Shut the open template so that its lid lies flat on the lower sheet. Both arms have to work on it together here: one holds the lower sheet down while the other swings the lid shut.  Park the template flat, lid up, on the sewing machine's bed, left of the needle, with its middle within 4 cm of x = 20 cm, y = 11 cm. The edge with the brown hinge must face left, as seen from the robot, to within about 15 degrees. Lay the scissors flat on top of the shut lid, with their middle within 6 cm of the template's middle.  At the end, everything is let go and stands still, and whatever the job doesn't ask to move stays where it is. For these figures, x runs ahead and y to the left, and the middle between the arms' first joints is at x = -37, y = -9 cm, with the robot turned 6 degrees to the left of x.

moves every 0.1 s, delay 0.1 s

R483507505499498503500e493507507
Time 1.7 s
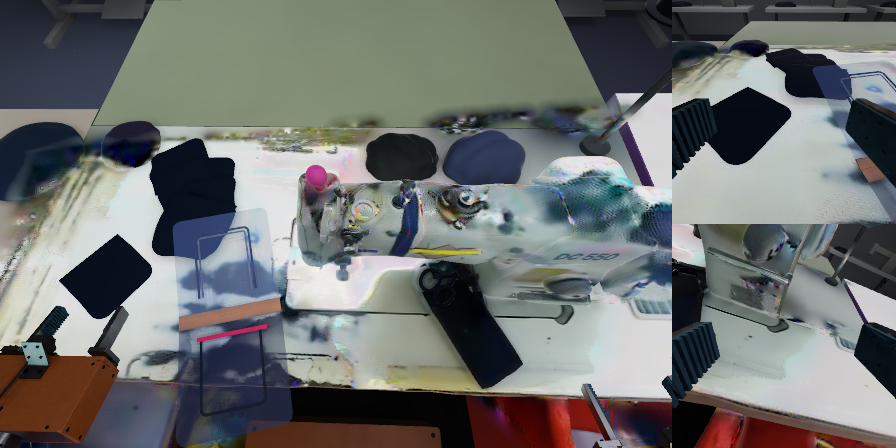C562 R603624254501537593595469511088e618604110 L405622277500537593600500500088e403616133

R435518519496493511500e475523528 L499503499
R375523532493485520500e455537554 L499503499
R327508536494476522500e442539573 L500502500
R390495522499484512500e464521547 L500502500
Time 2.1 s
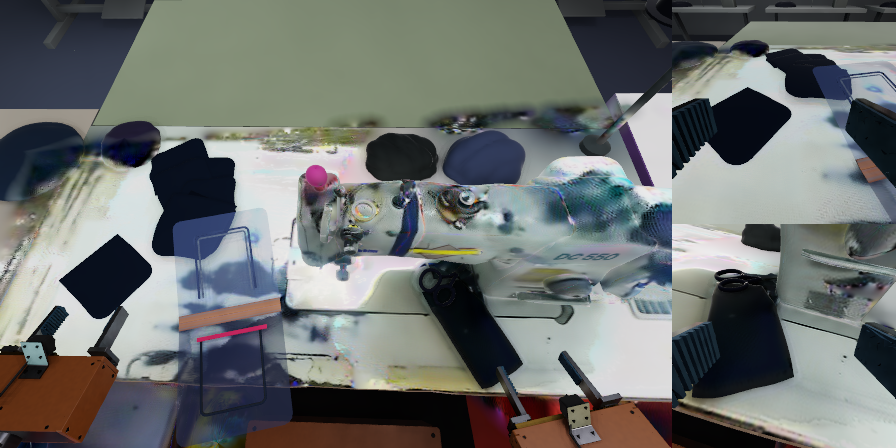C562 R566633263479543588596491527088e608612123 L405622277500537593600500500088e403616133

R390483513500482510500e465514548 L500502499
R363477505499475510500e458513560 L499502500
R389471501501480507500e465507550
R457484500502492502500e486502521
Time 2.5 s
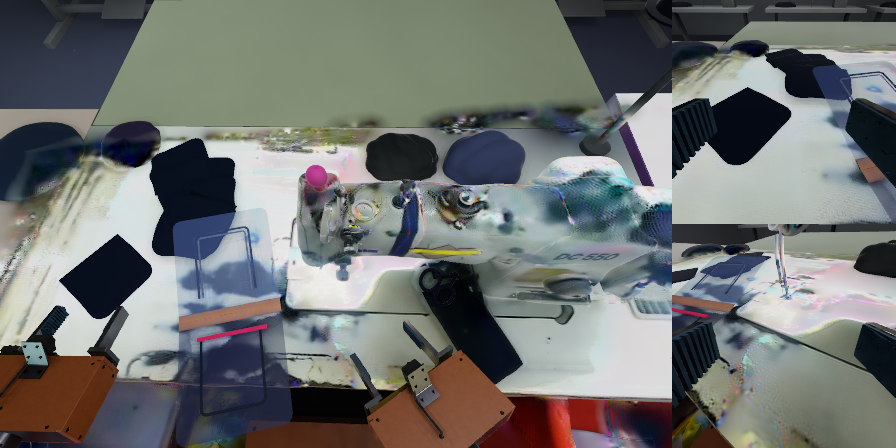C562 R514626268447538576583508555088e591619144 L405622277500537593600500500088e403616133

R492495501
hold
R500498500
R499497500
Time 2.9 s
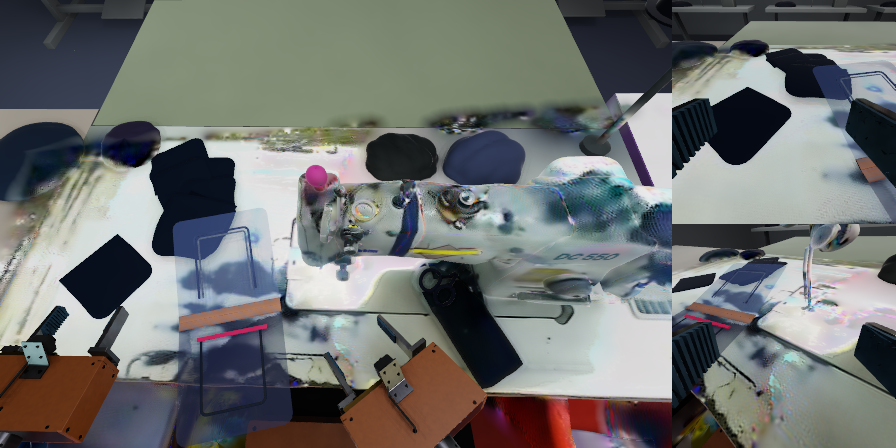C562 R508625268444537574581508558088e589620149 L405622277500537593600500500088e403616133

R499497500
R500498500
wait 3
L502499502e499500501
L507495509503502499500e494501507
L513490519506504497500e488502514
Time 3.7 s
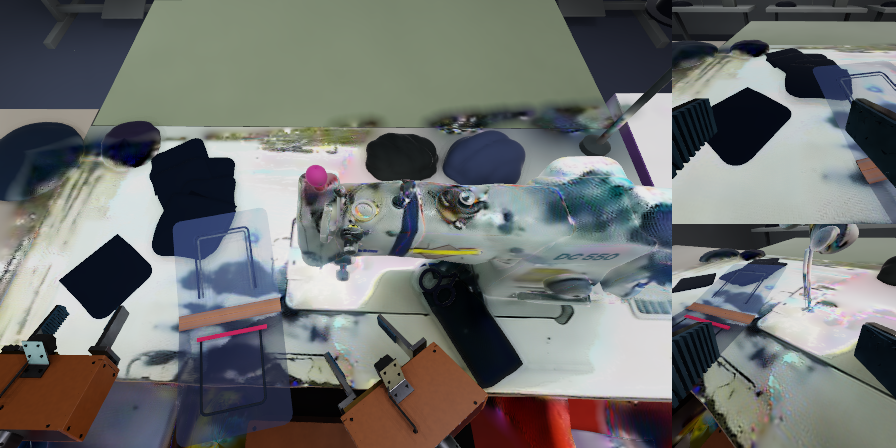C562 R508624268444537574581508558088e589620149 L406621278501537593600500499088e402616134

L519487527508505496500e482503522
L526483534509508496500e476503529
L532481537510510495500e471502536
L537478538511512494500e467499540
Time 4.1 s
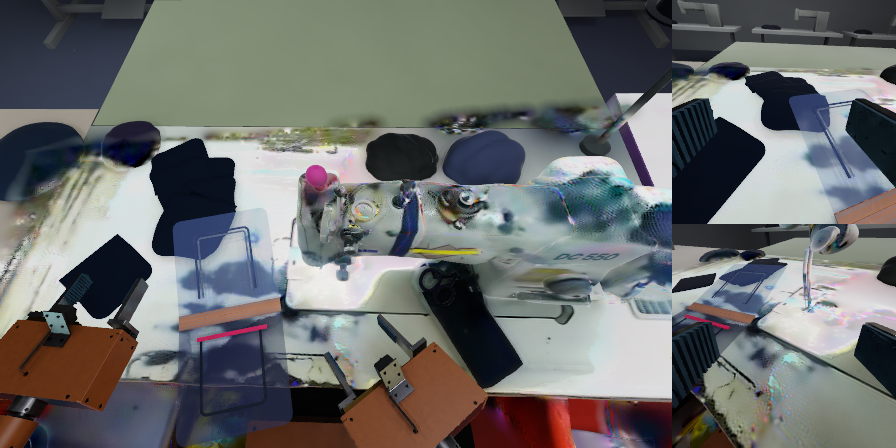C562 R508624268444537574581508558088e589620149 L414617288510527596600495491088e396617141

L541480536510515495500e464496544
L541482533509517495500e462491548
L540486529507518495500e460486550
L537492524504519496500e460481551
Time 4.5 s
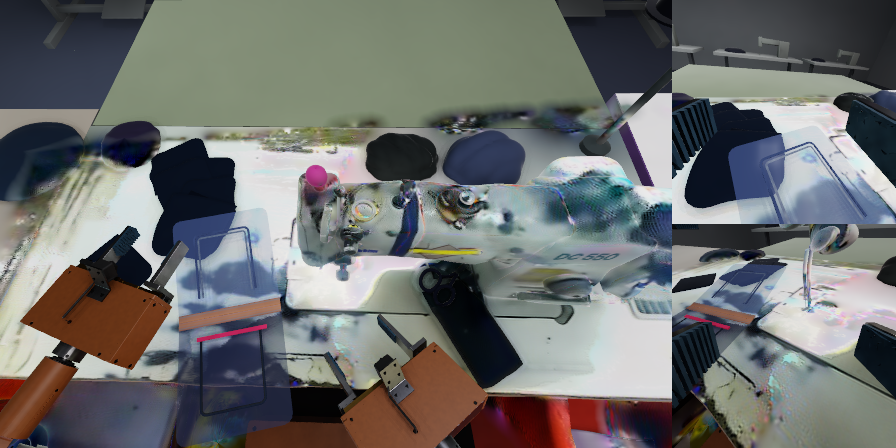C562 R508624268444537574581508558088e589620149 L432608302533510594594487469088e381615160

L531499519502520498500e460476550
L522506514498520499500e460471548
L510513510494519501500e459465545
L498517508492518503500e462462541
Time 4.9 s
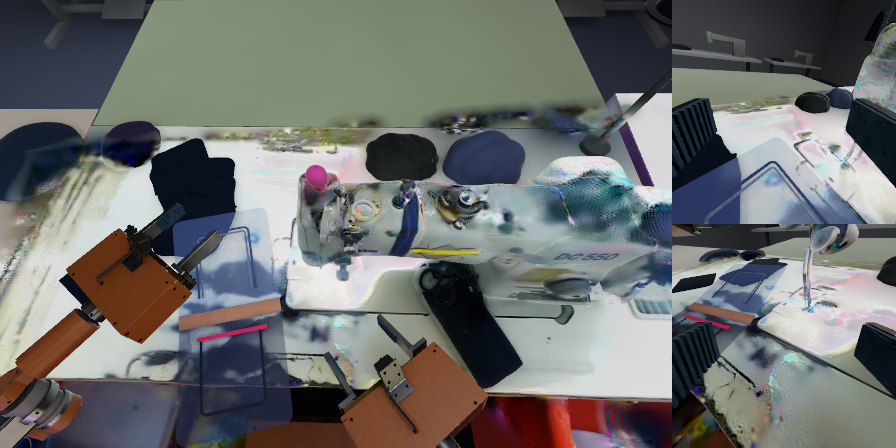C562 R508624268444537574581508558088e589620149 L447609310562507578578482439088e363604182

L486521506490515504500e466461536
L474522504487512505500e468460530
L466521502486510506500e471460525
L459519502486507506500e475461520
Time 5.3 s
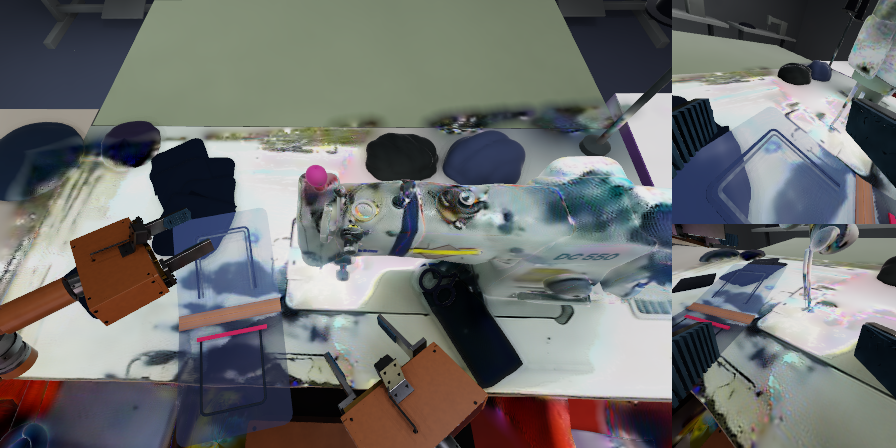C562 R508624268444537574581508558088e589620149 L442617311576521561565475428088e351590196

L457516500486504506500e478465515
L458512499487502506500e482469511
L463508499490501505500e486475508
L472505500493500504500e490482505
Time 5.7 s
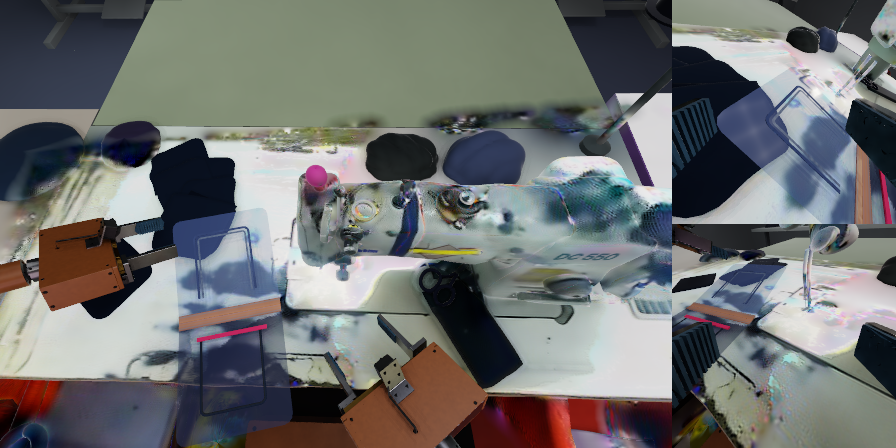C562 R508624268444537574581508558088e589620149 L426625311578539549562465429088e342575203

L483503500495499502500e494489503
L493500500e498496501
hold
hold
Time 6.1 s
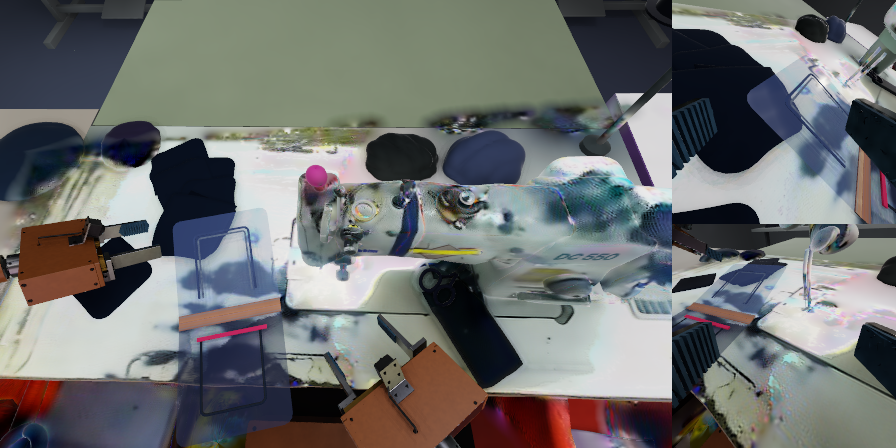C562 R508624268444537574581508558088e589620149 L418626311576545546563462432088e339570204

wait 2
L501501500497500499495
L502502500494499497495
L503503502490497495493
L505504502486496493494
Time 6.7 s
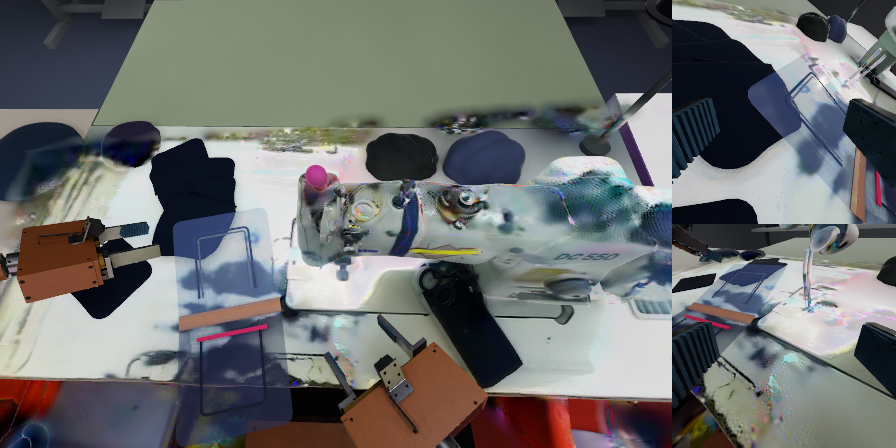C562 R508624268444537574581508558088e589620149 L418627310577547544563456436084e339569206

L505503502484496492492
L505504502484496492494
L505504502484496493492
L506504502483496493494
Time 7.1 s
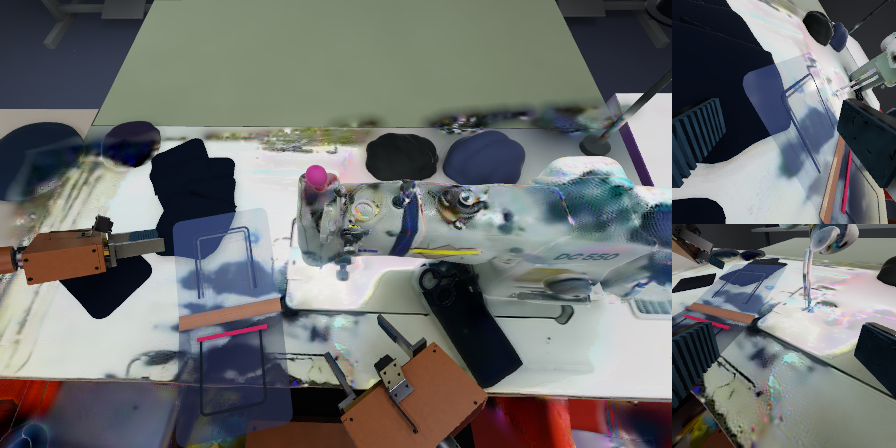C562 R508624268444537574581508558088e589620149 L420629311580548537561435454075e342568211

L505503503484496492492
L505504502484496492493e513508510
L506504502484496493493e514510509
L507504502485496493500
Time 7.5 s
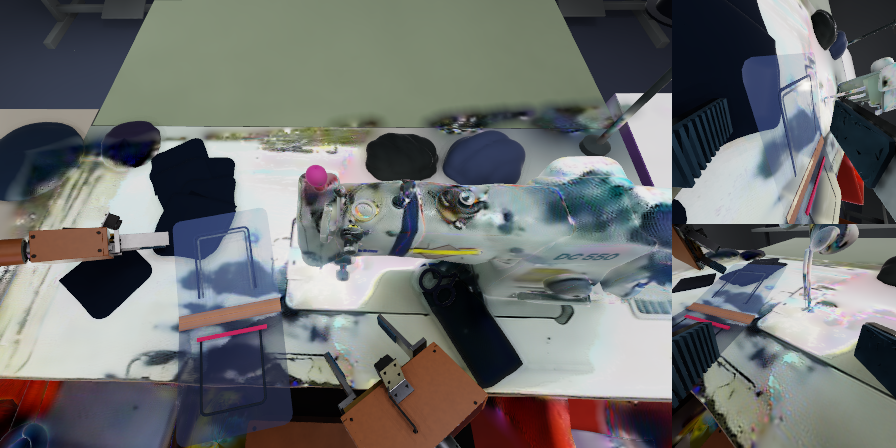C562 R508624268444537574581508558088e589620149 L422631311583547530554420476066e346568216

L509503502490497495500
L510502503494498497500
L510502502
L510502502
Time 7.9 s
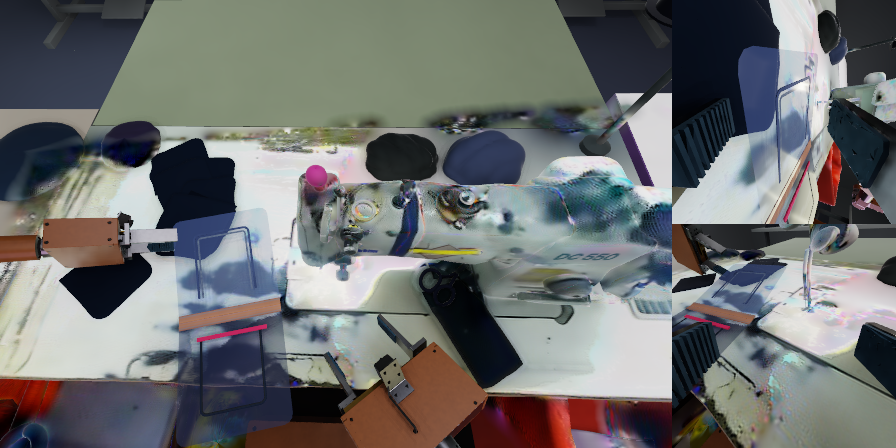C562 R508624268444537574581508558088e589620149 L425632312585546527550414490063e350570219

L508498500504501499490
L505494498507501498490e501512491
L502492496509502496484e499514486
L500490494511503495487
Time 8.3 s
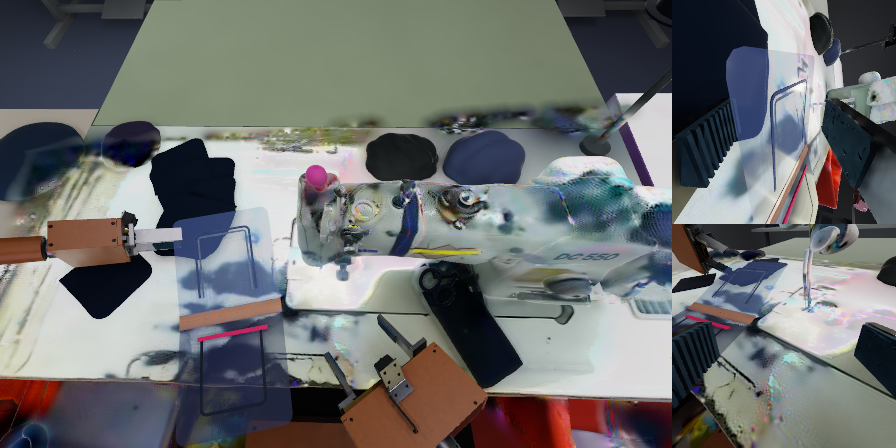C562 R508624268444537574581508558088e589620149 L428630312586542529548414483052e351573217

L498489493513503495482
L498489492514503495486
L499490492514504494483
L500490492514505493488
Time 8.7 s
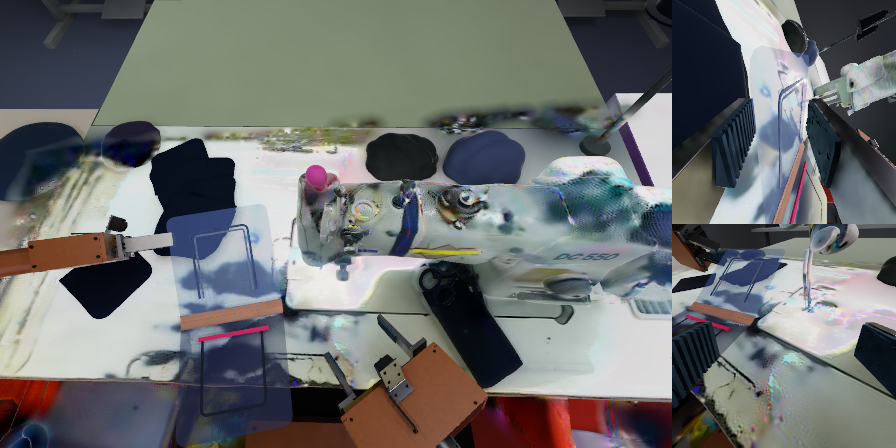C562 R508624268444537574581508558088e589620149 L427625309591529531539416464031e351578212

L500490492514505493486
L500490492514505494489
L502490494512506495489
L504489495510506497493
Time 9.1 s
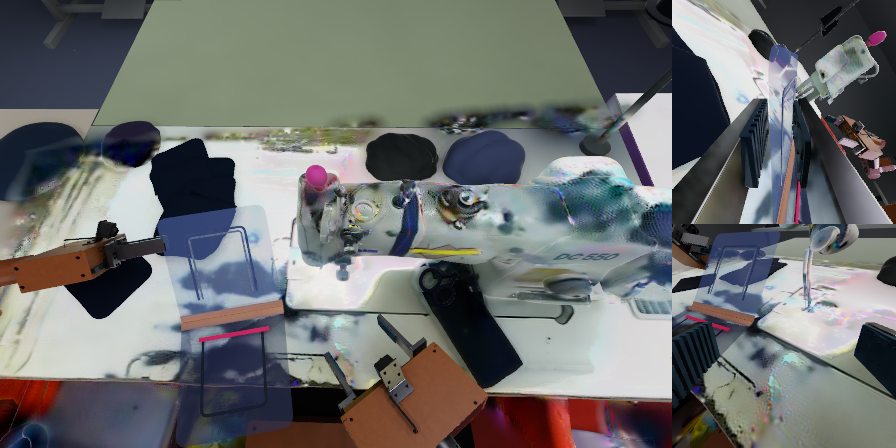C562 R508624268444537574581508558088e589620149 L427621306595515528529421445016e355583211

L506488498507506499489
L506489499505506500492
L505491501503504500500
L503494500502502500500
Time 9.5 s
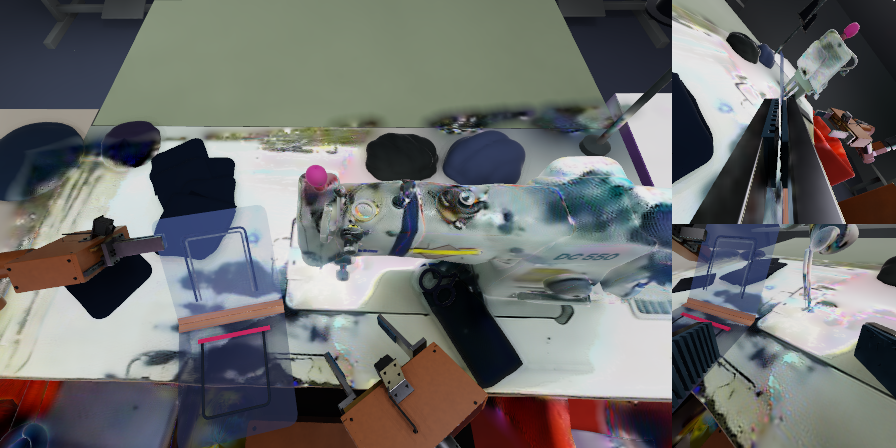C562 R508624268444537574581508558088e589620149 L429616304598509520520427435002e358582216

L501497500
hold
hold
hold
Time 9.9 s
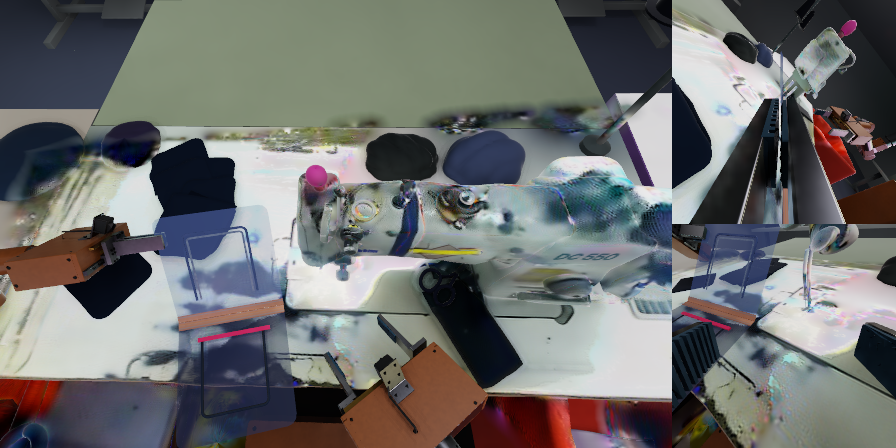C562 R508624268444537574581508558088e589620149 L430615304598509519520428433002e358582216

hold
L498499501500499500499
L496499502500497500499
L493499502500495500499
L489498502500493500499
R498501501500499500490 L487498501500491500499
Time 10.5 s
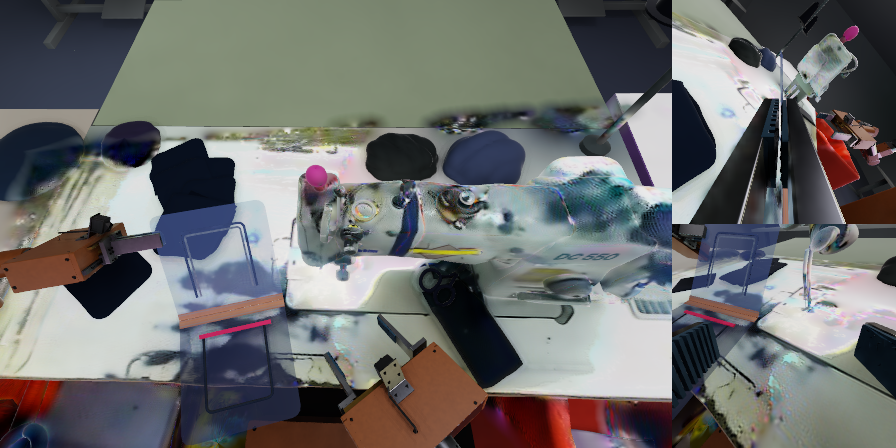C562 R508624268444537574581508558088e589620149 L428615305597509524523429434002e356583213

R496502502500499500490 L487499499500491500499
R493504503500498500485 L487500496500491500499
R490504504500498501489 L487500496500491500499
R489504506500498501485 L487500495499490500499
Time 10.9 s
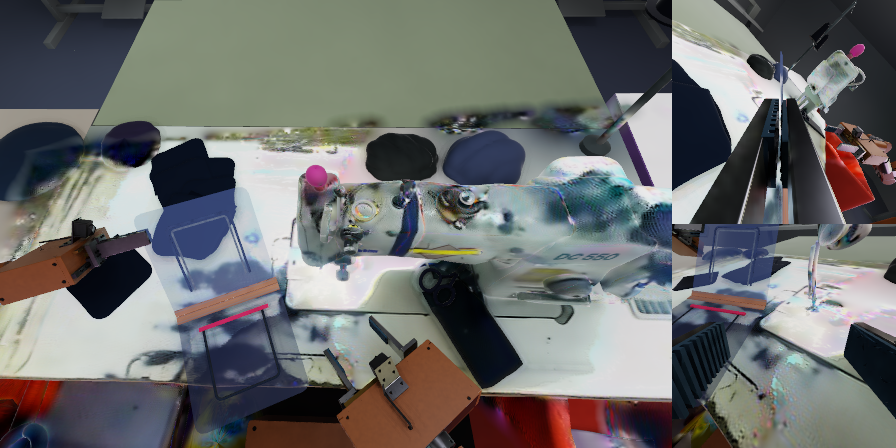C562 R506626269442537573580508560072e589620151 L423614305592509538532429437002e350585202

R489505505500497501488 L487500495499490500499
R489504505500497501484 L488501493500490499499
R490505505500497501488 L488501493500490499499
R489505505500497501485 L489502492500490500499
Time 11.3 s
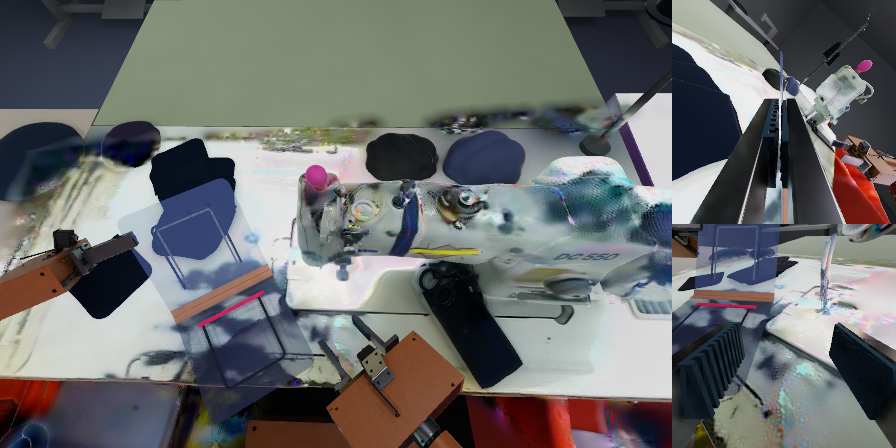C562 R501627271438536570577510563053e590620156 L418614304585508552541429443002e346588190

R489505506500497501489 L489501492500490500499
R489504505500497501485 L491501490500490499499
R490505505500497500488 L491502490500489500499
R489505505500497501484 L491502490500489500499
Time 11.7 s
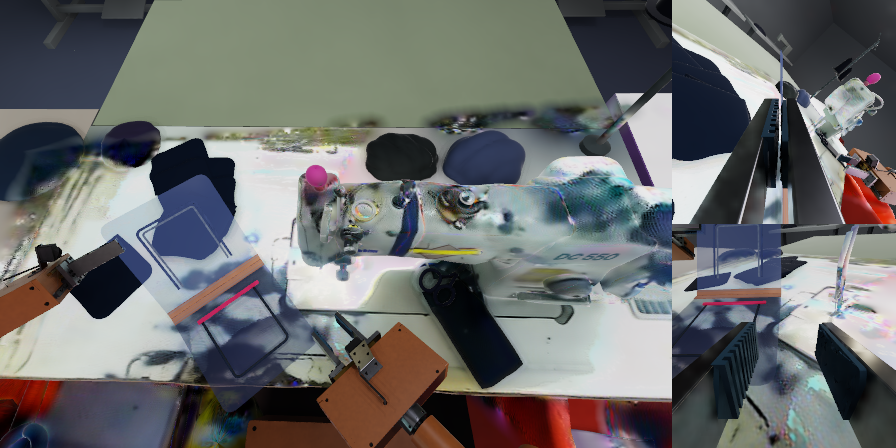C562 R496630273435535567574511566034e591620162 L413614301576508565550429450002e345592177

R489505506500497501488 L492501489500489499499
R489505506500497501484 L493501488500489499499
R489504505501498501488 L494502488500488499499
R489505505501498500489 L495502488501487499499
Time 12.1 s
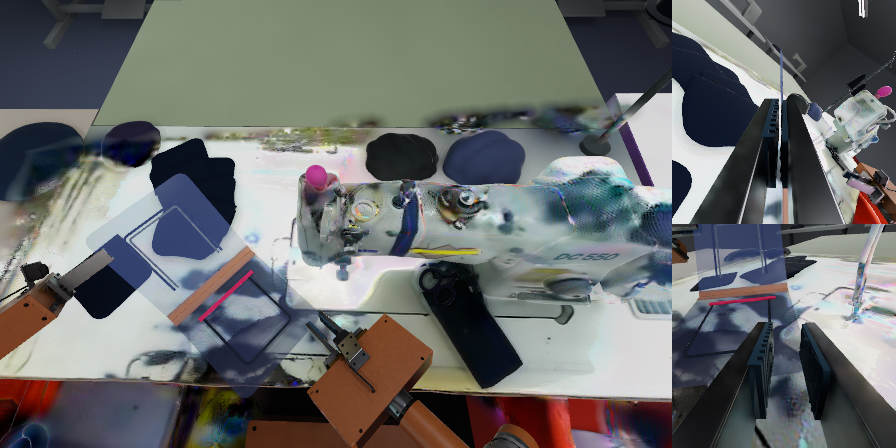C562 R492632276432534565571512569015e592620168 L409614297564507577558429459002e349597164

R489505505500497501493 L497502487501488499499
R494502503 L499501492500493499499
R494503503500499500496 L499501493500493499499
R492504505500499500500 L498501491501489500499
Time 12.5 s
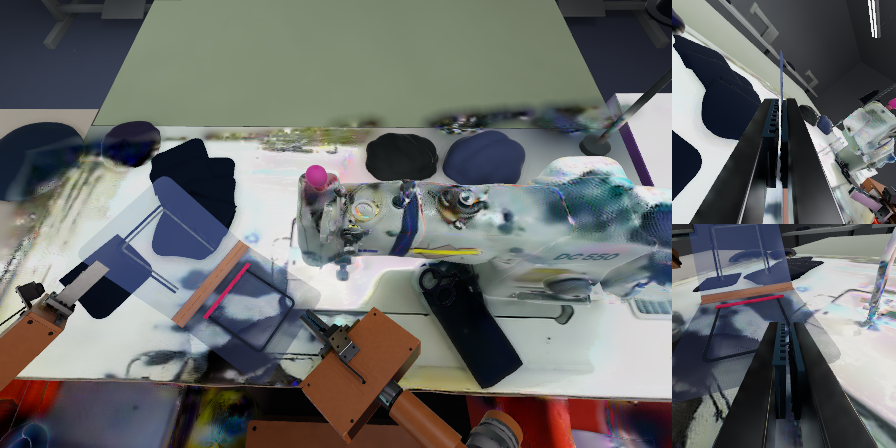C562 R488633278429533563569512571001e593619173 L408615293551506586562429468002e357603152

R494503504 L500502491500491499499
R495501504 L502501493500492498499
R494502504 L502501494501490499499
R494503504 L502502494501490499499
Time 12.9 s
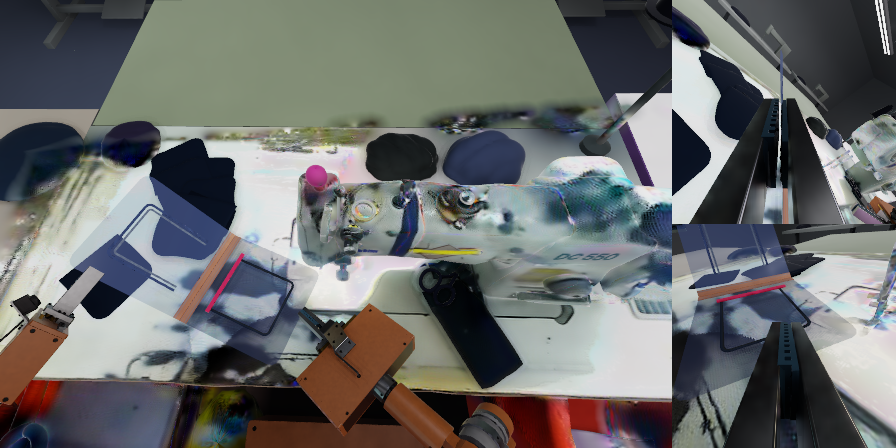C562 R487635279429533562569512572000e592618175 L407615291540505592566429475002e366607145

R496502503 L501501496501493499499
R496501503 L502502499501495499499
R496501503 L502502501501495500499
R496502503 L502503501501495500499
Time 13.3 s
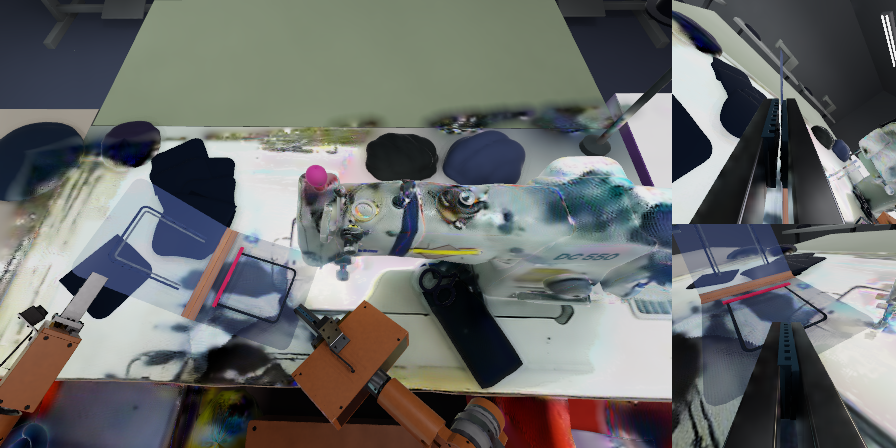C562 R485636281429533562569512572000e591618177 L408616289529503596568429482002e381613140

R496502503e501498507 L502503500501495499499
R497501503 L502502500501496499499
R498500502
R498501502 L501502502500498500499
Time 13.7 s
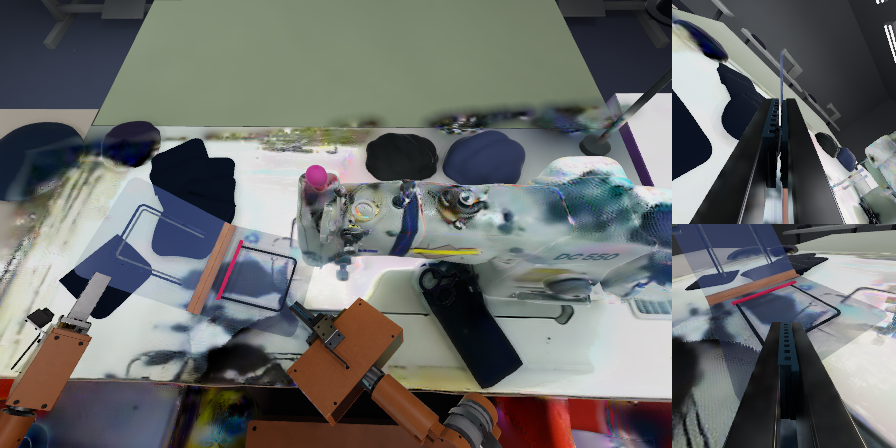C562 R483636282429533562568512572000e590618180 L409616289523502597568428485002e391615139

R497502503 L501502503
R497502503 L502502503501499499499
R497501502 L501502503
R497501502 L501502504501498500499
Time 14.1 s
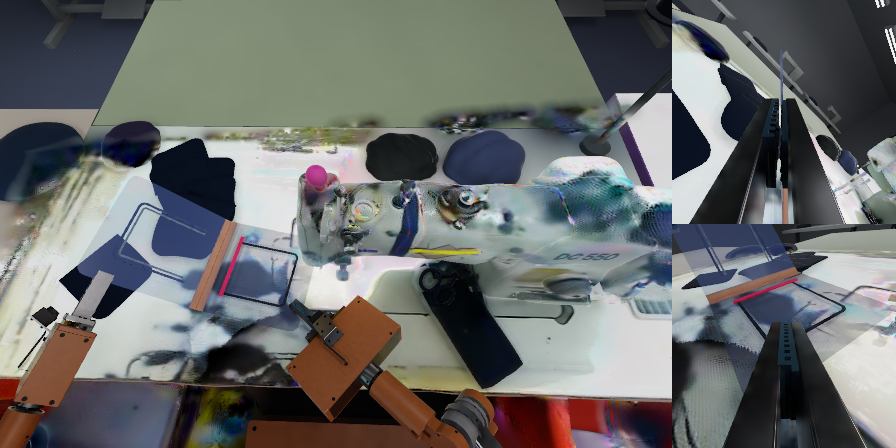C562 R482637283429533562569512572000e590617181 L409617290521501598568428486002e394616139

R497501502 L501501504
R497502503 L501501503
R497502503 L501502503
R498501502 L501501503
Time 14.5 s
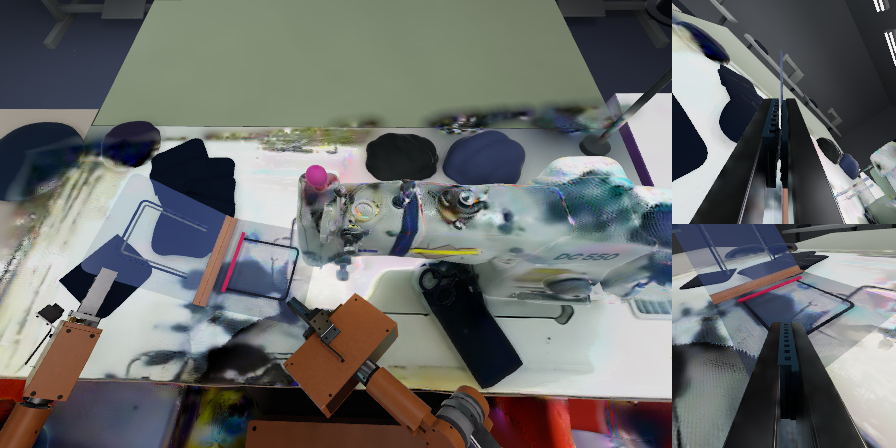C562 R481638284429533562569512572000e589617182 L410618292520500598568428486002e398617140

hold
hold
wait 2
R499502501 L500500500500499500514
R499503502 L500501500500499500506
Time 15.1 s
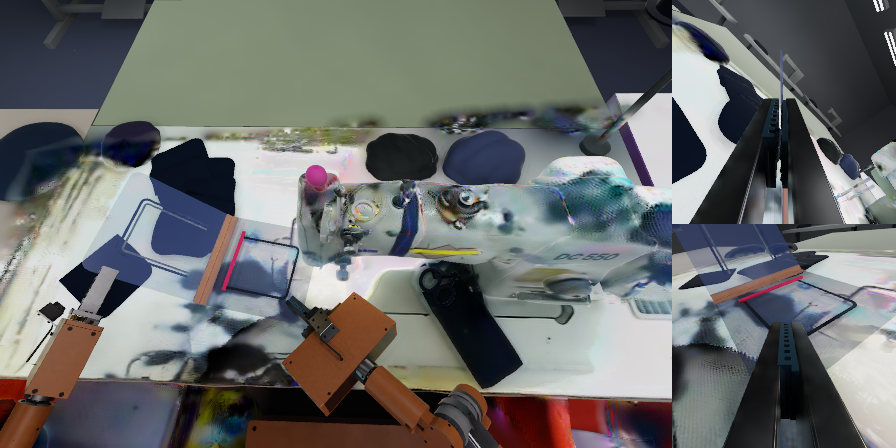C562 R481638285429533562569512572000e589617183 L410618292520500598568428486004e398617141

R500506503
R500508505e507497512
R500509505e507496512 L500500500500500500506
R501509505 L500501500500500500506
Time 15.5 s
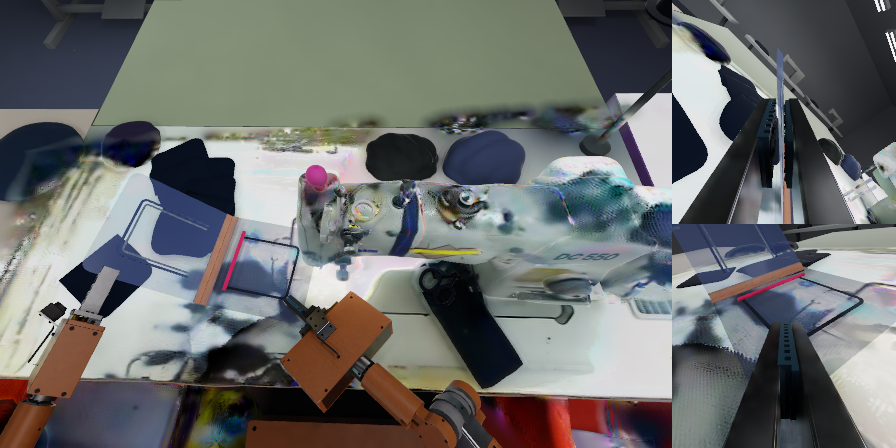C562 R479640286429533562568513572000e590616185 L410618293519500598568428487005e399617141

R500508502 L502500500500500501500
R500506501 L504500499500500502500
R500504500 L507499498500500505500
R501504500 L511497498499500508500
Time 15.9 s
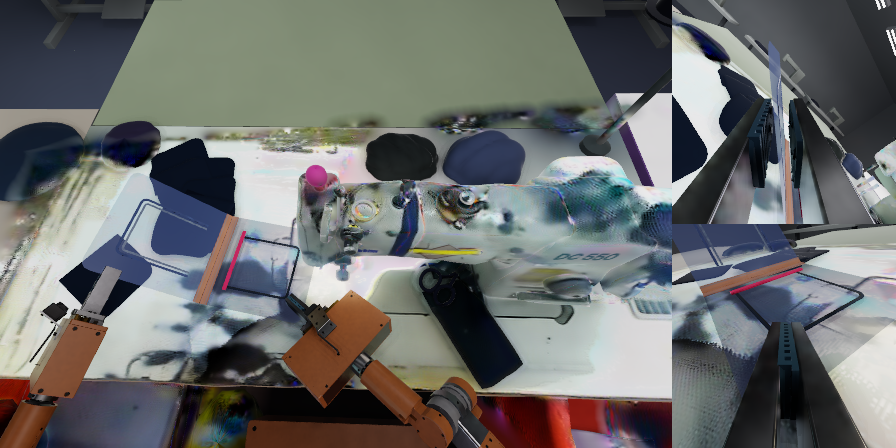C562 R479642287429532562569513572000e591615188 L410618293519500598569429487011e399617141

R501502500 L513497498499501509500
L513498498499501509500
L513499498499500509500
L513498497499501510500
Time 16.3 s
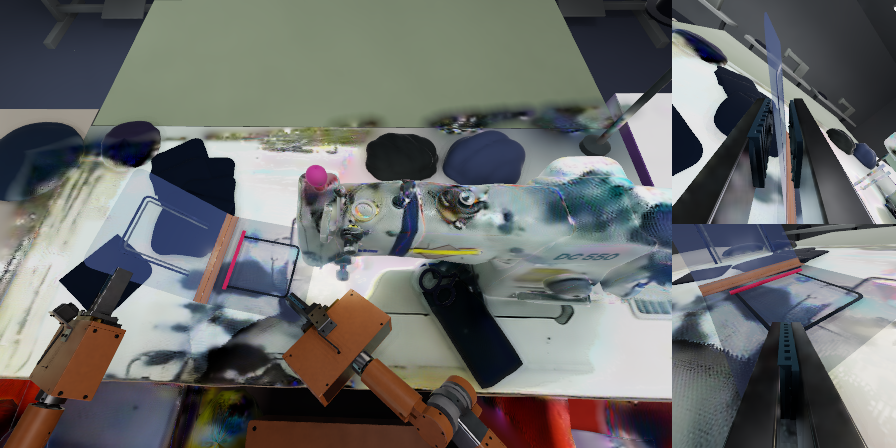C562 R479642287429532562568512572000e591615189 L415617292519504598578438488011e398617140

L513498497499501510500
L513498498499501510500
L514499498499501510500
L514499498499502511500
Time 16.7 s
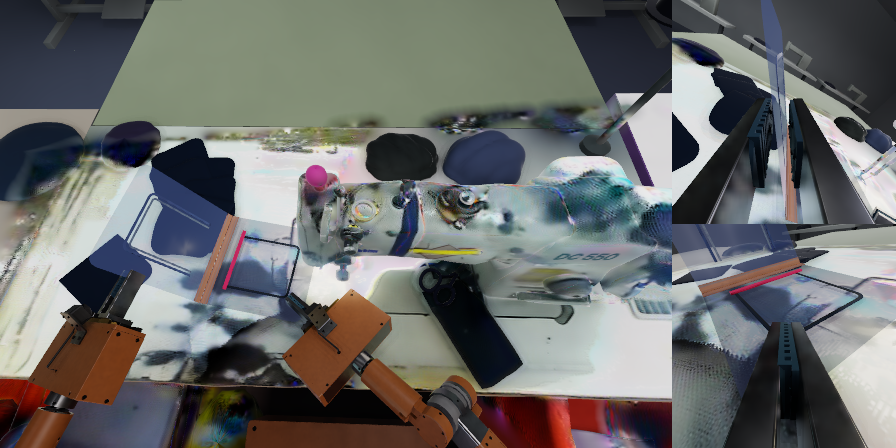C562 R479642287429532562568512572000e591615189 L421617290519509598587452488011e394617141

L514500498498502511500
L513500498499502511500
L514500497499502512500
L513500497498502512500
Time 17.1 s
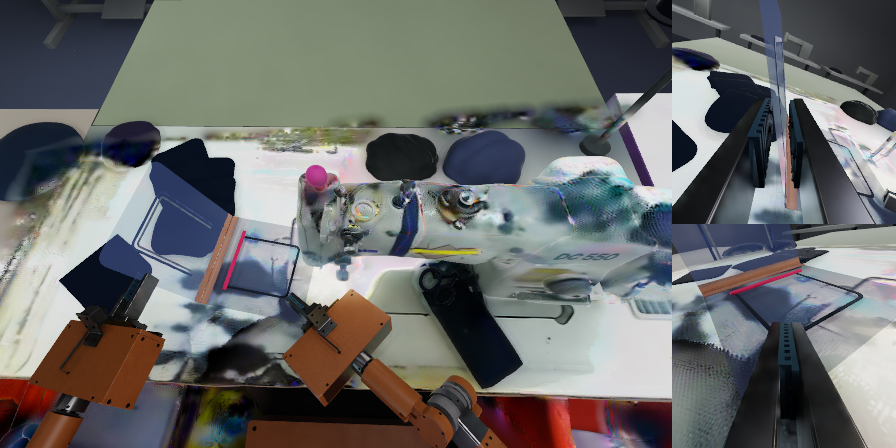C562 R480642287429532562568512572000e591615189 L427617289519514597593467487011e387616144

L514499498499503512500
L514500498499503512500
L514501498499503512500
L514500498499503513500
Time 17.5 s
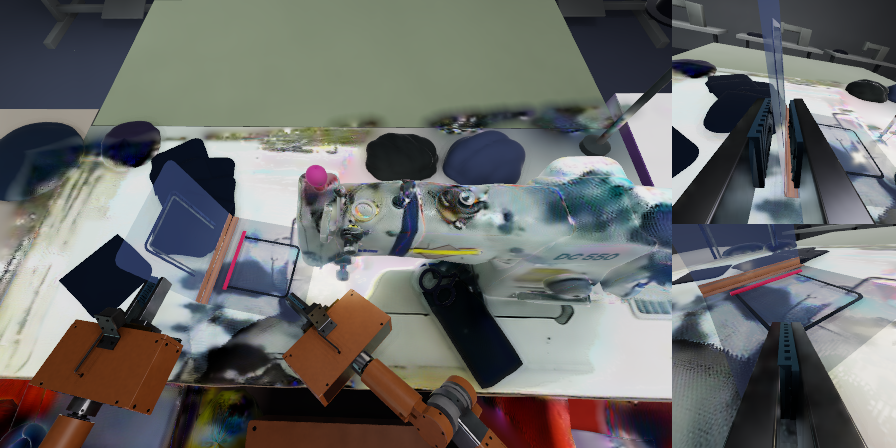C562 R480642287429532562568512572000e591615189 L432618288519519596597482485011e380615148

L513501498498503513500
L514501498498503513500
L514500499499504513500
L514500499499504512500
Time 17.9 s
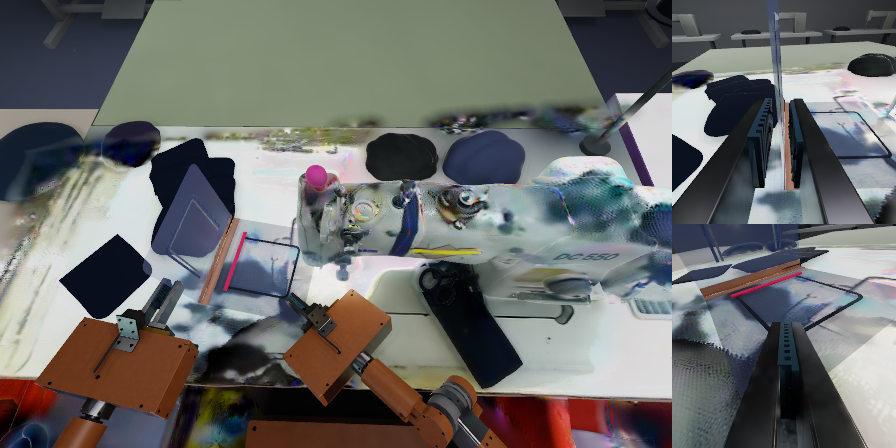C562 R480643287429532562568512572000e591615189 L438618287518525595598504480011e375613157

L512501499499504513500
L514502498498504513500
L513502499498504513500
L513502499499505513500
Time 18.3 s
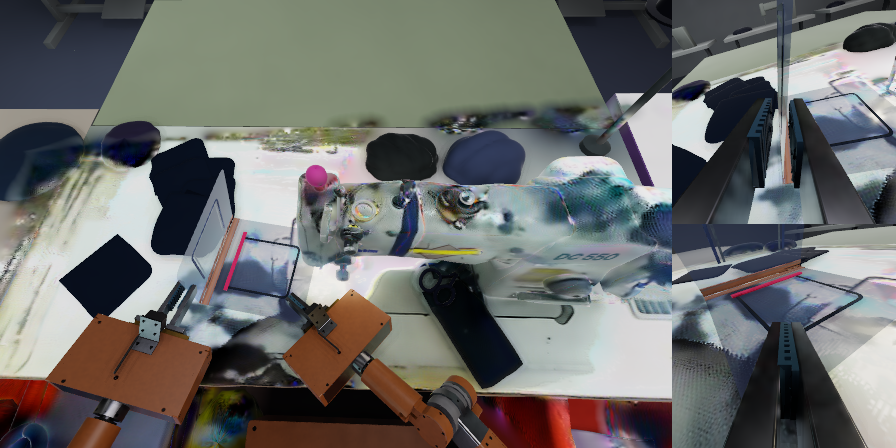C562 R480643287429532562568512572000e591615189 L443619286518531593594523475011e374613164

L513503499499505513505
L513504499498505512505
L512504499498505512500
L512504499499505512500e510503509
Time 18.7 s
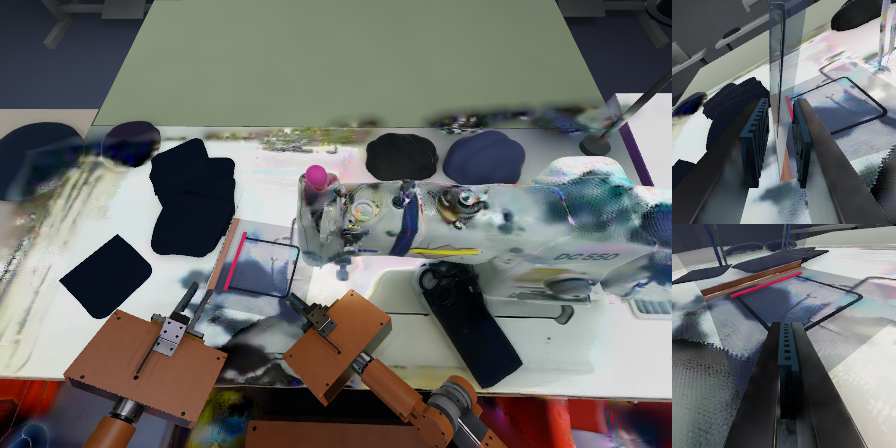C562 R480643287429532562568512572000e591615189 L448621285518536591586539468015e374612172

L513504500499505512500e513505506
L513505499498505512500
L513504499498505511500
L512504499499505511500e514504504
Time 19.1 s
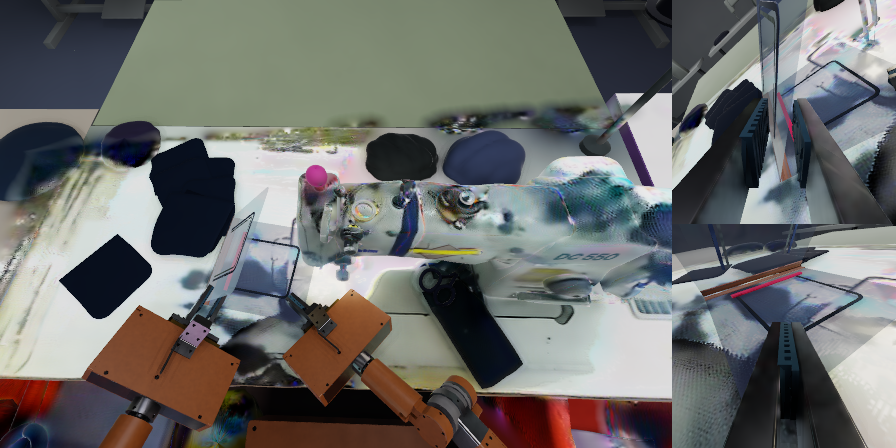C562 R480643287429532562568512572000e591615189 L452623285517541590576552461015e377613176

L512505499499506511506e517506499
L512507498498505510506
L511506499498505511500
L512506499498506511500
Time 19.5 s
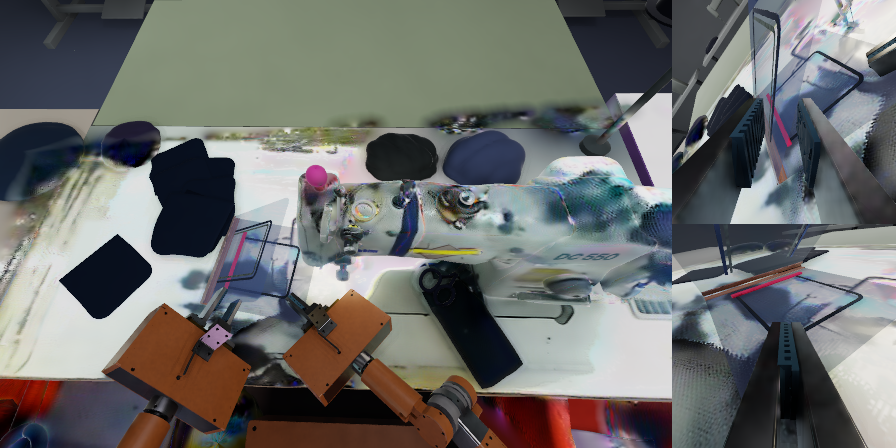C562 R480643287429532562568512572000e591615189 L457626284516547587561564454021e382614178

R500498500 L511507499499506510500e517506496
R500496500 L510508499499506510500e521508490
R500493500 L510510497498505510500
R501491499 L510508499498506510500
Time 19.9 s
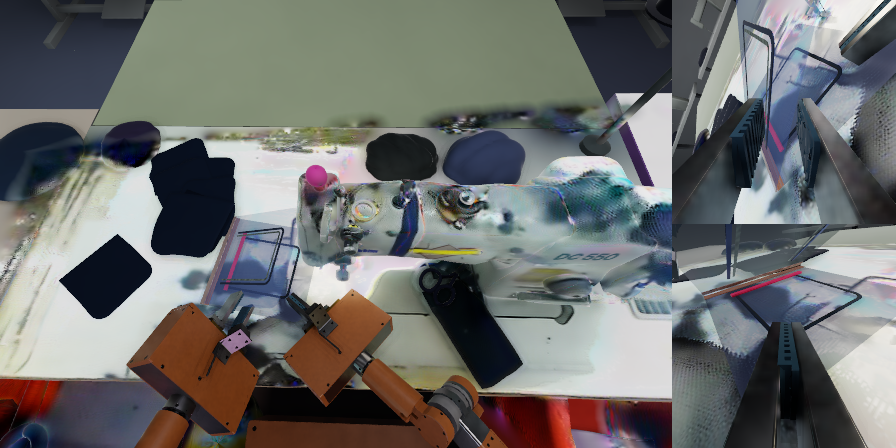C562 R480642287429533562568512572000e591615188 L462630283516551584546572448021e388616179

R504492496 L510509500498507509500e513503499
R507495494 L508509500499506510500e517505493
R508497493 L508511497498505509505
R510498493 L509510498498506509505
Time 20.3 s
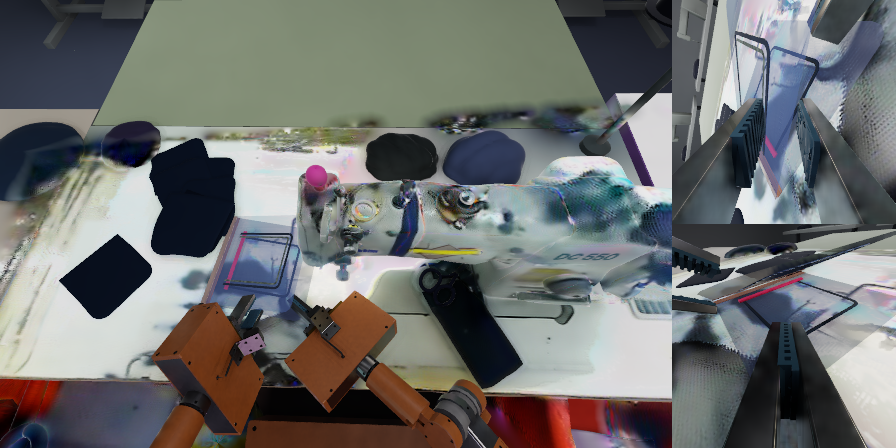C562 R481639285429532562568512572000e592616185 L465634282516556582529576442022e393617179

R509498491 L508510500498507510500e512502499
R508499491 L508510500498508511500e515504495
R507499490 L507508495498506508500
R506499489 L504505493499505506500
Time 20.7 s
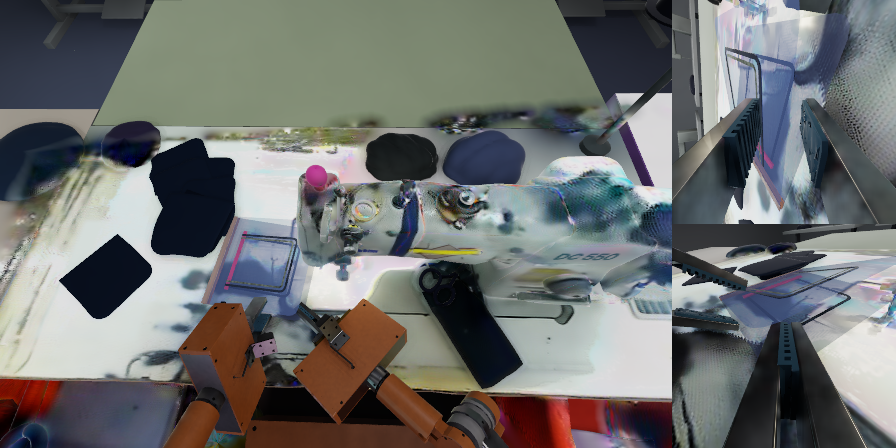C562 R485639282429532562568512572000e595617181 L468638282515560579512578438026e397617179

R504499488500499500514 L501502491500503504500e508504485
R504499489500499500506 L499500489e512506476
R503499494e499502490 L500502491
R503498494499501500518e493503484 L499501493
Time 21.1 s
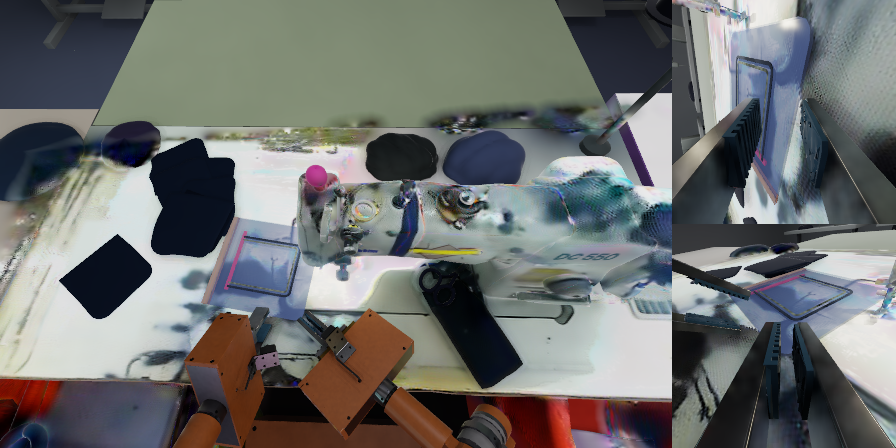C562 R487638278428532562568512573007e597618177 L469639278515561578505578437026e399618175

R505497493499502499522 L498499492e507503483
R502498494499502499514 L498499493e510503482
R504496494499503498526 L497497494
R506493493498505497524 L495493496
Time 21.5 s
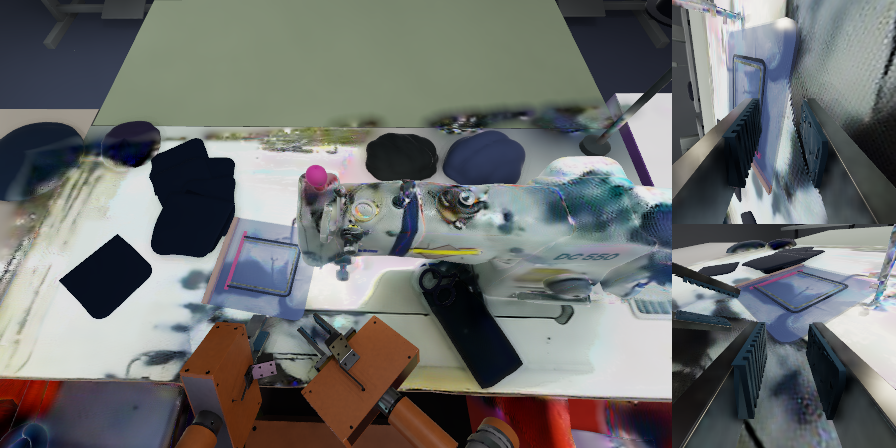C562 R489638275430535563569511571025e594619171 L468639275515562577505578437026e401620170

R506491493497506496538 L493490497
R506492493497505496526 L493490498e505501492
R506491493498505497530 L493490499e507501491
R506492493498506496518 L493491498
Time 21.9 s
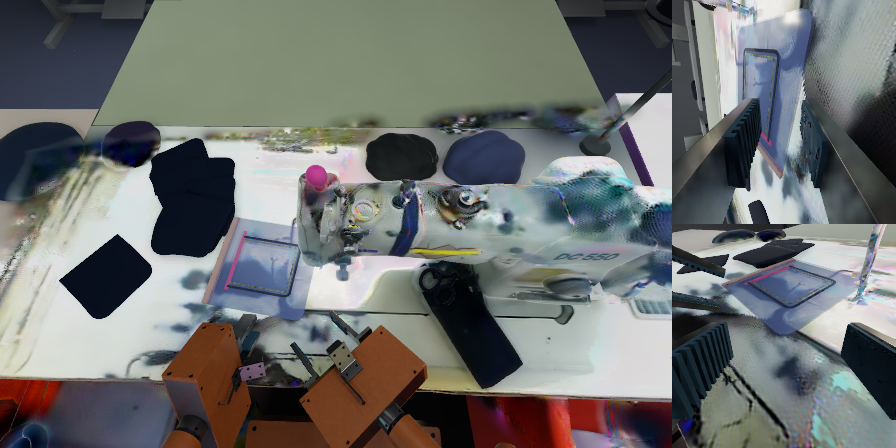C562 R492635272438542567576508565076e584620161 L465634274515561578505578438026e401620168

R503494495498504497507 L495492498
R502495497499502499500 L497494499
R502497498 L498498500
R500498500 Le504501496
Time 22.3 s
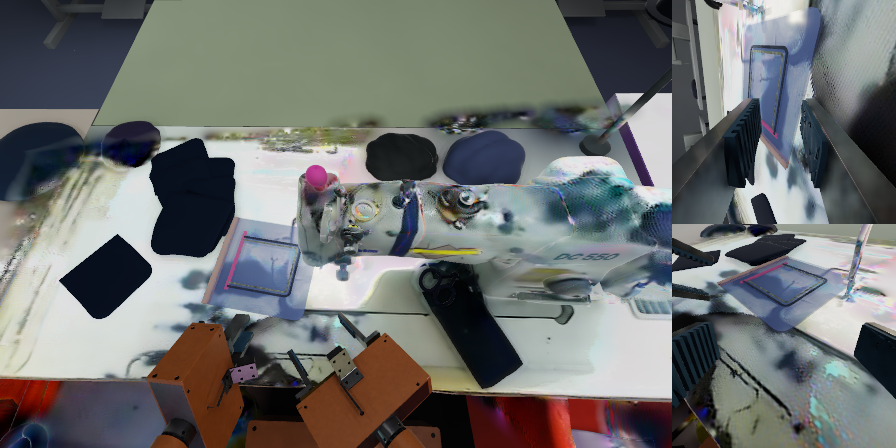C562 R493633270443545569579507561088e577619156 L463631274515561578506578438026e401620167

Le505501496
hold
hold
hold
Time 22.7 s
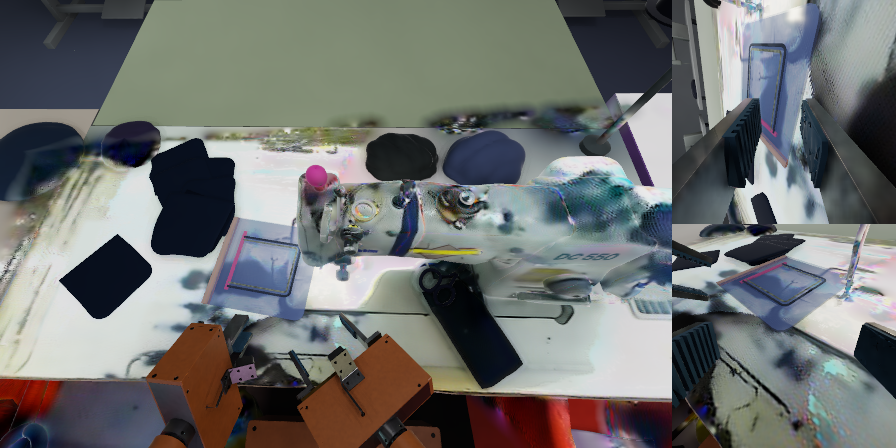C562 R493633270443546569579507561088e577619155 L463632274514561578505578438026e402620166

R502500502500501500500e498500500
R506502507498504499500e494499502
R512504514496507497500e489498505
R519504520495511496500e484497508
R527503525494515496500e481496510
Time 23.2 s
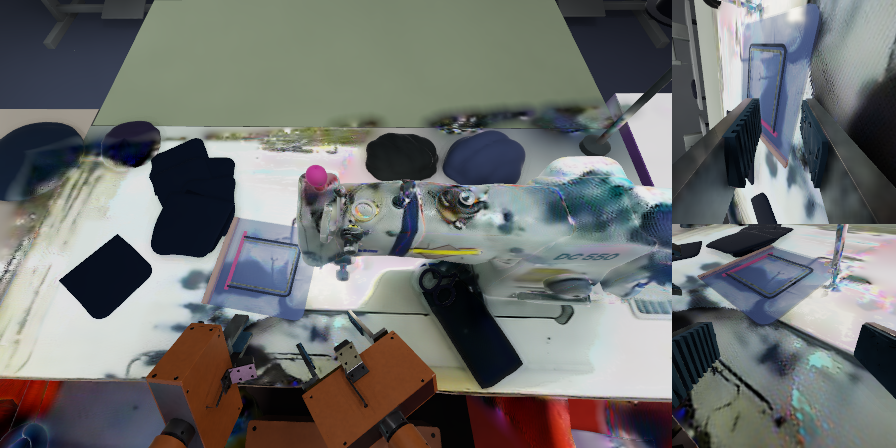C562 R498635273451551571584507554088e574618156 L463632274514561578505578438026e402620166

R533503527493517496500e478494511
R540502527493520496500e475493512
R545501523492523496500e475492512
R549500519492525497500e475491513
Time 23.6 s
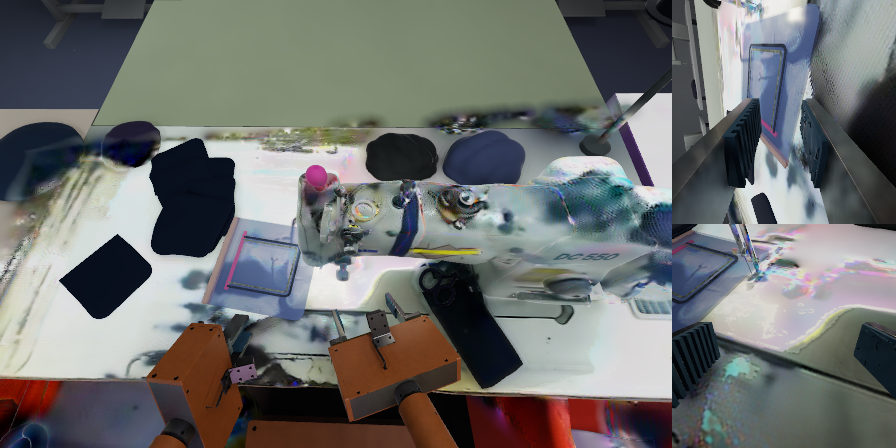C562 R514637284476562575596505527088e565616161 L463632274514561578505578438026e402620166

R549497514493526498500e476490512
R547497508494525498500e478490510
R542495503495522499500e480491509
R536496499496519499500e484492507
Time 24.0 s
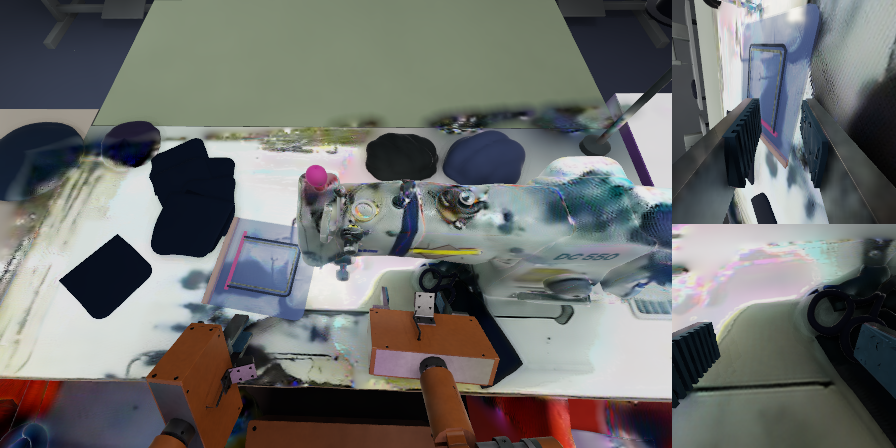C562 R536637288506570571599502489088e555612166 L463632274514561578505578438026e402620166

R526496498498515499500e488494505
R514497499499508500500e493496503
R505499500e497498502
hold
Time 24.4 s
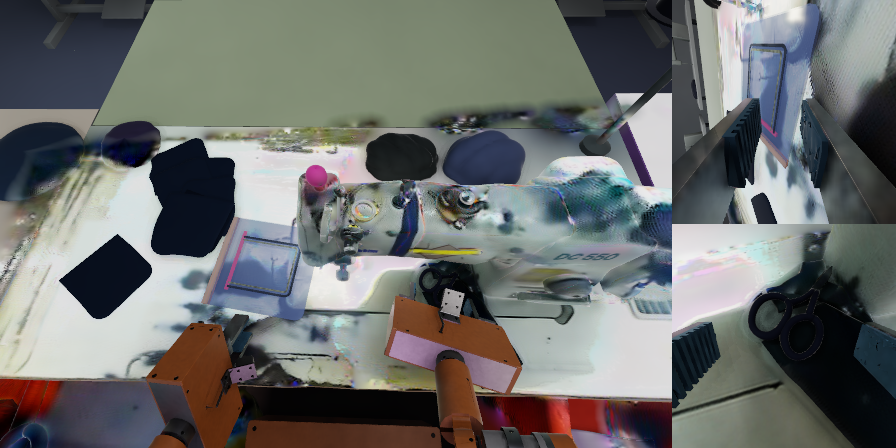C562 R546636287519572566596500472088e551610168 L463632274514561578505578438026e402620166

hold
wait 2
R500500502 L499498499
R501501504 L497497499500501500500
R502502508 L494495499501502499500
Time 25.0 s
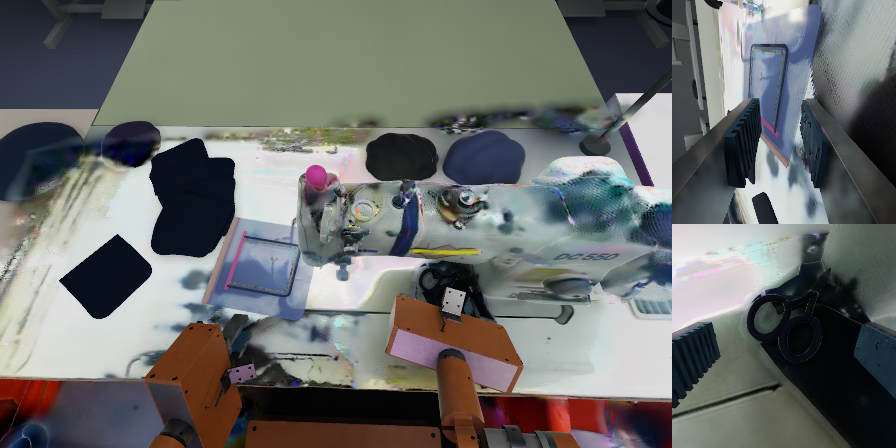C562 R546636288520572566596500471088e551610168 L463631273515561578505578438026e401620166

R503503511 L492494498501503500500
R503503513 L490493498501503500500
R503504512e509501515 L490492498501503499500
R502505510e509502512 L490493498501503500500e487498496
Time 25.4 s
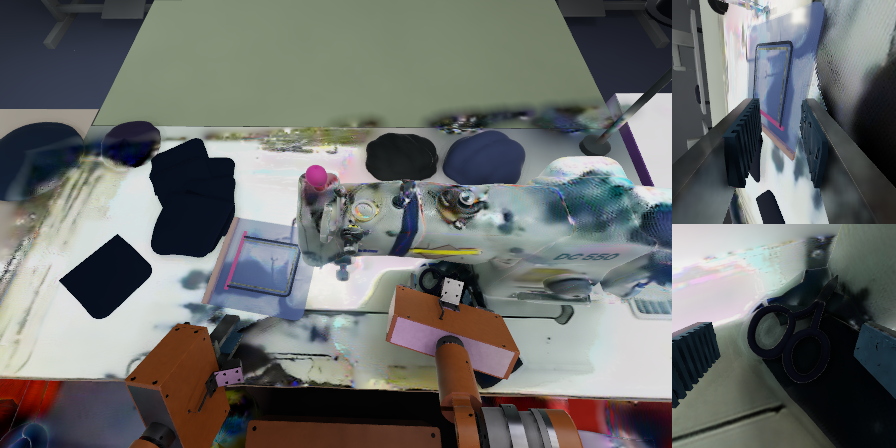C562 R546637292519572566596500472088e552610171 L460629273518560578504579438026e397619166

R502506508 L490493498501504500500e488498496
R502507505 L490493498501504500500
R502508504 L490493498501503500500
R501507503 L490492498501503500500
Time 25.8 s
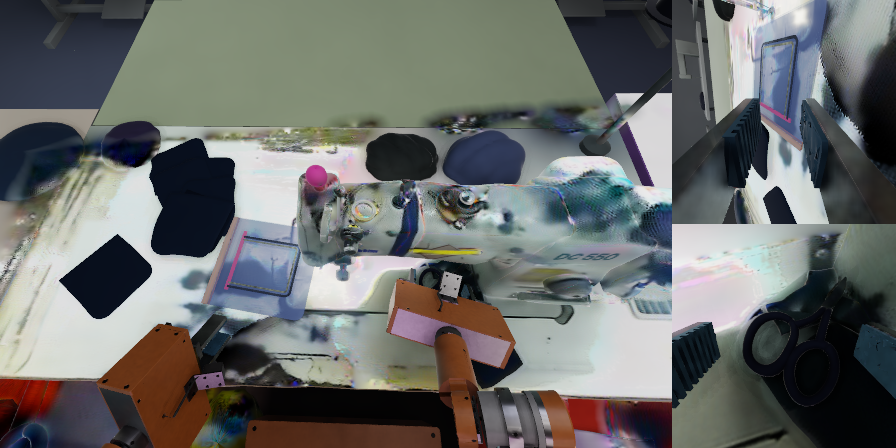C562 R547639295519572566596501472088e554610175 L456625272523559578501580440026e391618165

R501504502 L490492498501503500500
R501502501500501500464 L490493498501503500500
R500501500500501500464 L490493498501503500500
R500500500500500500474 L490492498501503500500
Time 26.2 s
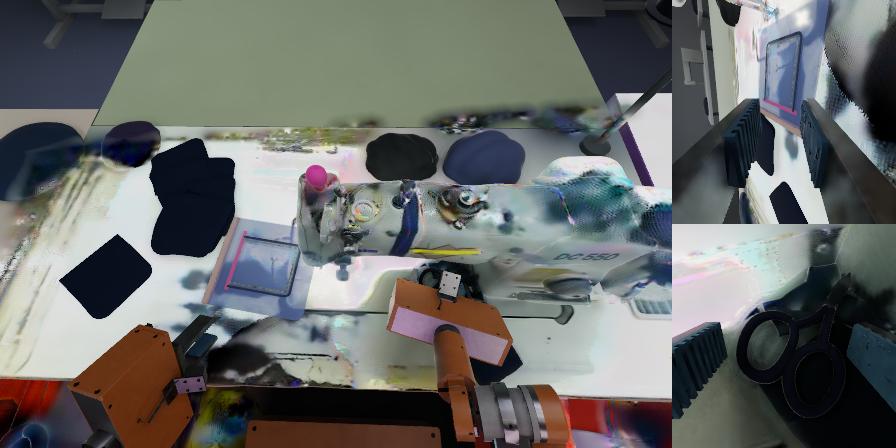C562 R547642296520572566596500471073e555610175 L452622271527557577498581441026e382616165

R500500500500500500485 L490492498501503500500e473490504
R500498500500500500486 L490493498501503500500e472489504
R500496500500500500486 L490493498501503500500
R500497500 L494496499
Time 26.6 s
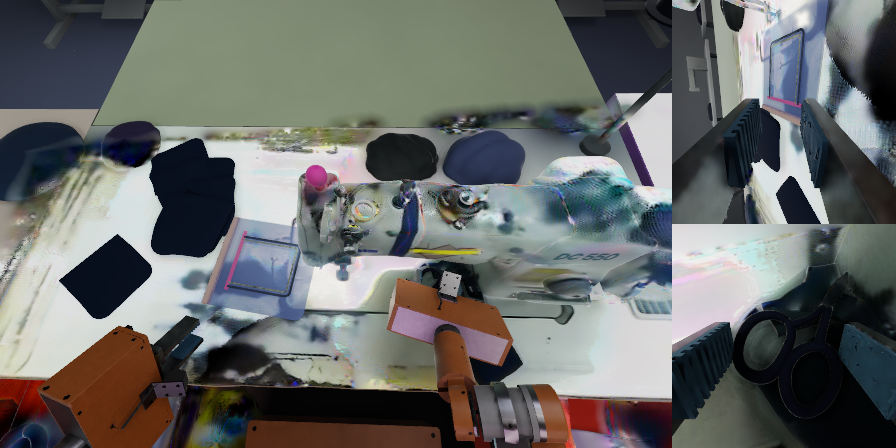C562 R548642296520572566596500471067e555610175 L448619270530557577495581442026e374613166

R499495499 L494495499501502500500
R499492497 L492493498501503499500
R498491495 L489493498501503500500
R497491492 L489493498501503500500e472484503
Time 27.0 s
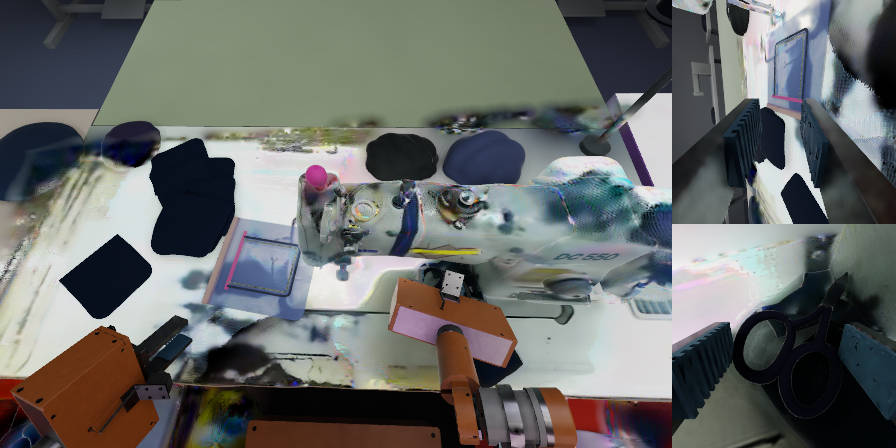C562 R548639295520572566596500471067e554610175 L445616270534555576494582443026e366609167

R496492491 L490493498501503500500e471482504
R497493491e501502496 L490493498501504500500
R497493491e502502497 L490493498501504500500
R496492491 L489493498501503500500
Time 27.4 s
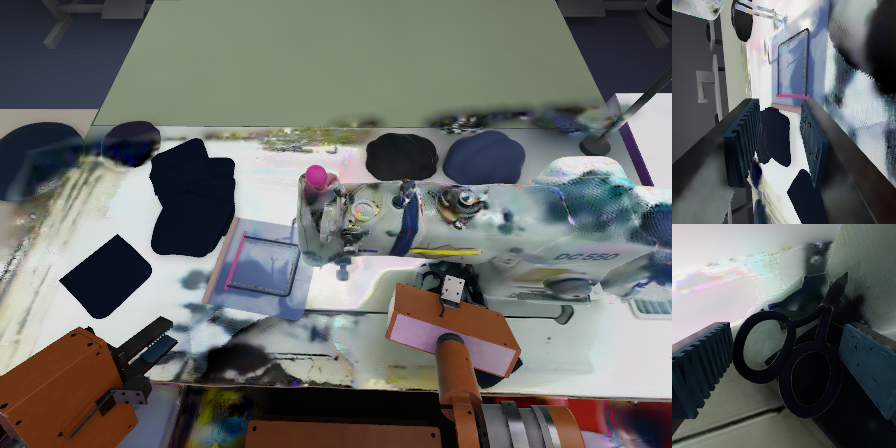C562 R546635292520572566596501471067e553610173 L442613269538554575491583445026e356603168

R498494493 L492495498
R498496496 L494497499
R499498499 L498498500e491492502
Le493494503
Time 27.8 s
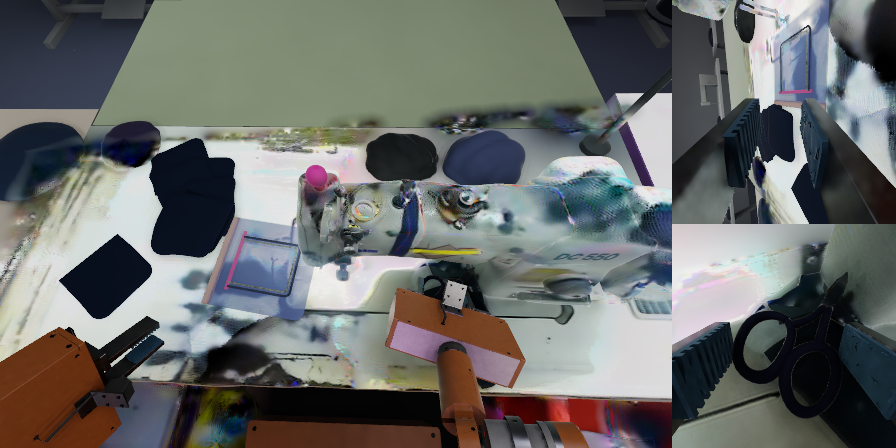C562 R546633289520572566596501471067e553610172 L438611268540553574490583446026e350598167

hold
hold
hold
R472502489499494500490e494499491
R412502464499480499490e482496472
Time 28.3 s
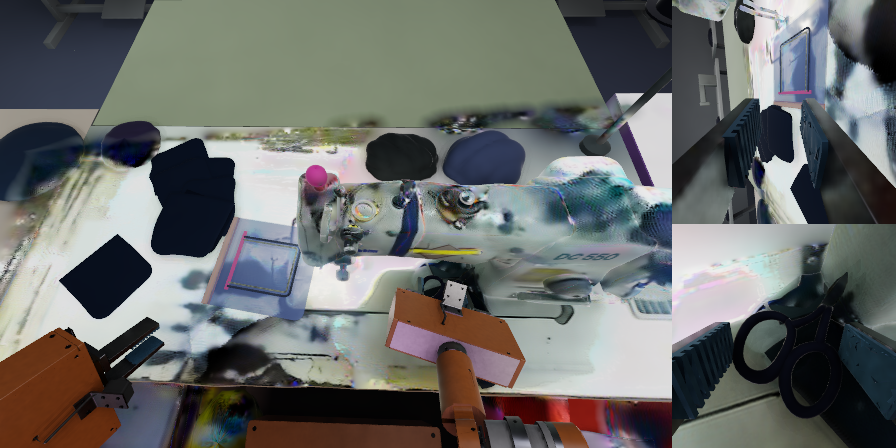C562 R544633289519572567596500472067e552610170 L438611268541553574490583445026e349597168

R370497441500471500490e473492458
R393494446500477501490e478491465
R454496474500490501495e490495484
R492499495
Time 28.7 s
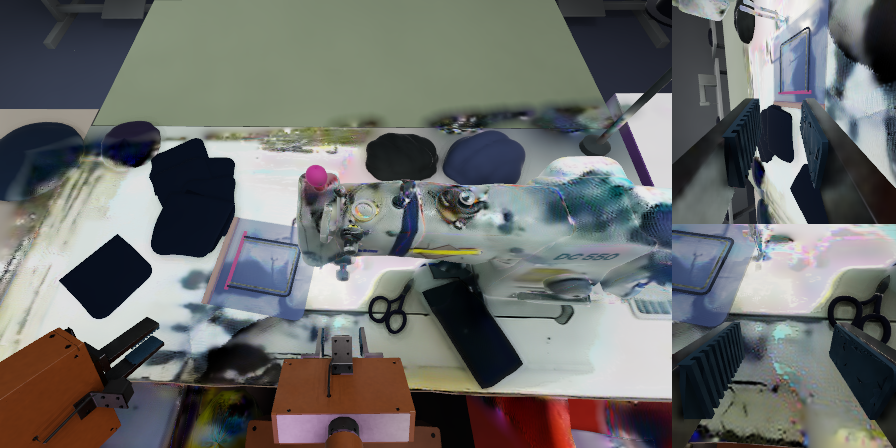C562 R502632270497573569600501504055e544607159 L438611268541553574490583445026e349597168

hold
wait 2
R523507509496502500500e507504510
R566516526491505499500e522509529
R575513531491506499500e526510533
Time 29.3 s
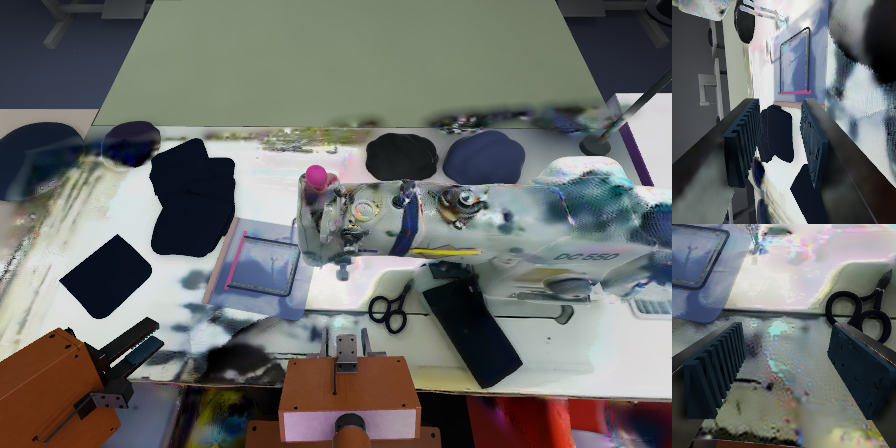C562 R509634272497576565600501503053e545608160 L438611268541553574490583445026e349597168

R540503517496504500500e513504518
R508499505
hold
hold
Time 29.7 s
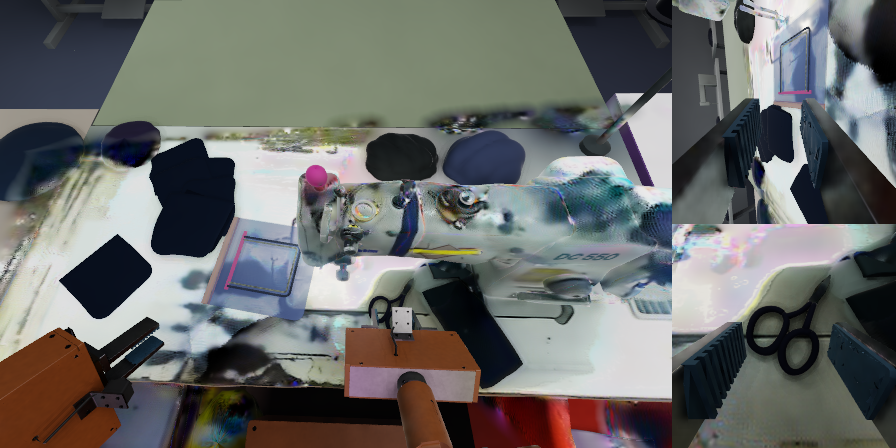C562 R524636279501579561600500498053e551610168 L438611268541553574490583445026e349597168

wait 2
R500501501500499500535
R499503502500499500535
R499506505500500500526
R499509507500500500513
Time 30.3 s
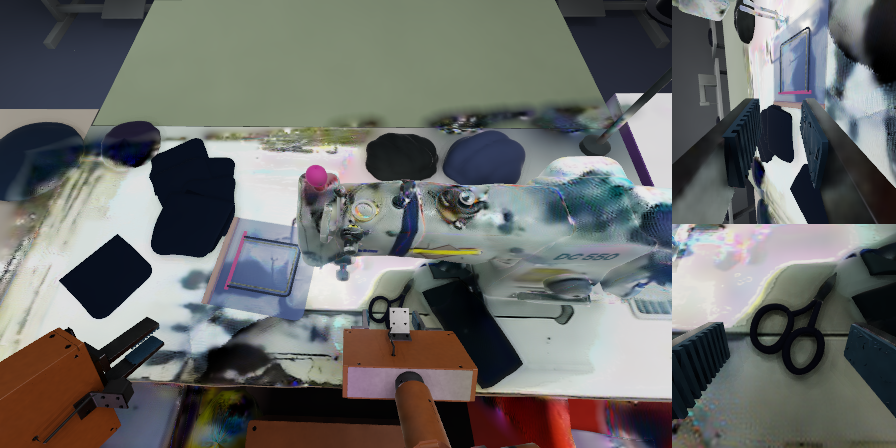C562 R523637279500579561600501499081e552610168 L438611268541553574490583445026e349597168

R499509508
R499510507e508503508
R499509506e509503507
R500508505
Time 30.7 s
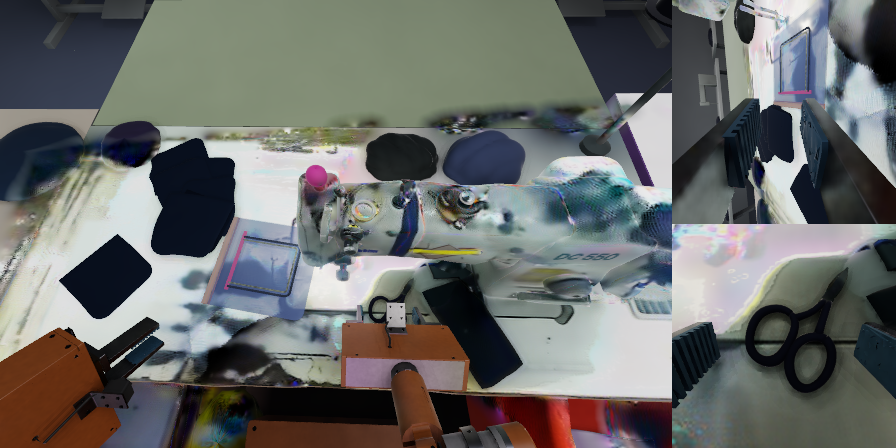C562 R523641282500579561600501499088e553611170 L438611268541553574490583445026e349597168

R500507504
R500508503
R500506502
R500504501
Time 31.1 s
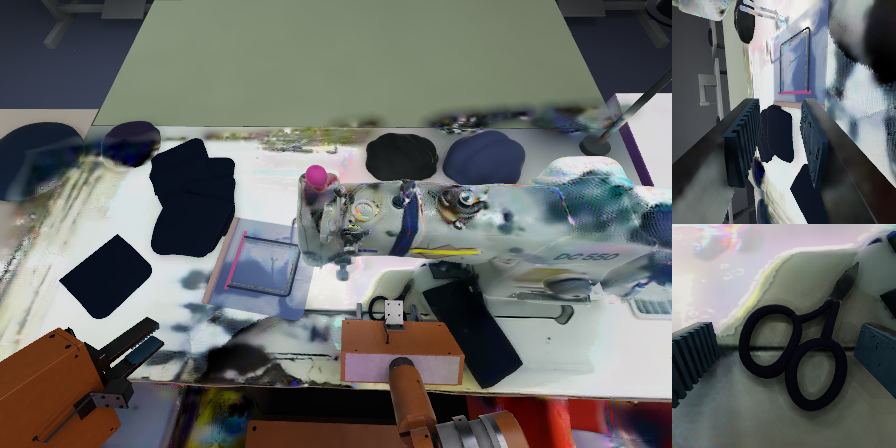C562 R523644283500579561600501499088e554611171 L438611268541553574490583445026e349597168

R501502501500500500460
R501501500500500500460
R500501500500500500470
R499500500500500500481
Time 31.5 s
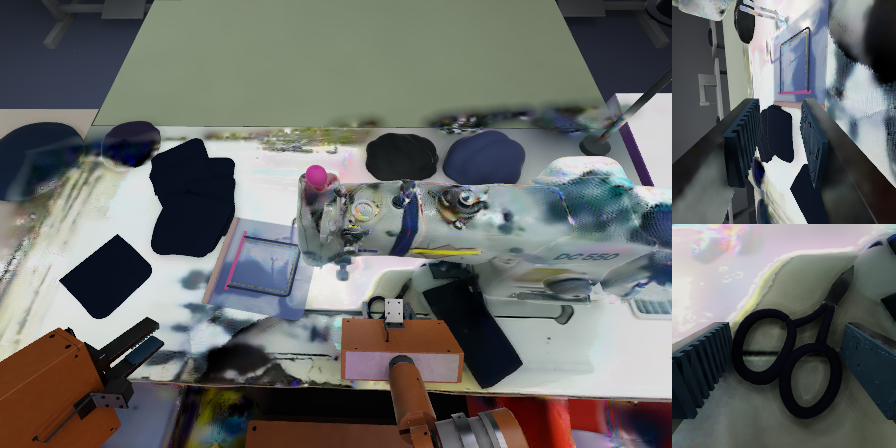C562 R523644284500579561600500499068e555611172 L438611268541553574490583445026e349597168

R500500500500500500481
R500500500500500500481
R500498500
R500496500
R500493499
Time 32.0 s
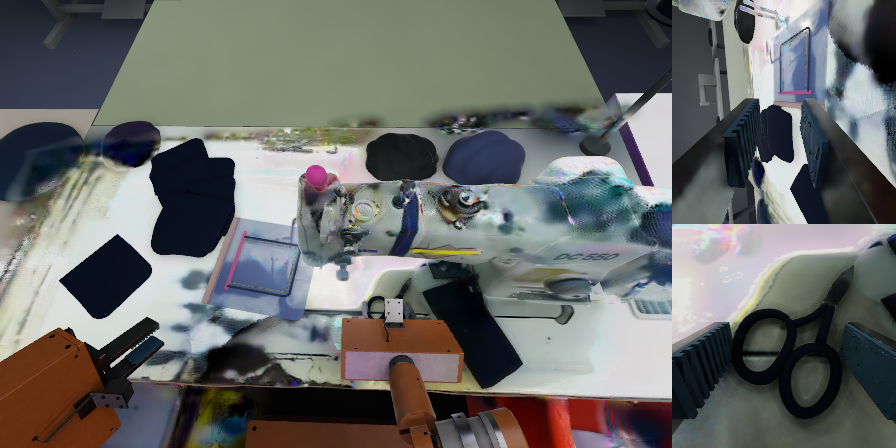C562 R523644284500579561600500499068e555611172 L438611268541553574490583445026e349597168

R499490498
R497490497
R497490495
R496490493
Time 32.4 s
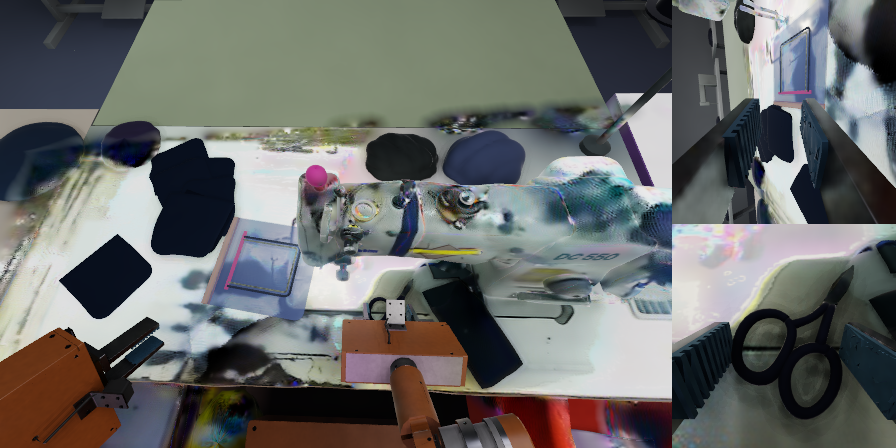C562 R523641282501579561600500498068e554611171 L438611268541553574490583445026e349597168

R495491492
R496492492e502501499
R496492493e503502500
R497493495
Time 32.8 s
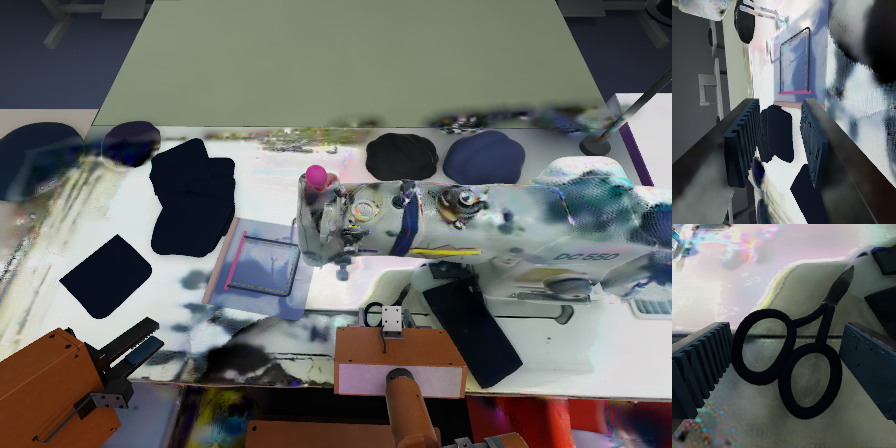C562 R521637279500580561600501499068e553611170 L438611268541553574490583445026e349597168

R498495497
R499498498
hold
hold
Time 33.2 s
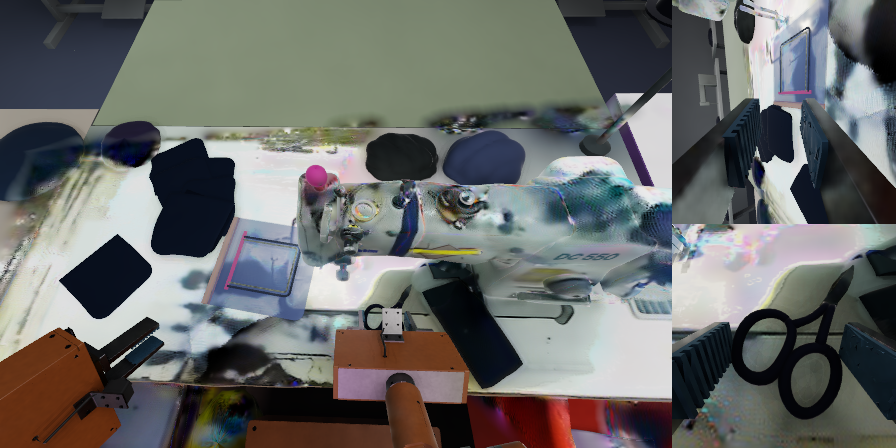C562 R521636278501579561600500499068e553611170 L438611268541553574490583445026e349597168

hold
R480499492500492500490e498500497
R444496476500479500490e494499492
R438495471499478500490e492498492
R469497484500490500490e495498496
R494499497
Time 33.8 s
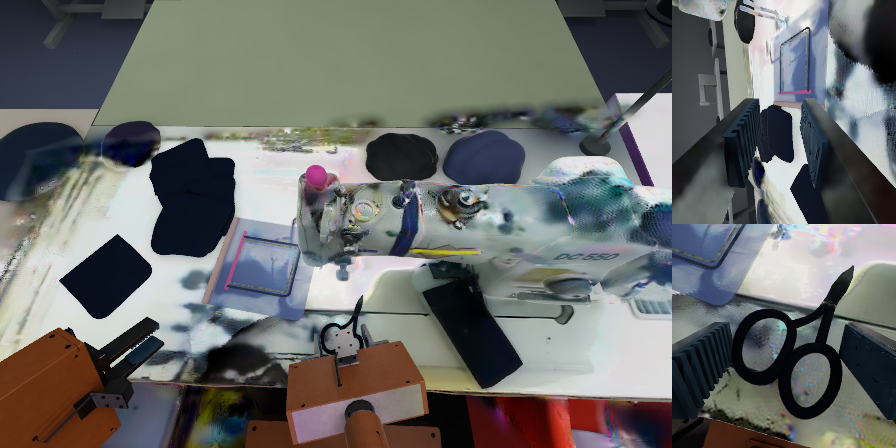C562 R502634270486579559598501522068e551610168 L438611268541553574490583445026e349597168

hold
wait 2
R496501502e499499503
R484502507500498501490e495496511
R469502514500496501490e489492519
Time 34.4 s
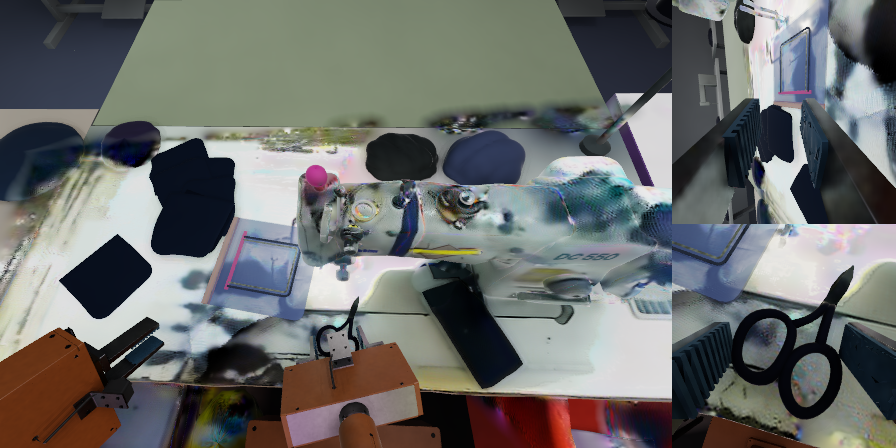C562 R500635270486580559597501523068e550609169 L438611268541553574490583445026e349597168

R458501519500496501490e484487527
R449500520500495501490e481483532
R445500519500494501490e480479534
R446499517500495500490e479477533
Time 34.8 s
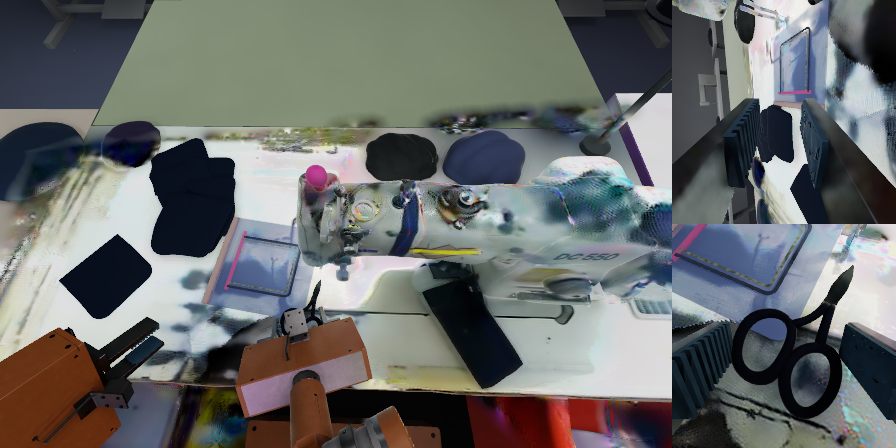C562 R482636278481580557596502529068e544604180 L438611268541553574490583445026e349597168

R450500514500495499490e480475530
R456499511500495499490e482476526
R465500508500496499490e485479521
R475500505501497499490e489484515
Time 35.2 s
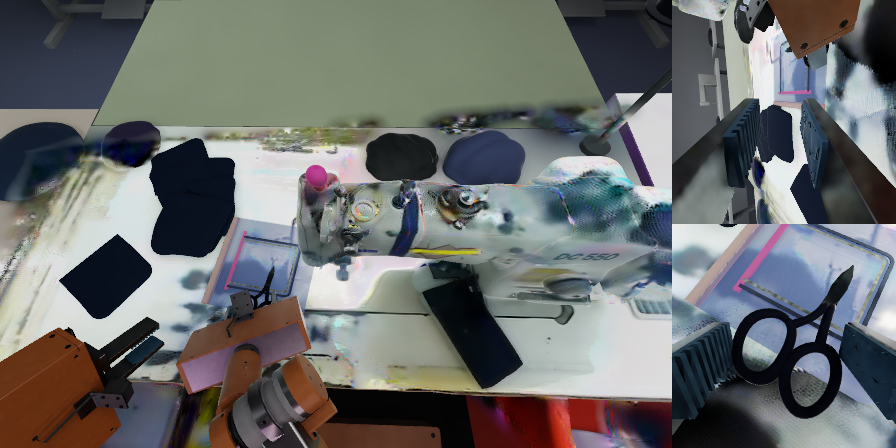C562 R463637284478580555593502536068e537595191 L438611268541553574490583445026e349597168

R486500503e493490508
R494499502e497495503
hold
hold
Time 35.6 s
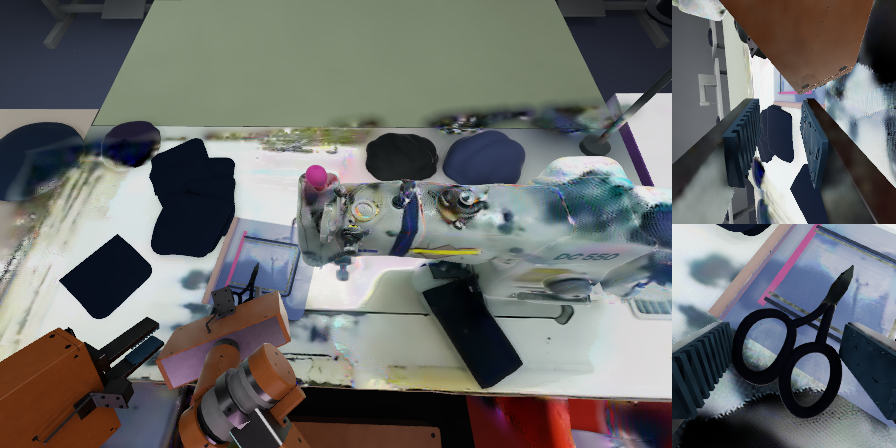C562 R457637285477580556593501538068e534591195 L438611268541553574490583445026e349597168

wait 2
R501500502
R501501504
R502502507500501500490
R502502509500502500490e505495515
R502502508e506496516
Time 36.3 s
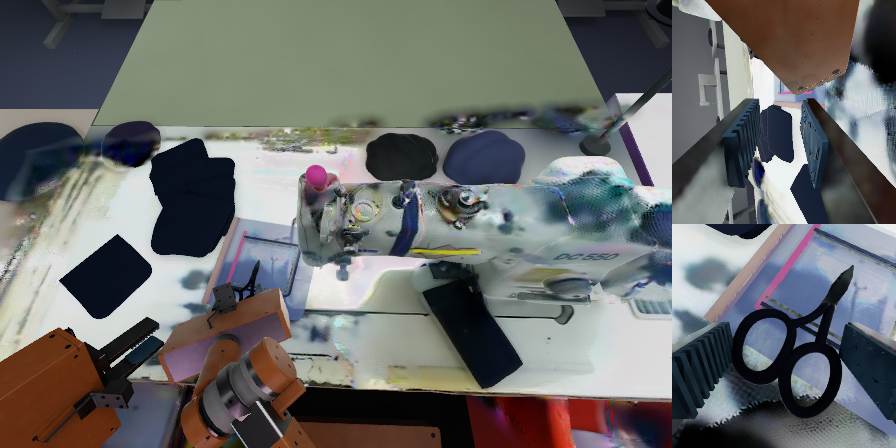C562 R457638287477580556593501537068e534590197 L438611268541553574490583445026e349597168

R503501509
R503502508500501499490
R502501508
R501501506
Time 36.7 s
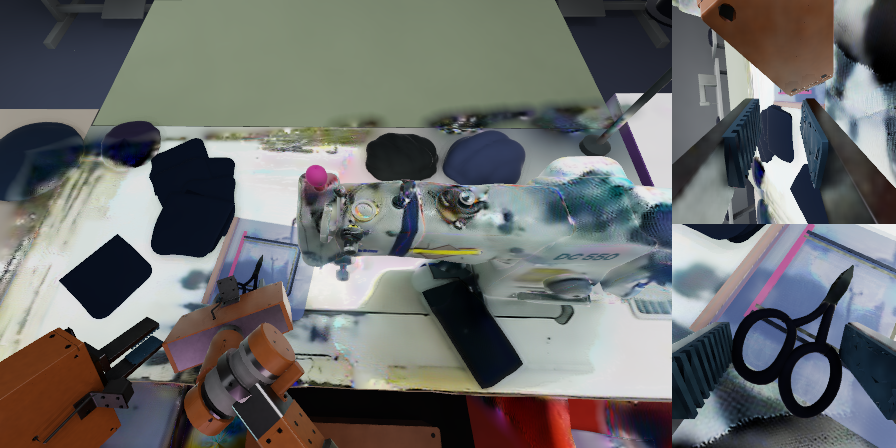C562 R458639290479580556594500535068e536588201 L438611268541553574490583445026e349597168

R501501505500501500490e505497511
R501502505e505496512
R503501507
R502501505500501500490
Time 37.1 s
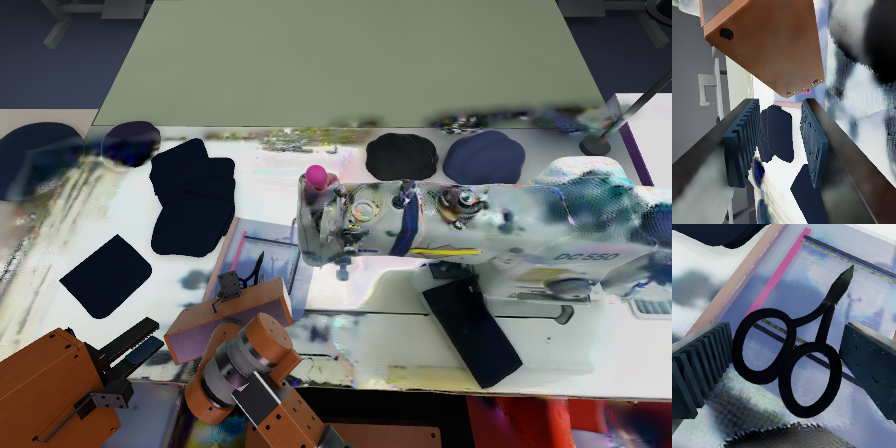C562 R458639292479580556594501534068e537587204 L438611268541553574490583445026e349597168

R501501504
R501501503
R501502502
R501503503e504497509
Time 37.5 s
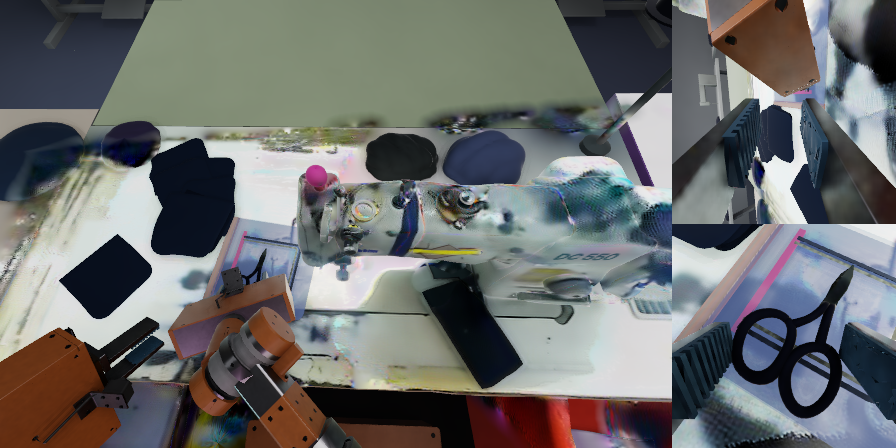C562 R459640293479580556594501534068e537586206 L438611268541553574490583445026e349597168

R500503503e504496510
R502502505
R501503503500501500490
R501503502
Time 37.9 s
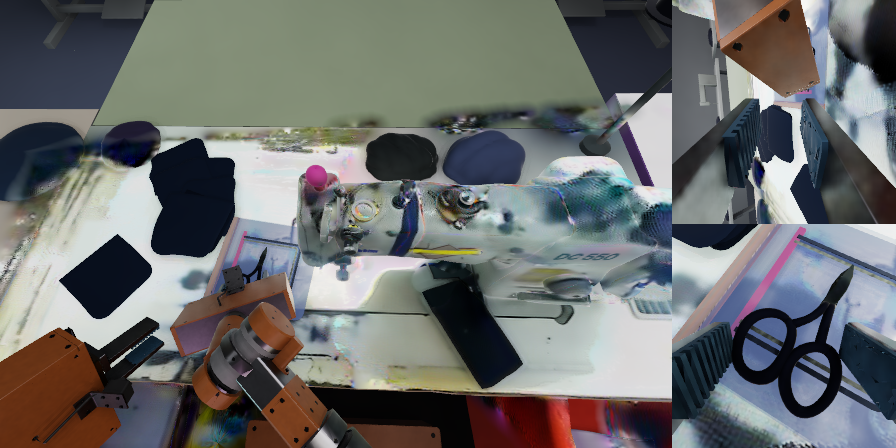C562 R459641294479580556594501533068e538586208 L438611268541553574490583445026e349597168

R501502502
R501503502
R500503502
R500502501e503498506
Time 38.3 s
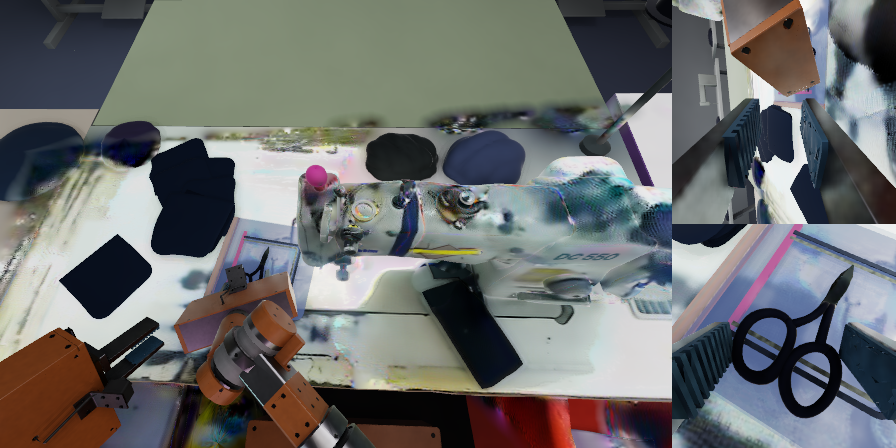C562 R459642295480580556594501533068e538585208 L438611268541553574490583445026e349597168

Re503498505
R501499502
hold
hold
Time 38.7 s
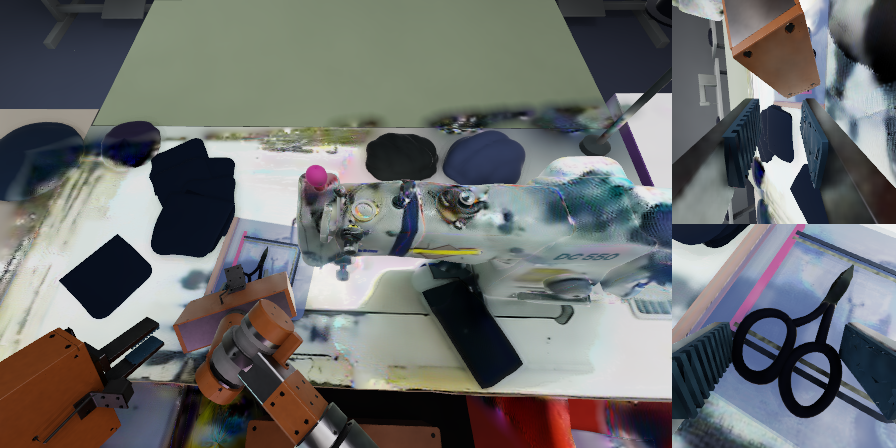C562 R459642295479580556594501533068e539585209 L438611268541553574490583445026e349597168

hold
hold
R500500500500500500516
R501500500500500500516
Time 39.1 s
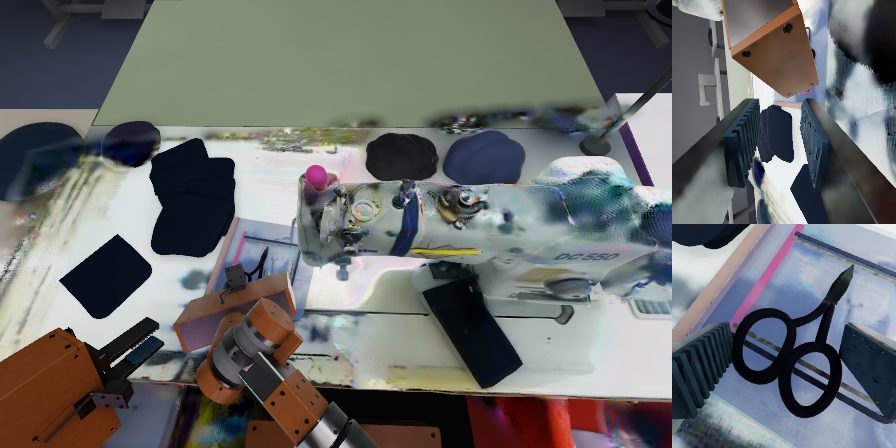C562 R459642296479580556594501533070e539585209 L438611268541553574490583445026e349597168

R500500500500500500511
hold
R500497500
R500495500
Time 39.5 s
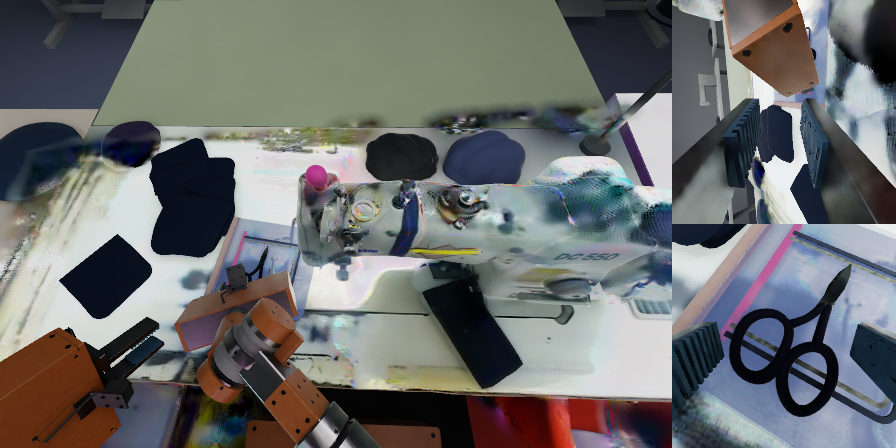C562 R459642296480580556594501533083e539585210 L438611268541553574490583445026e349597168

R500492499
R500490498
R500490496
R501490494e506501504
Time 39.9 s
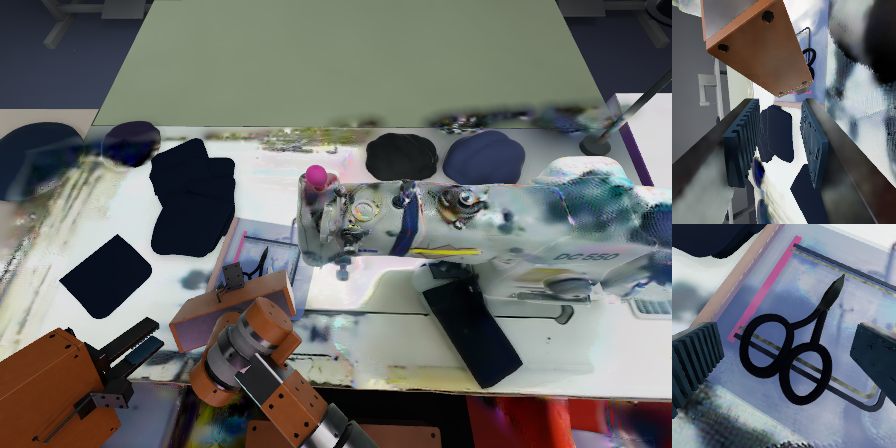C562 R459639295480580556594501533083e539585210 L438611268541553574490583445026e349597168

R501490494e506501505
R502490495
R500490493
R500491493
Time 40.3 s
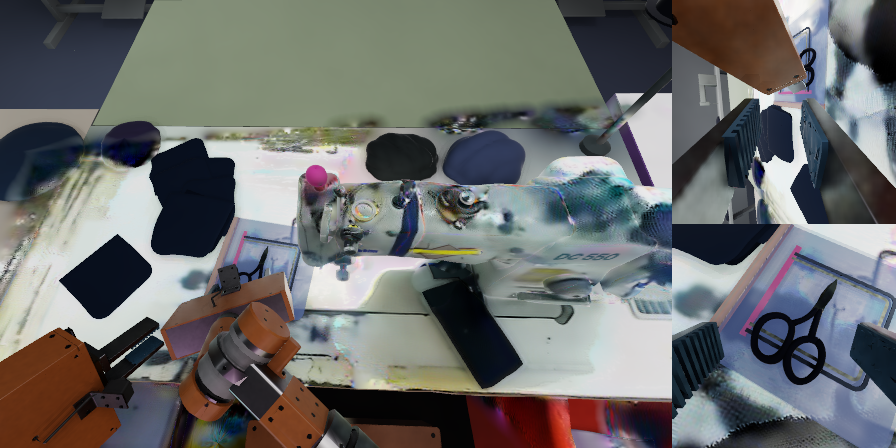C562 R459634292479580556594501533083e541585211 L438611268541553574490583445026e349597168

R500494495
R500496497
R500498498
Re503499504
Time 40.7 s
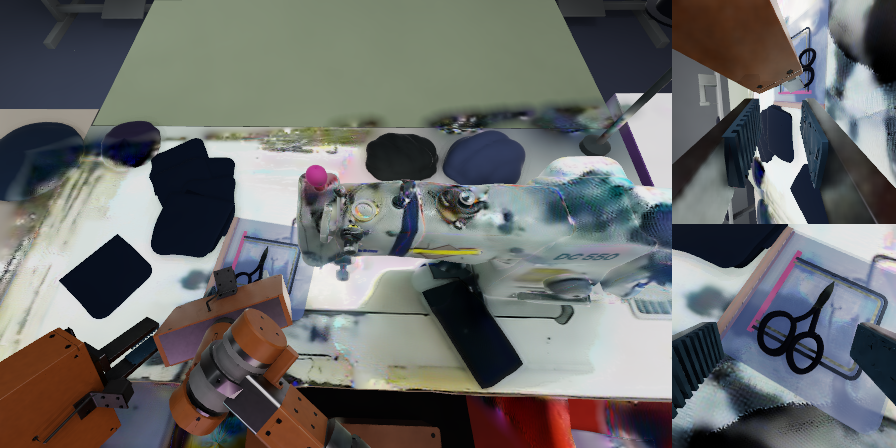C562 R459631290479580556594501533083e541586210 L438611268541553574490583445026e349597168

Re503499504
hold
hold
hold
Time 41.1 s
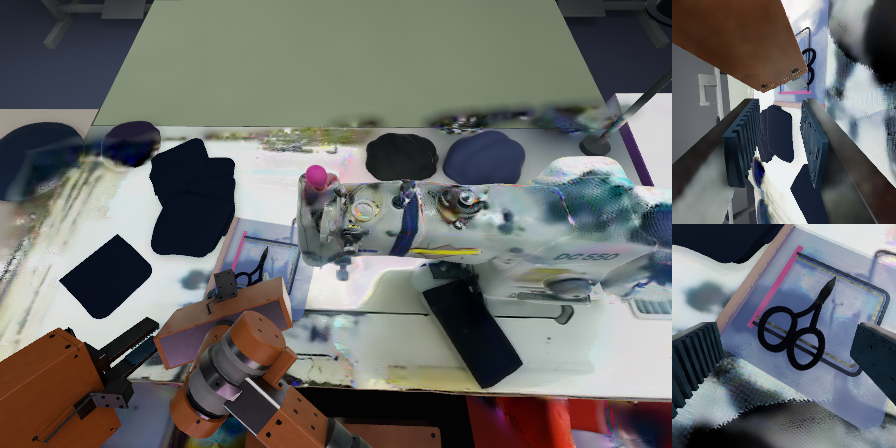C562 R459632290479580556594501533083e542586211 L438611268541553574490583445026e349597168

hold
hold
hold
hold
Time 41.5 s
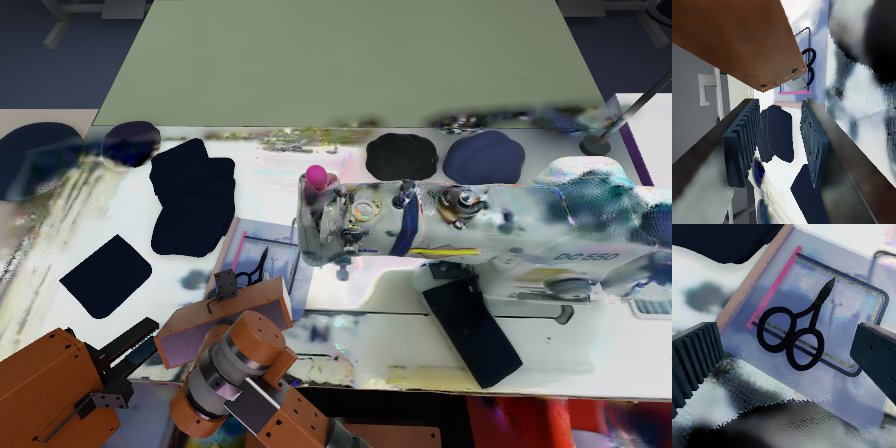C562 R459632290480580556594501533083e542586211 L438611268541553574490583445026e349597168

hold
hold
hold
hold
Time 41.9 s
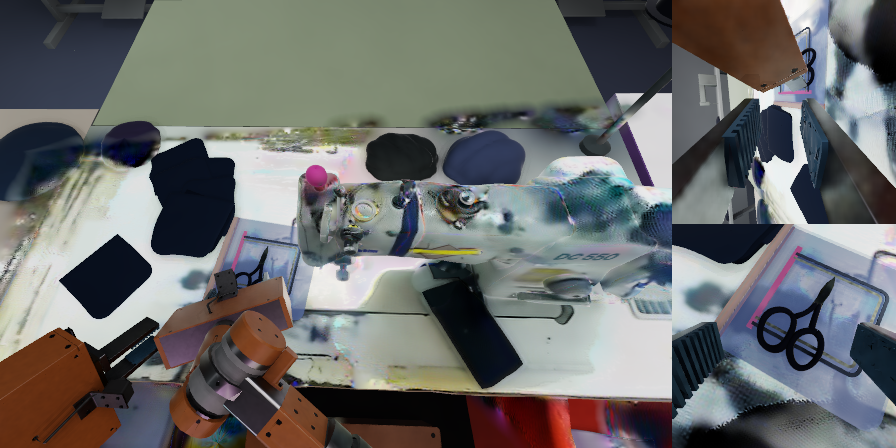C562 R459632290480580556594501533083e542586211 L438611268541553574490583445026e349597168

hold
hold
hold
hold
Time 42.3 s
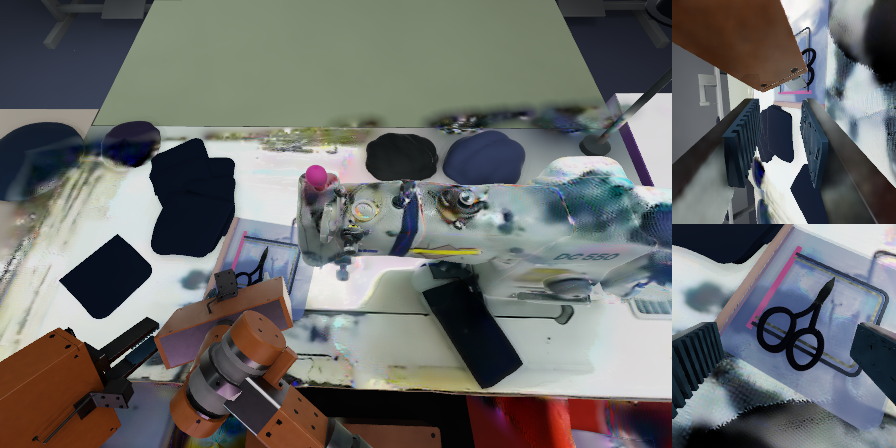C562 R459632290480580556594501533083e542586211 L438611268541553574490583445026e349597168

done
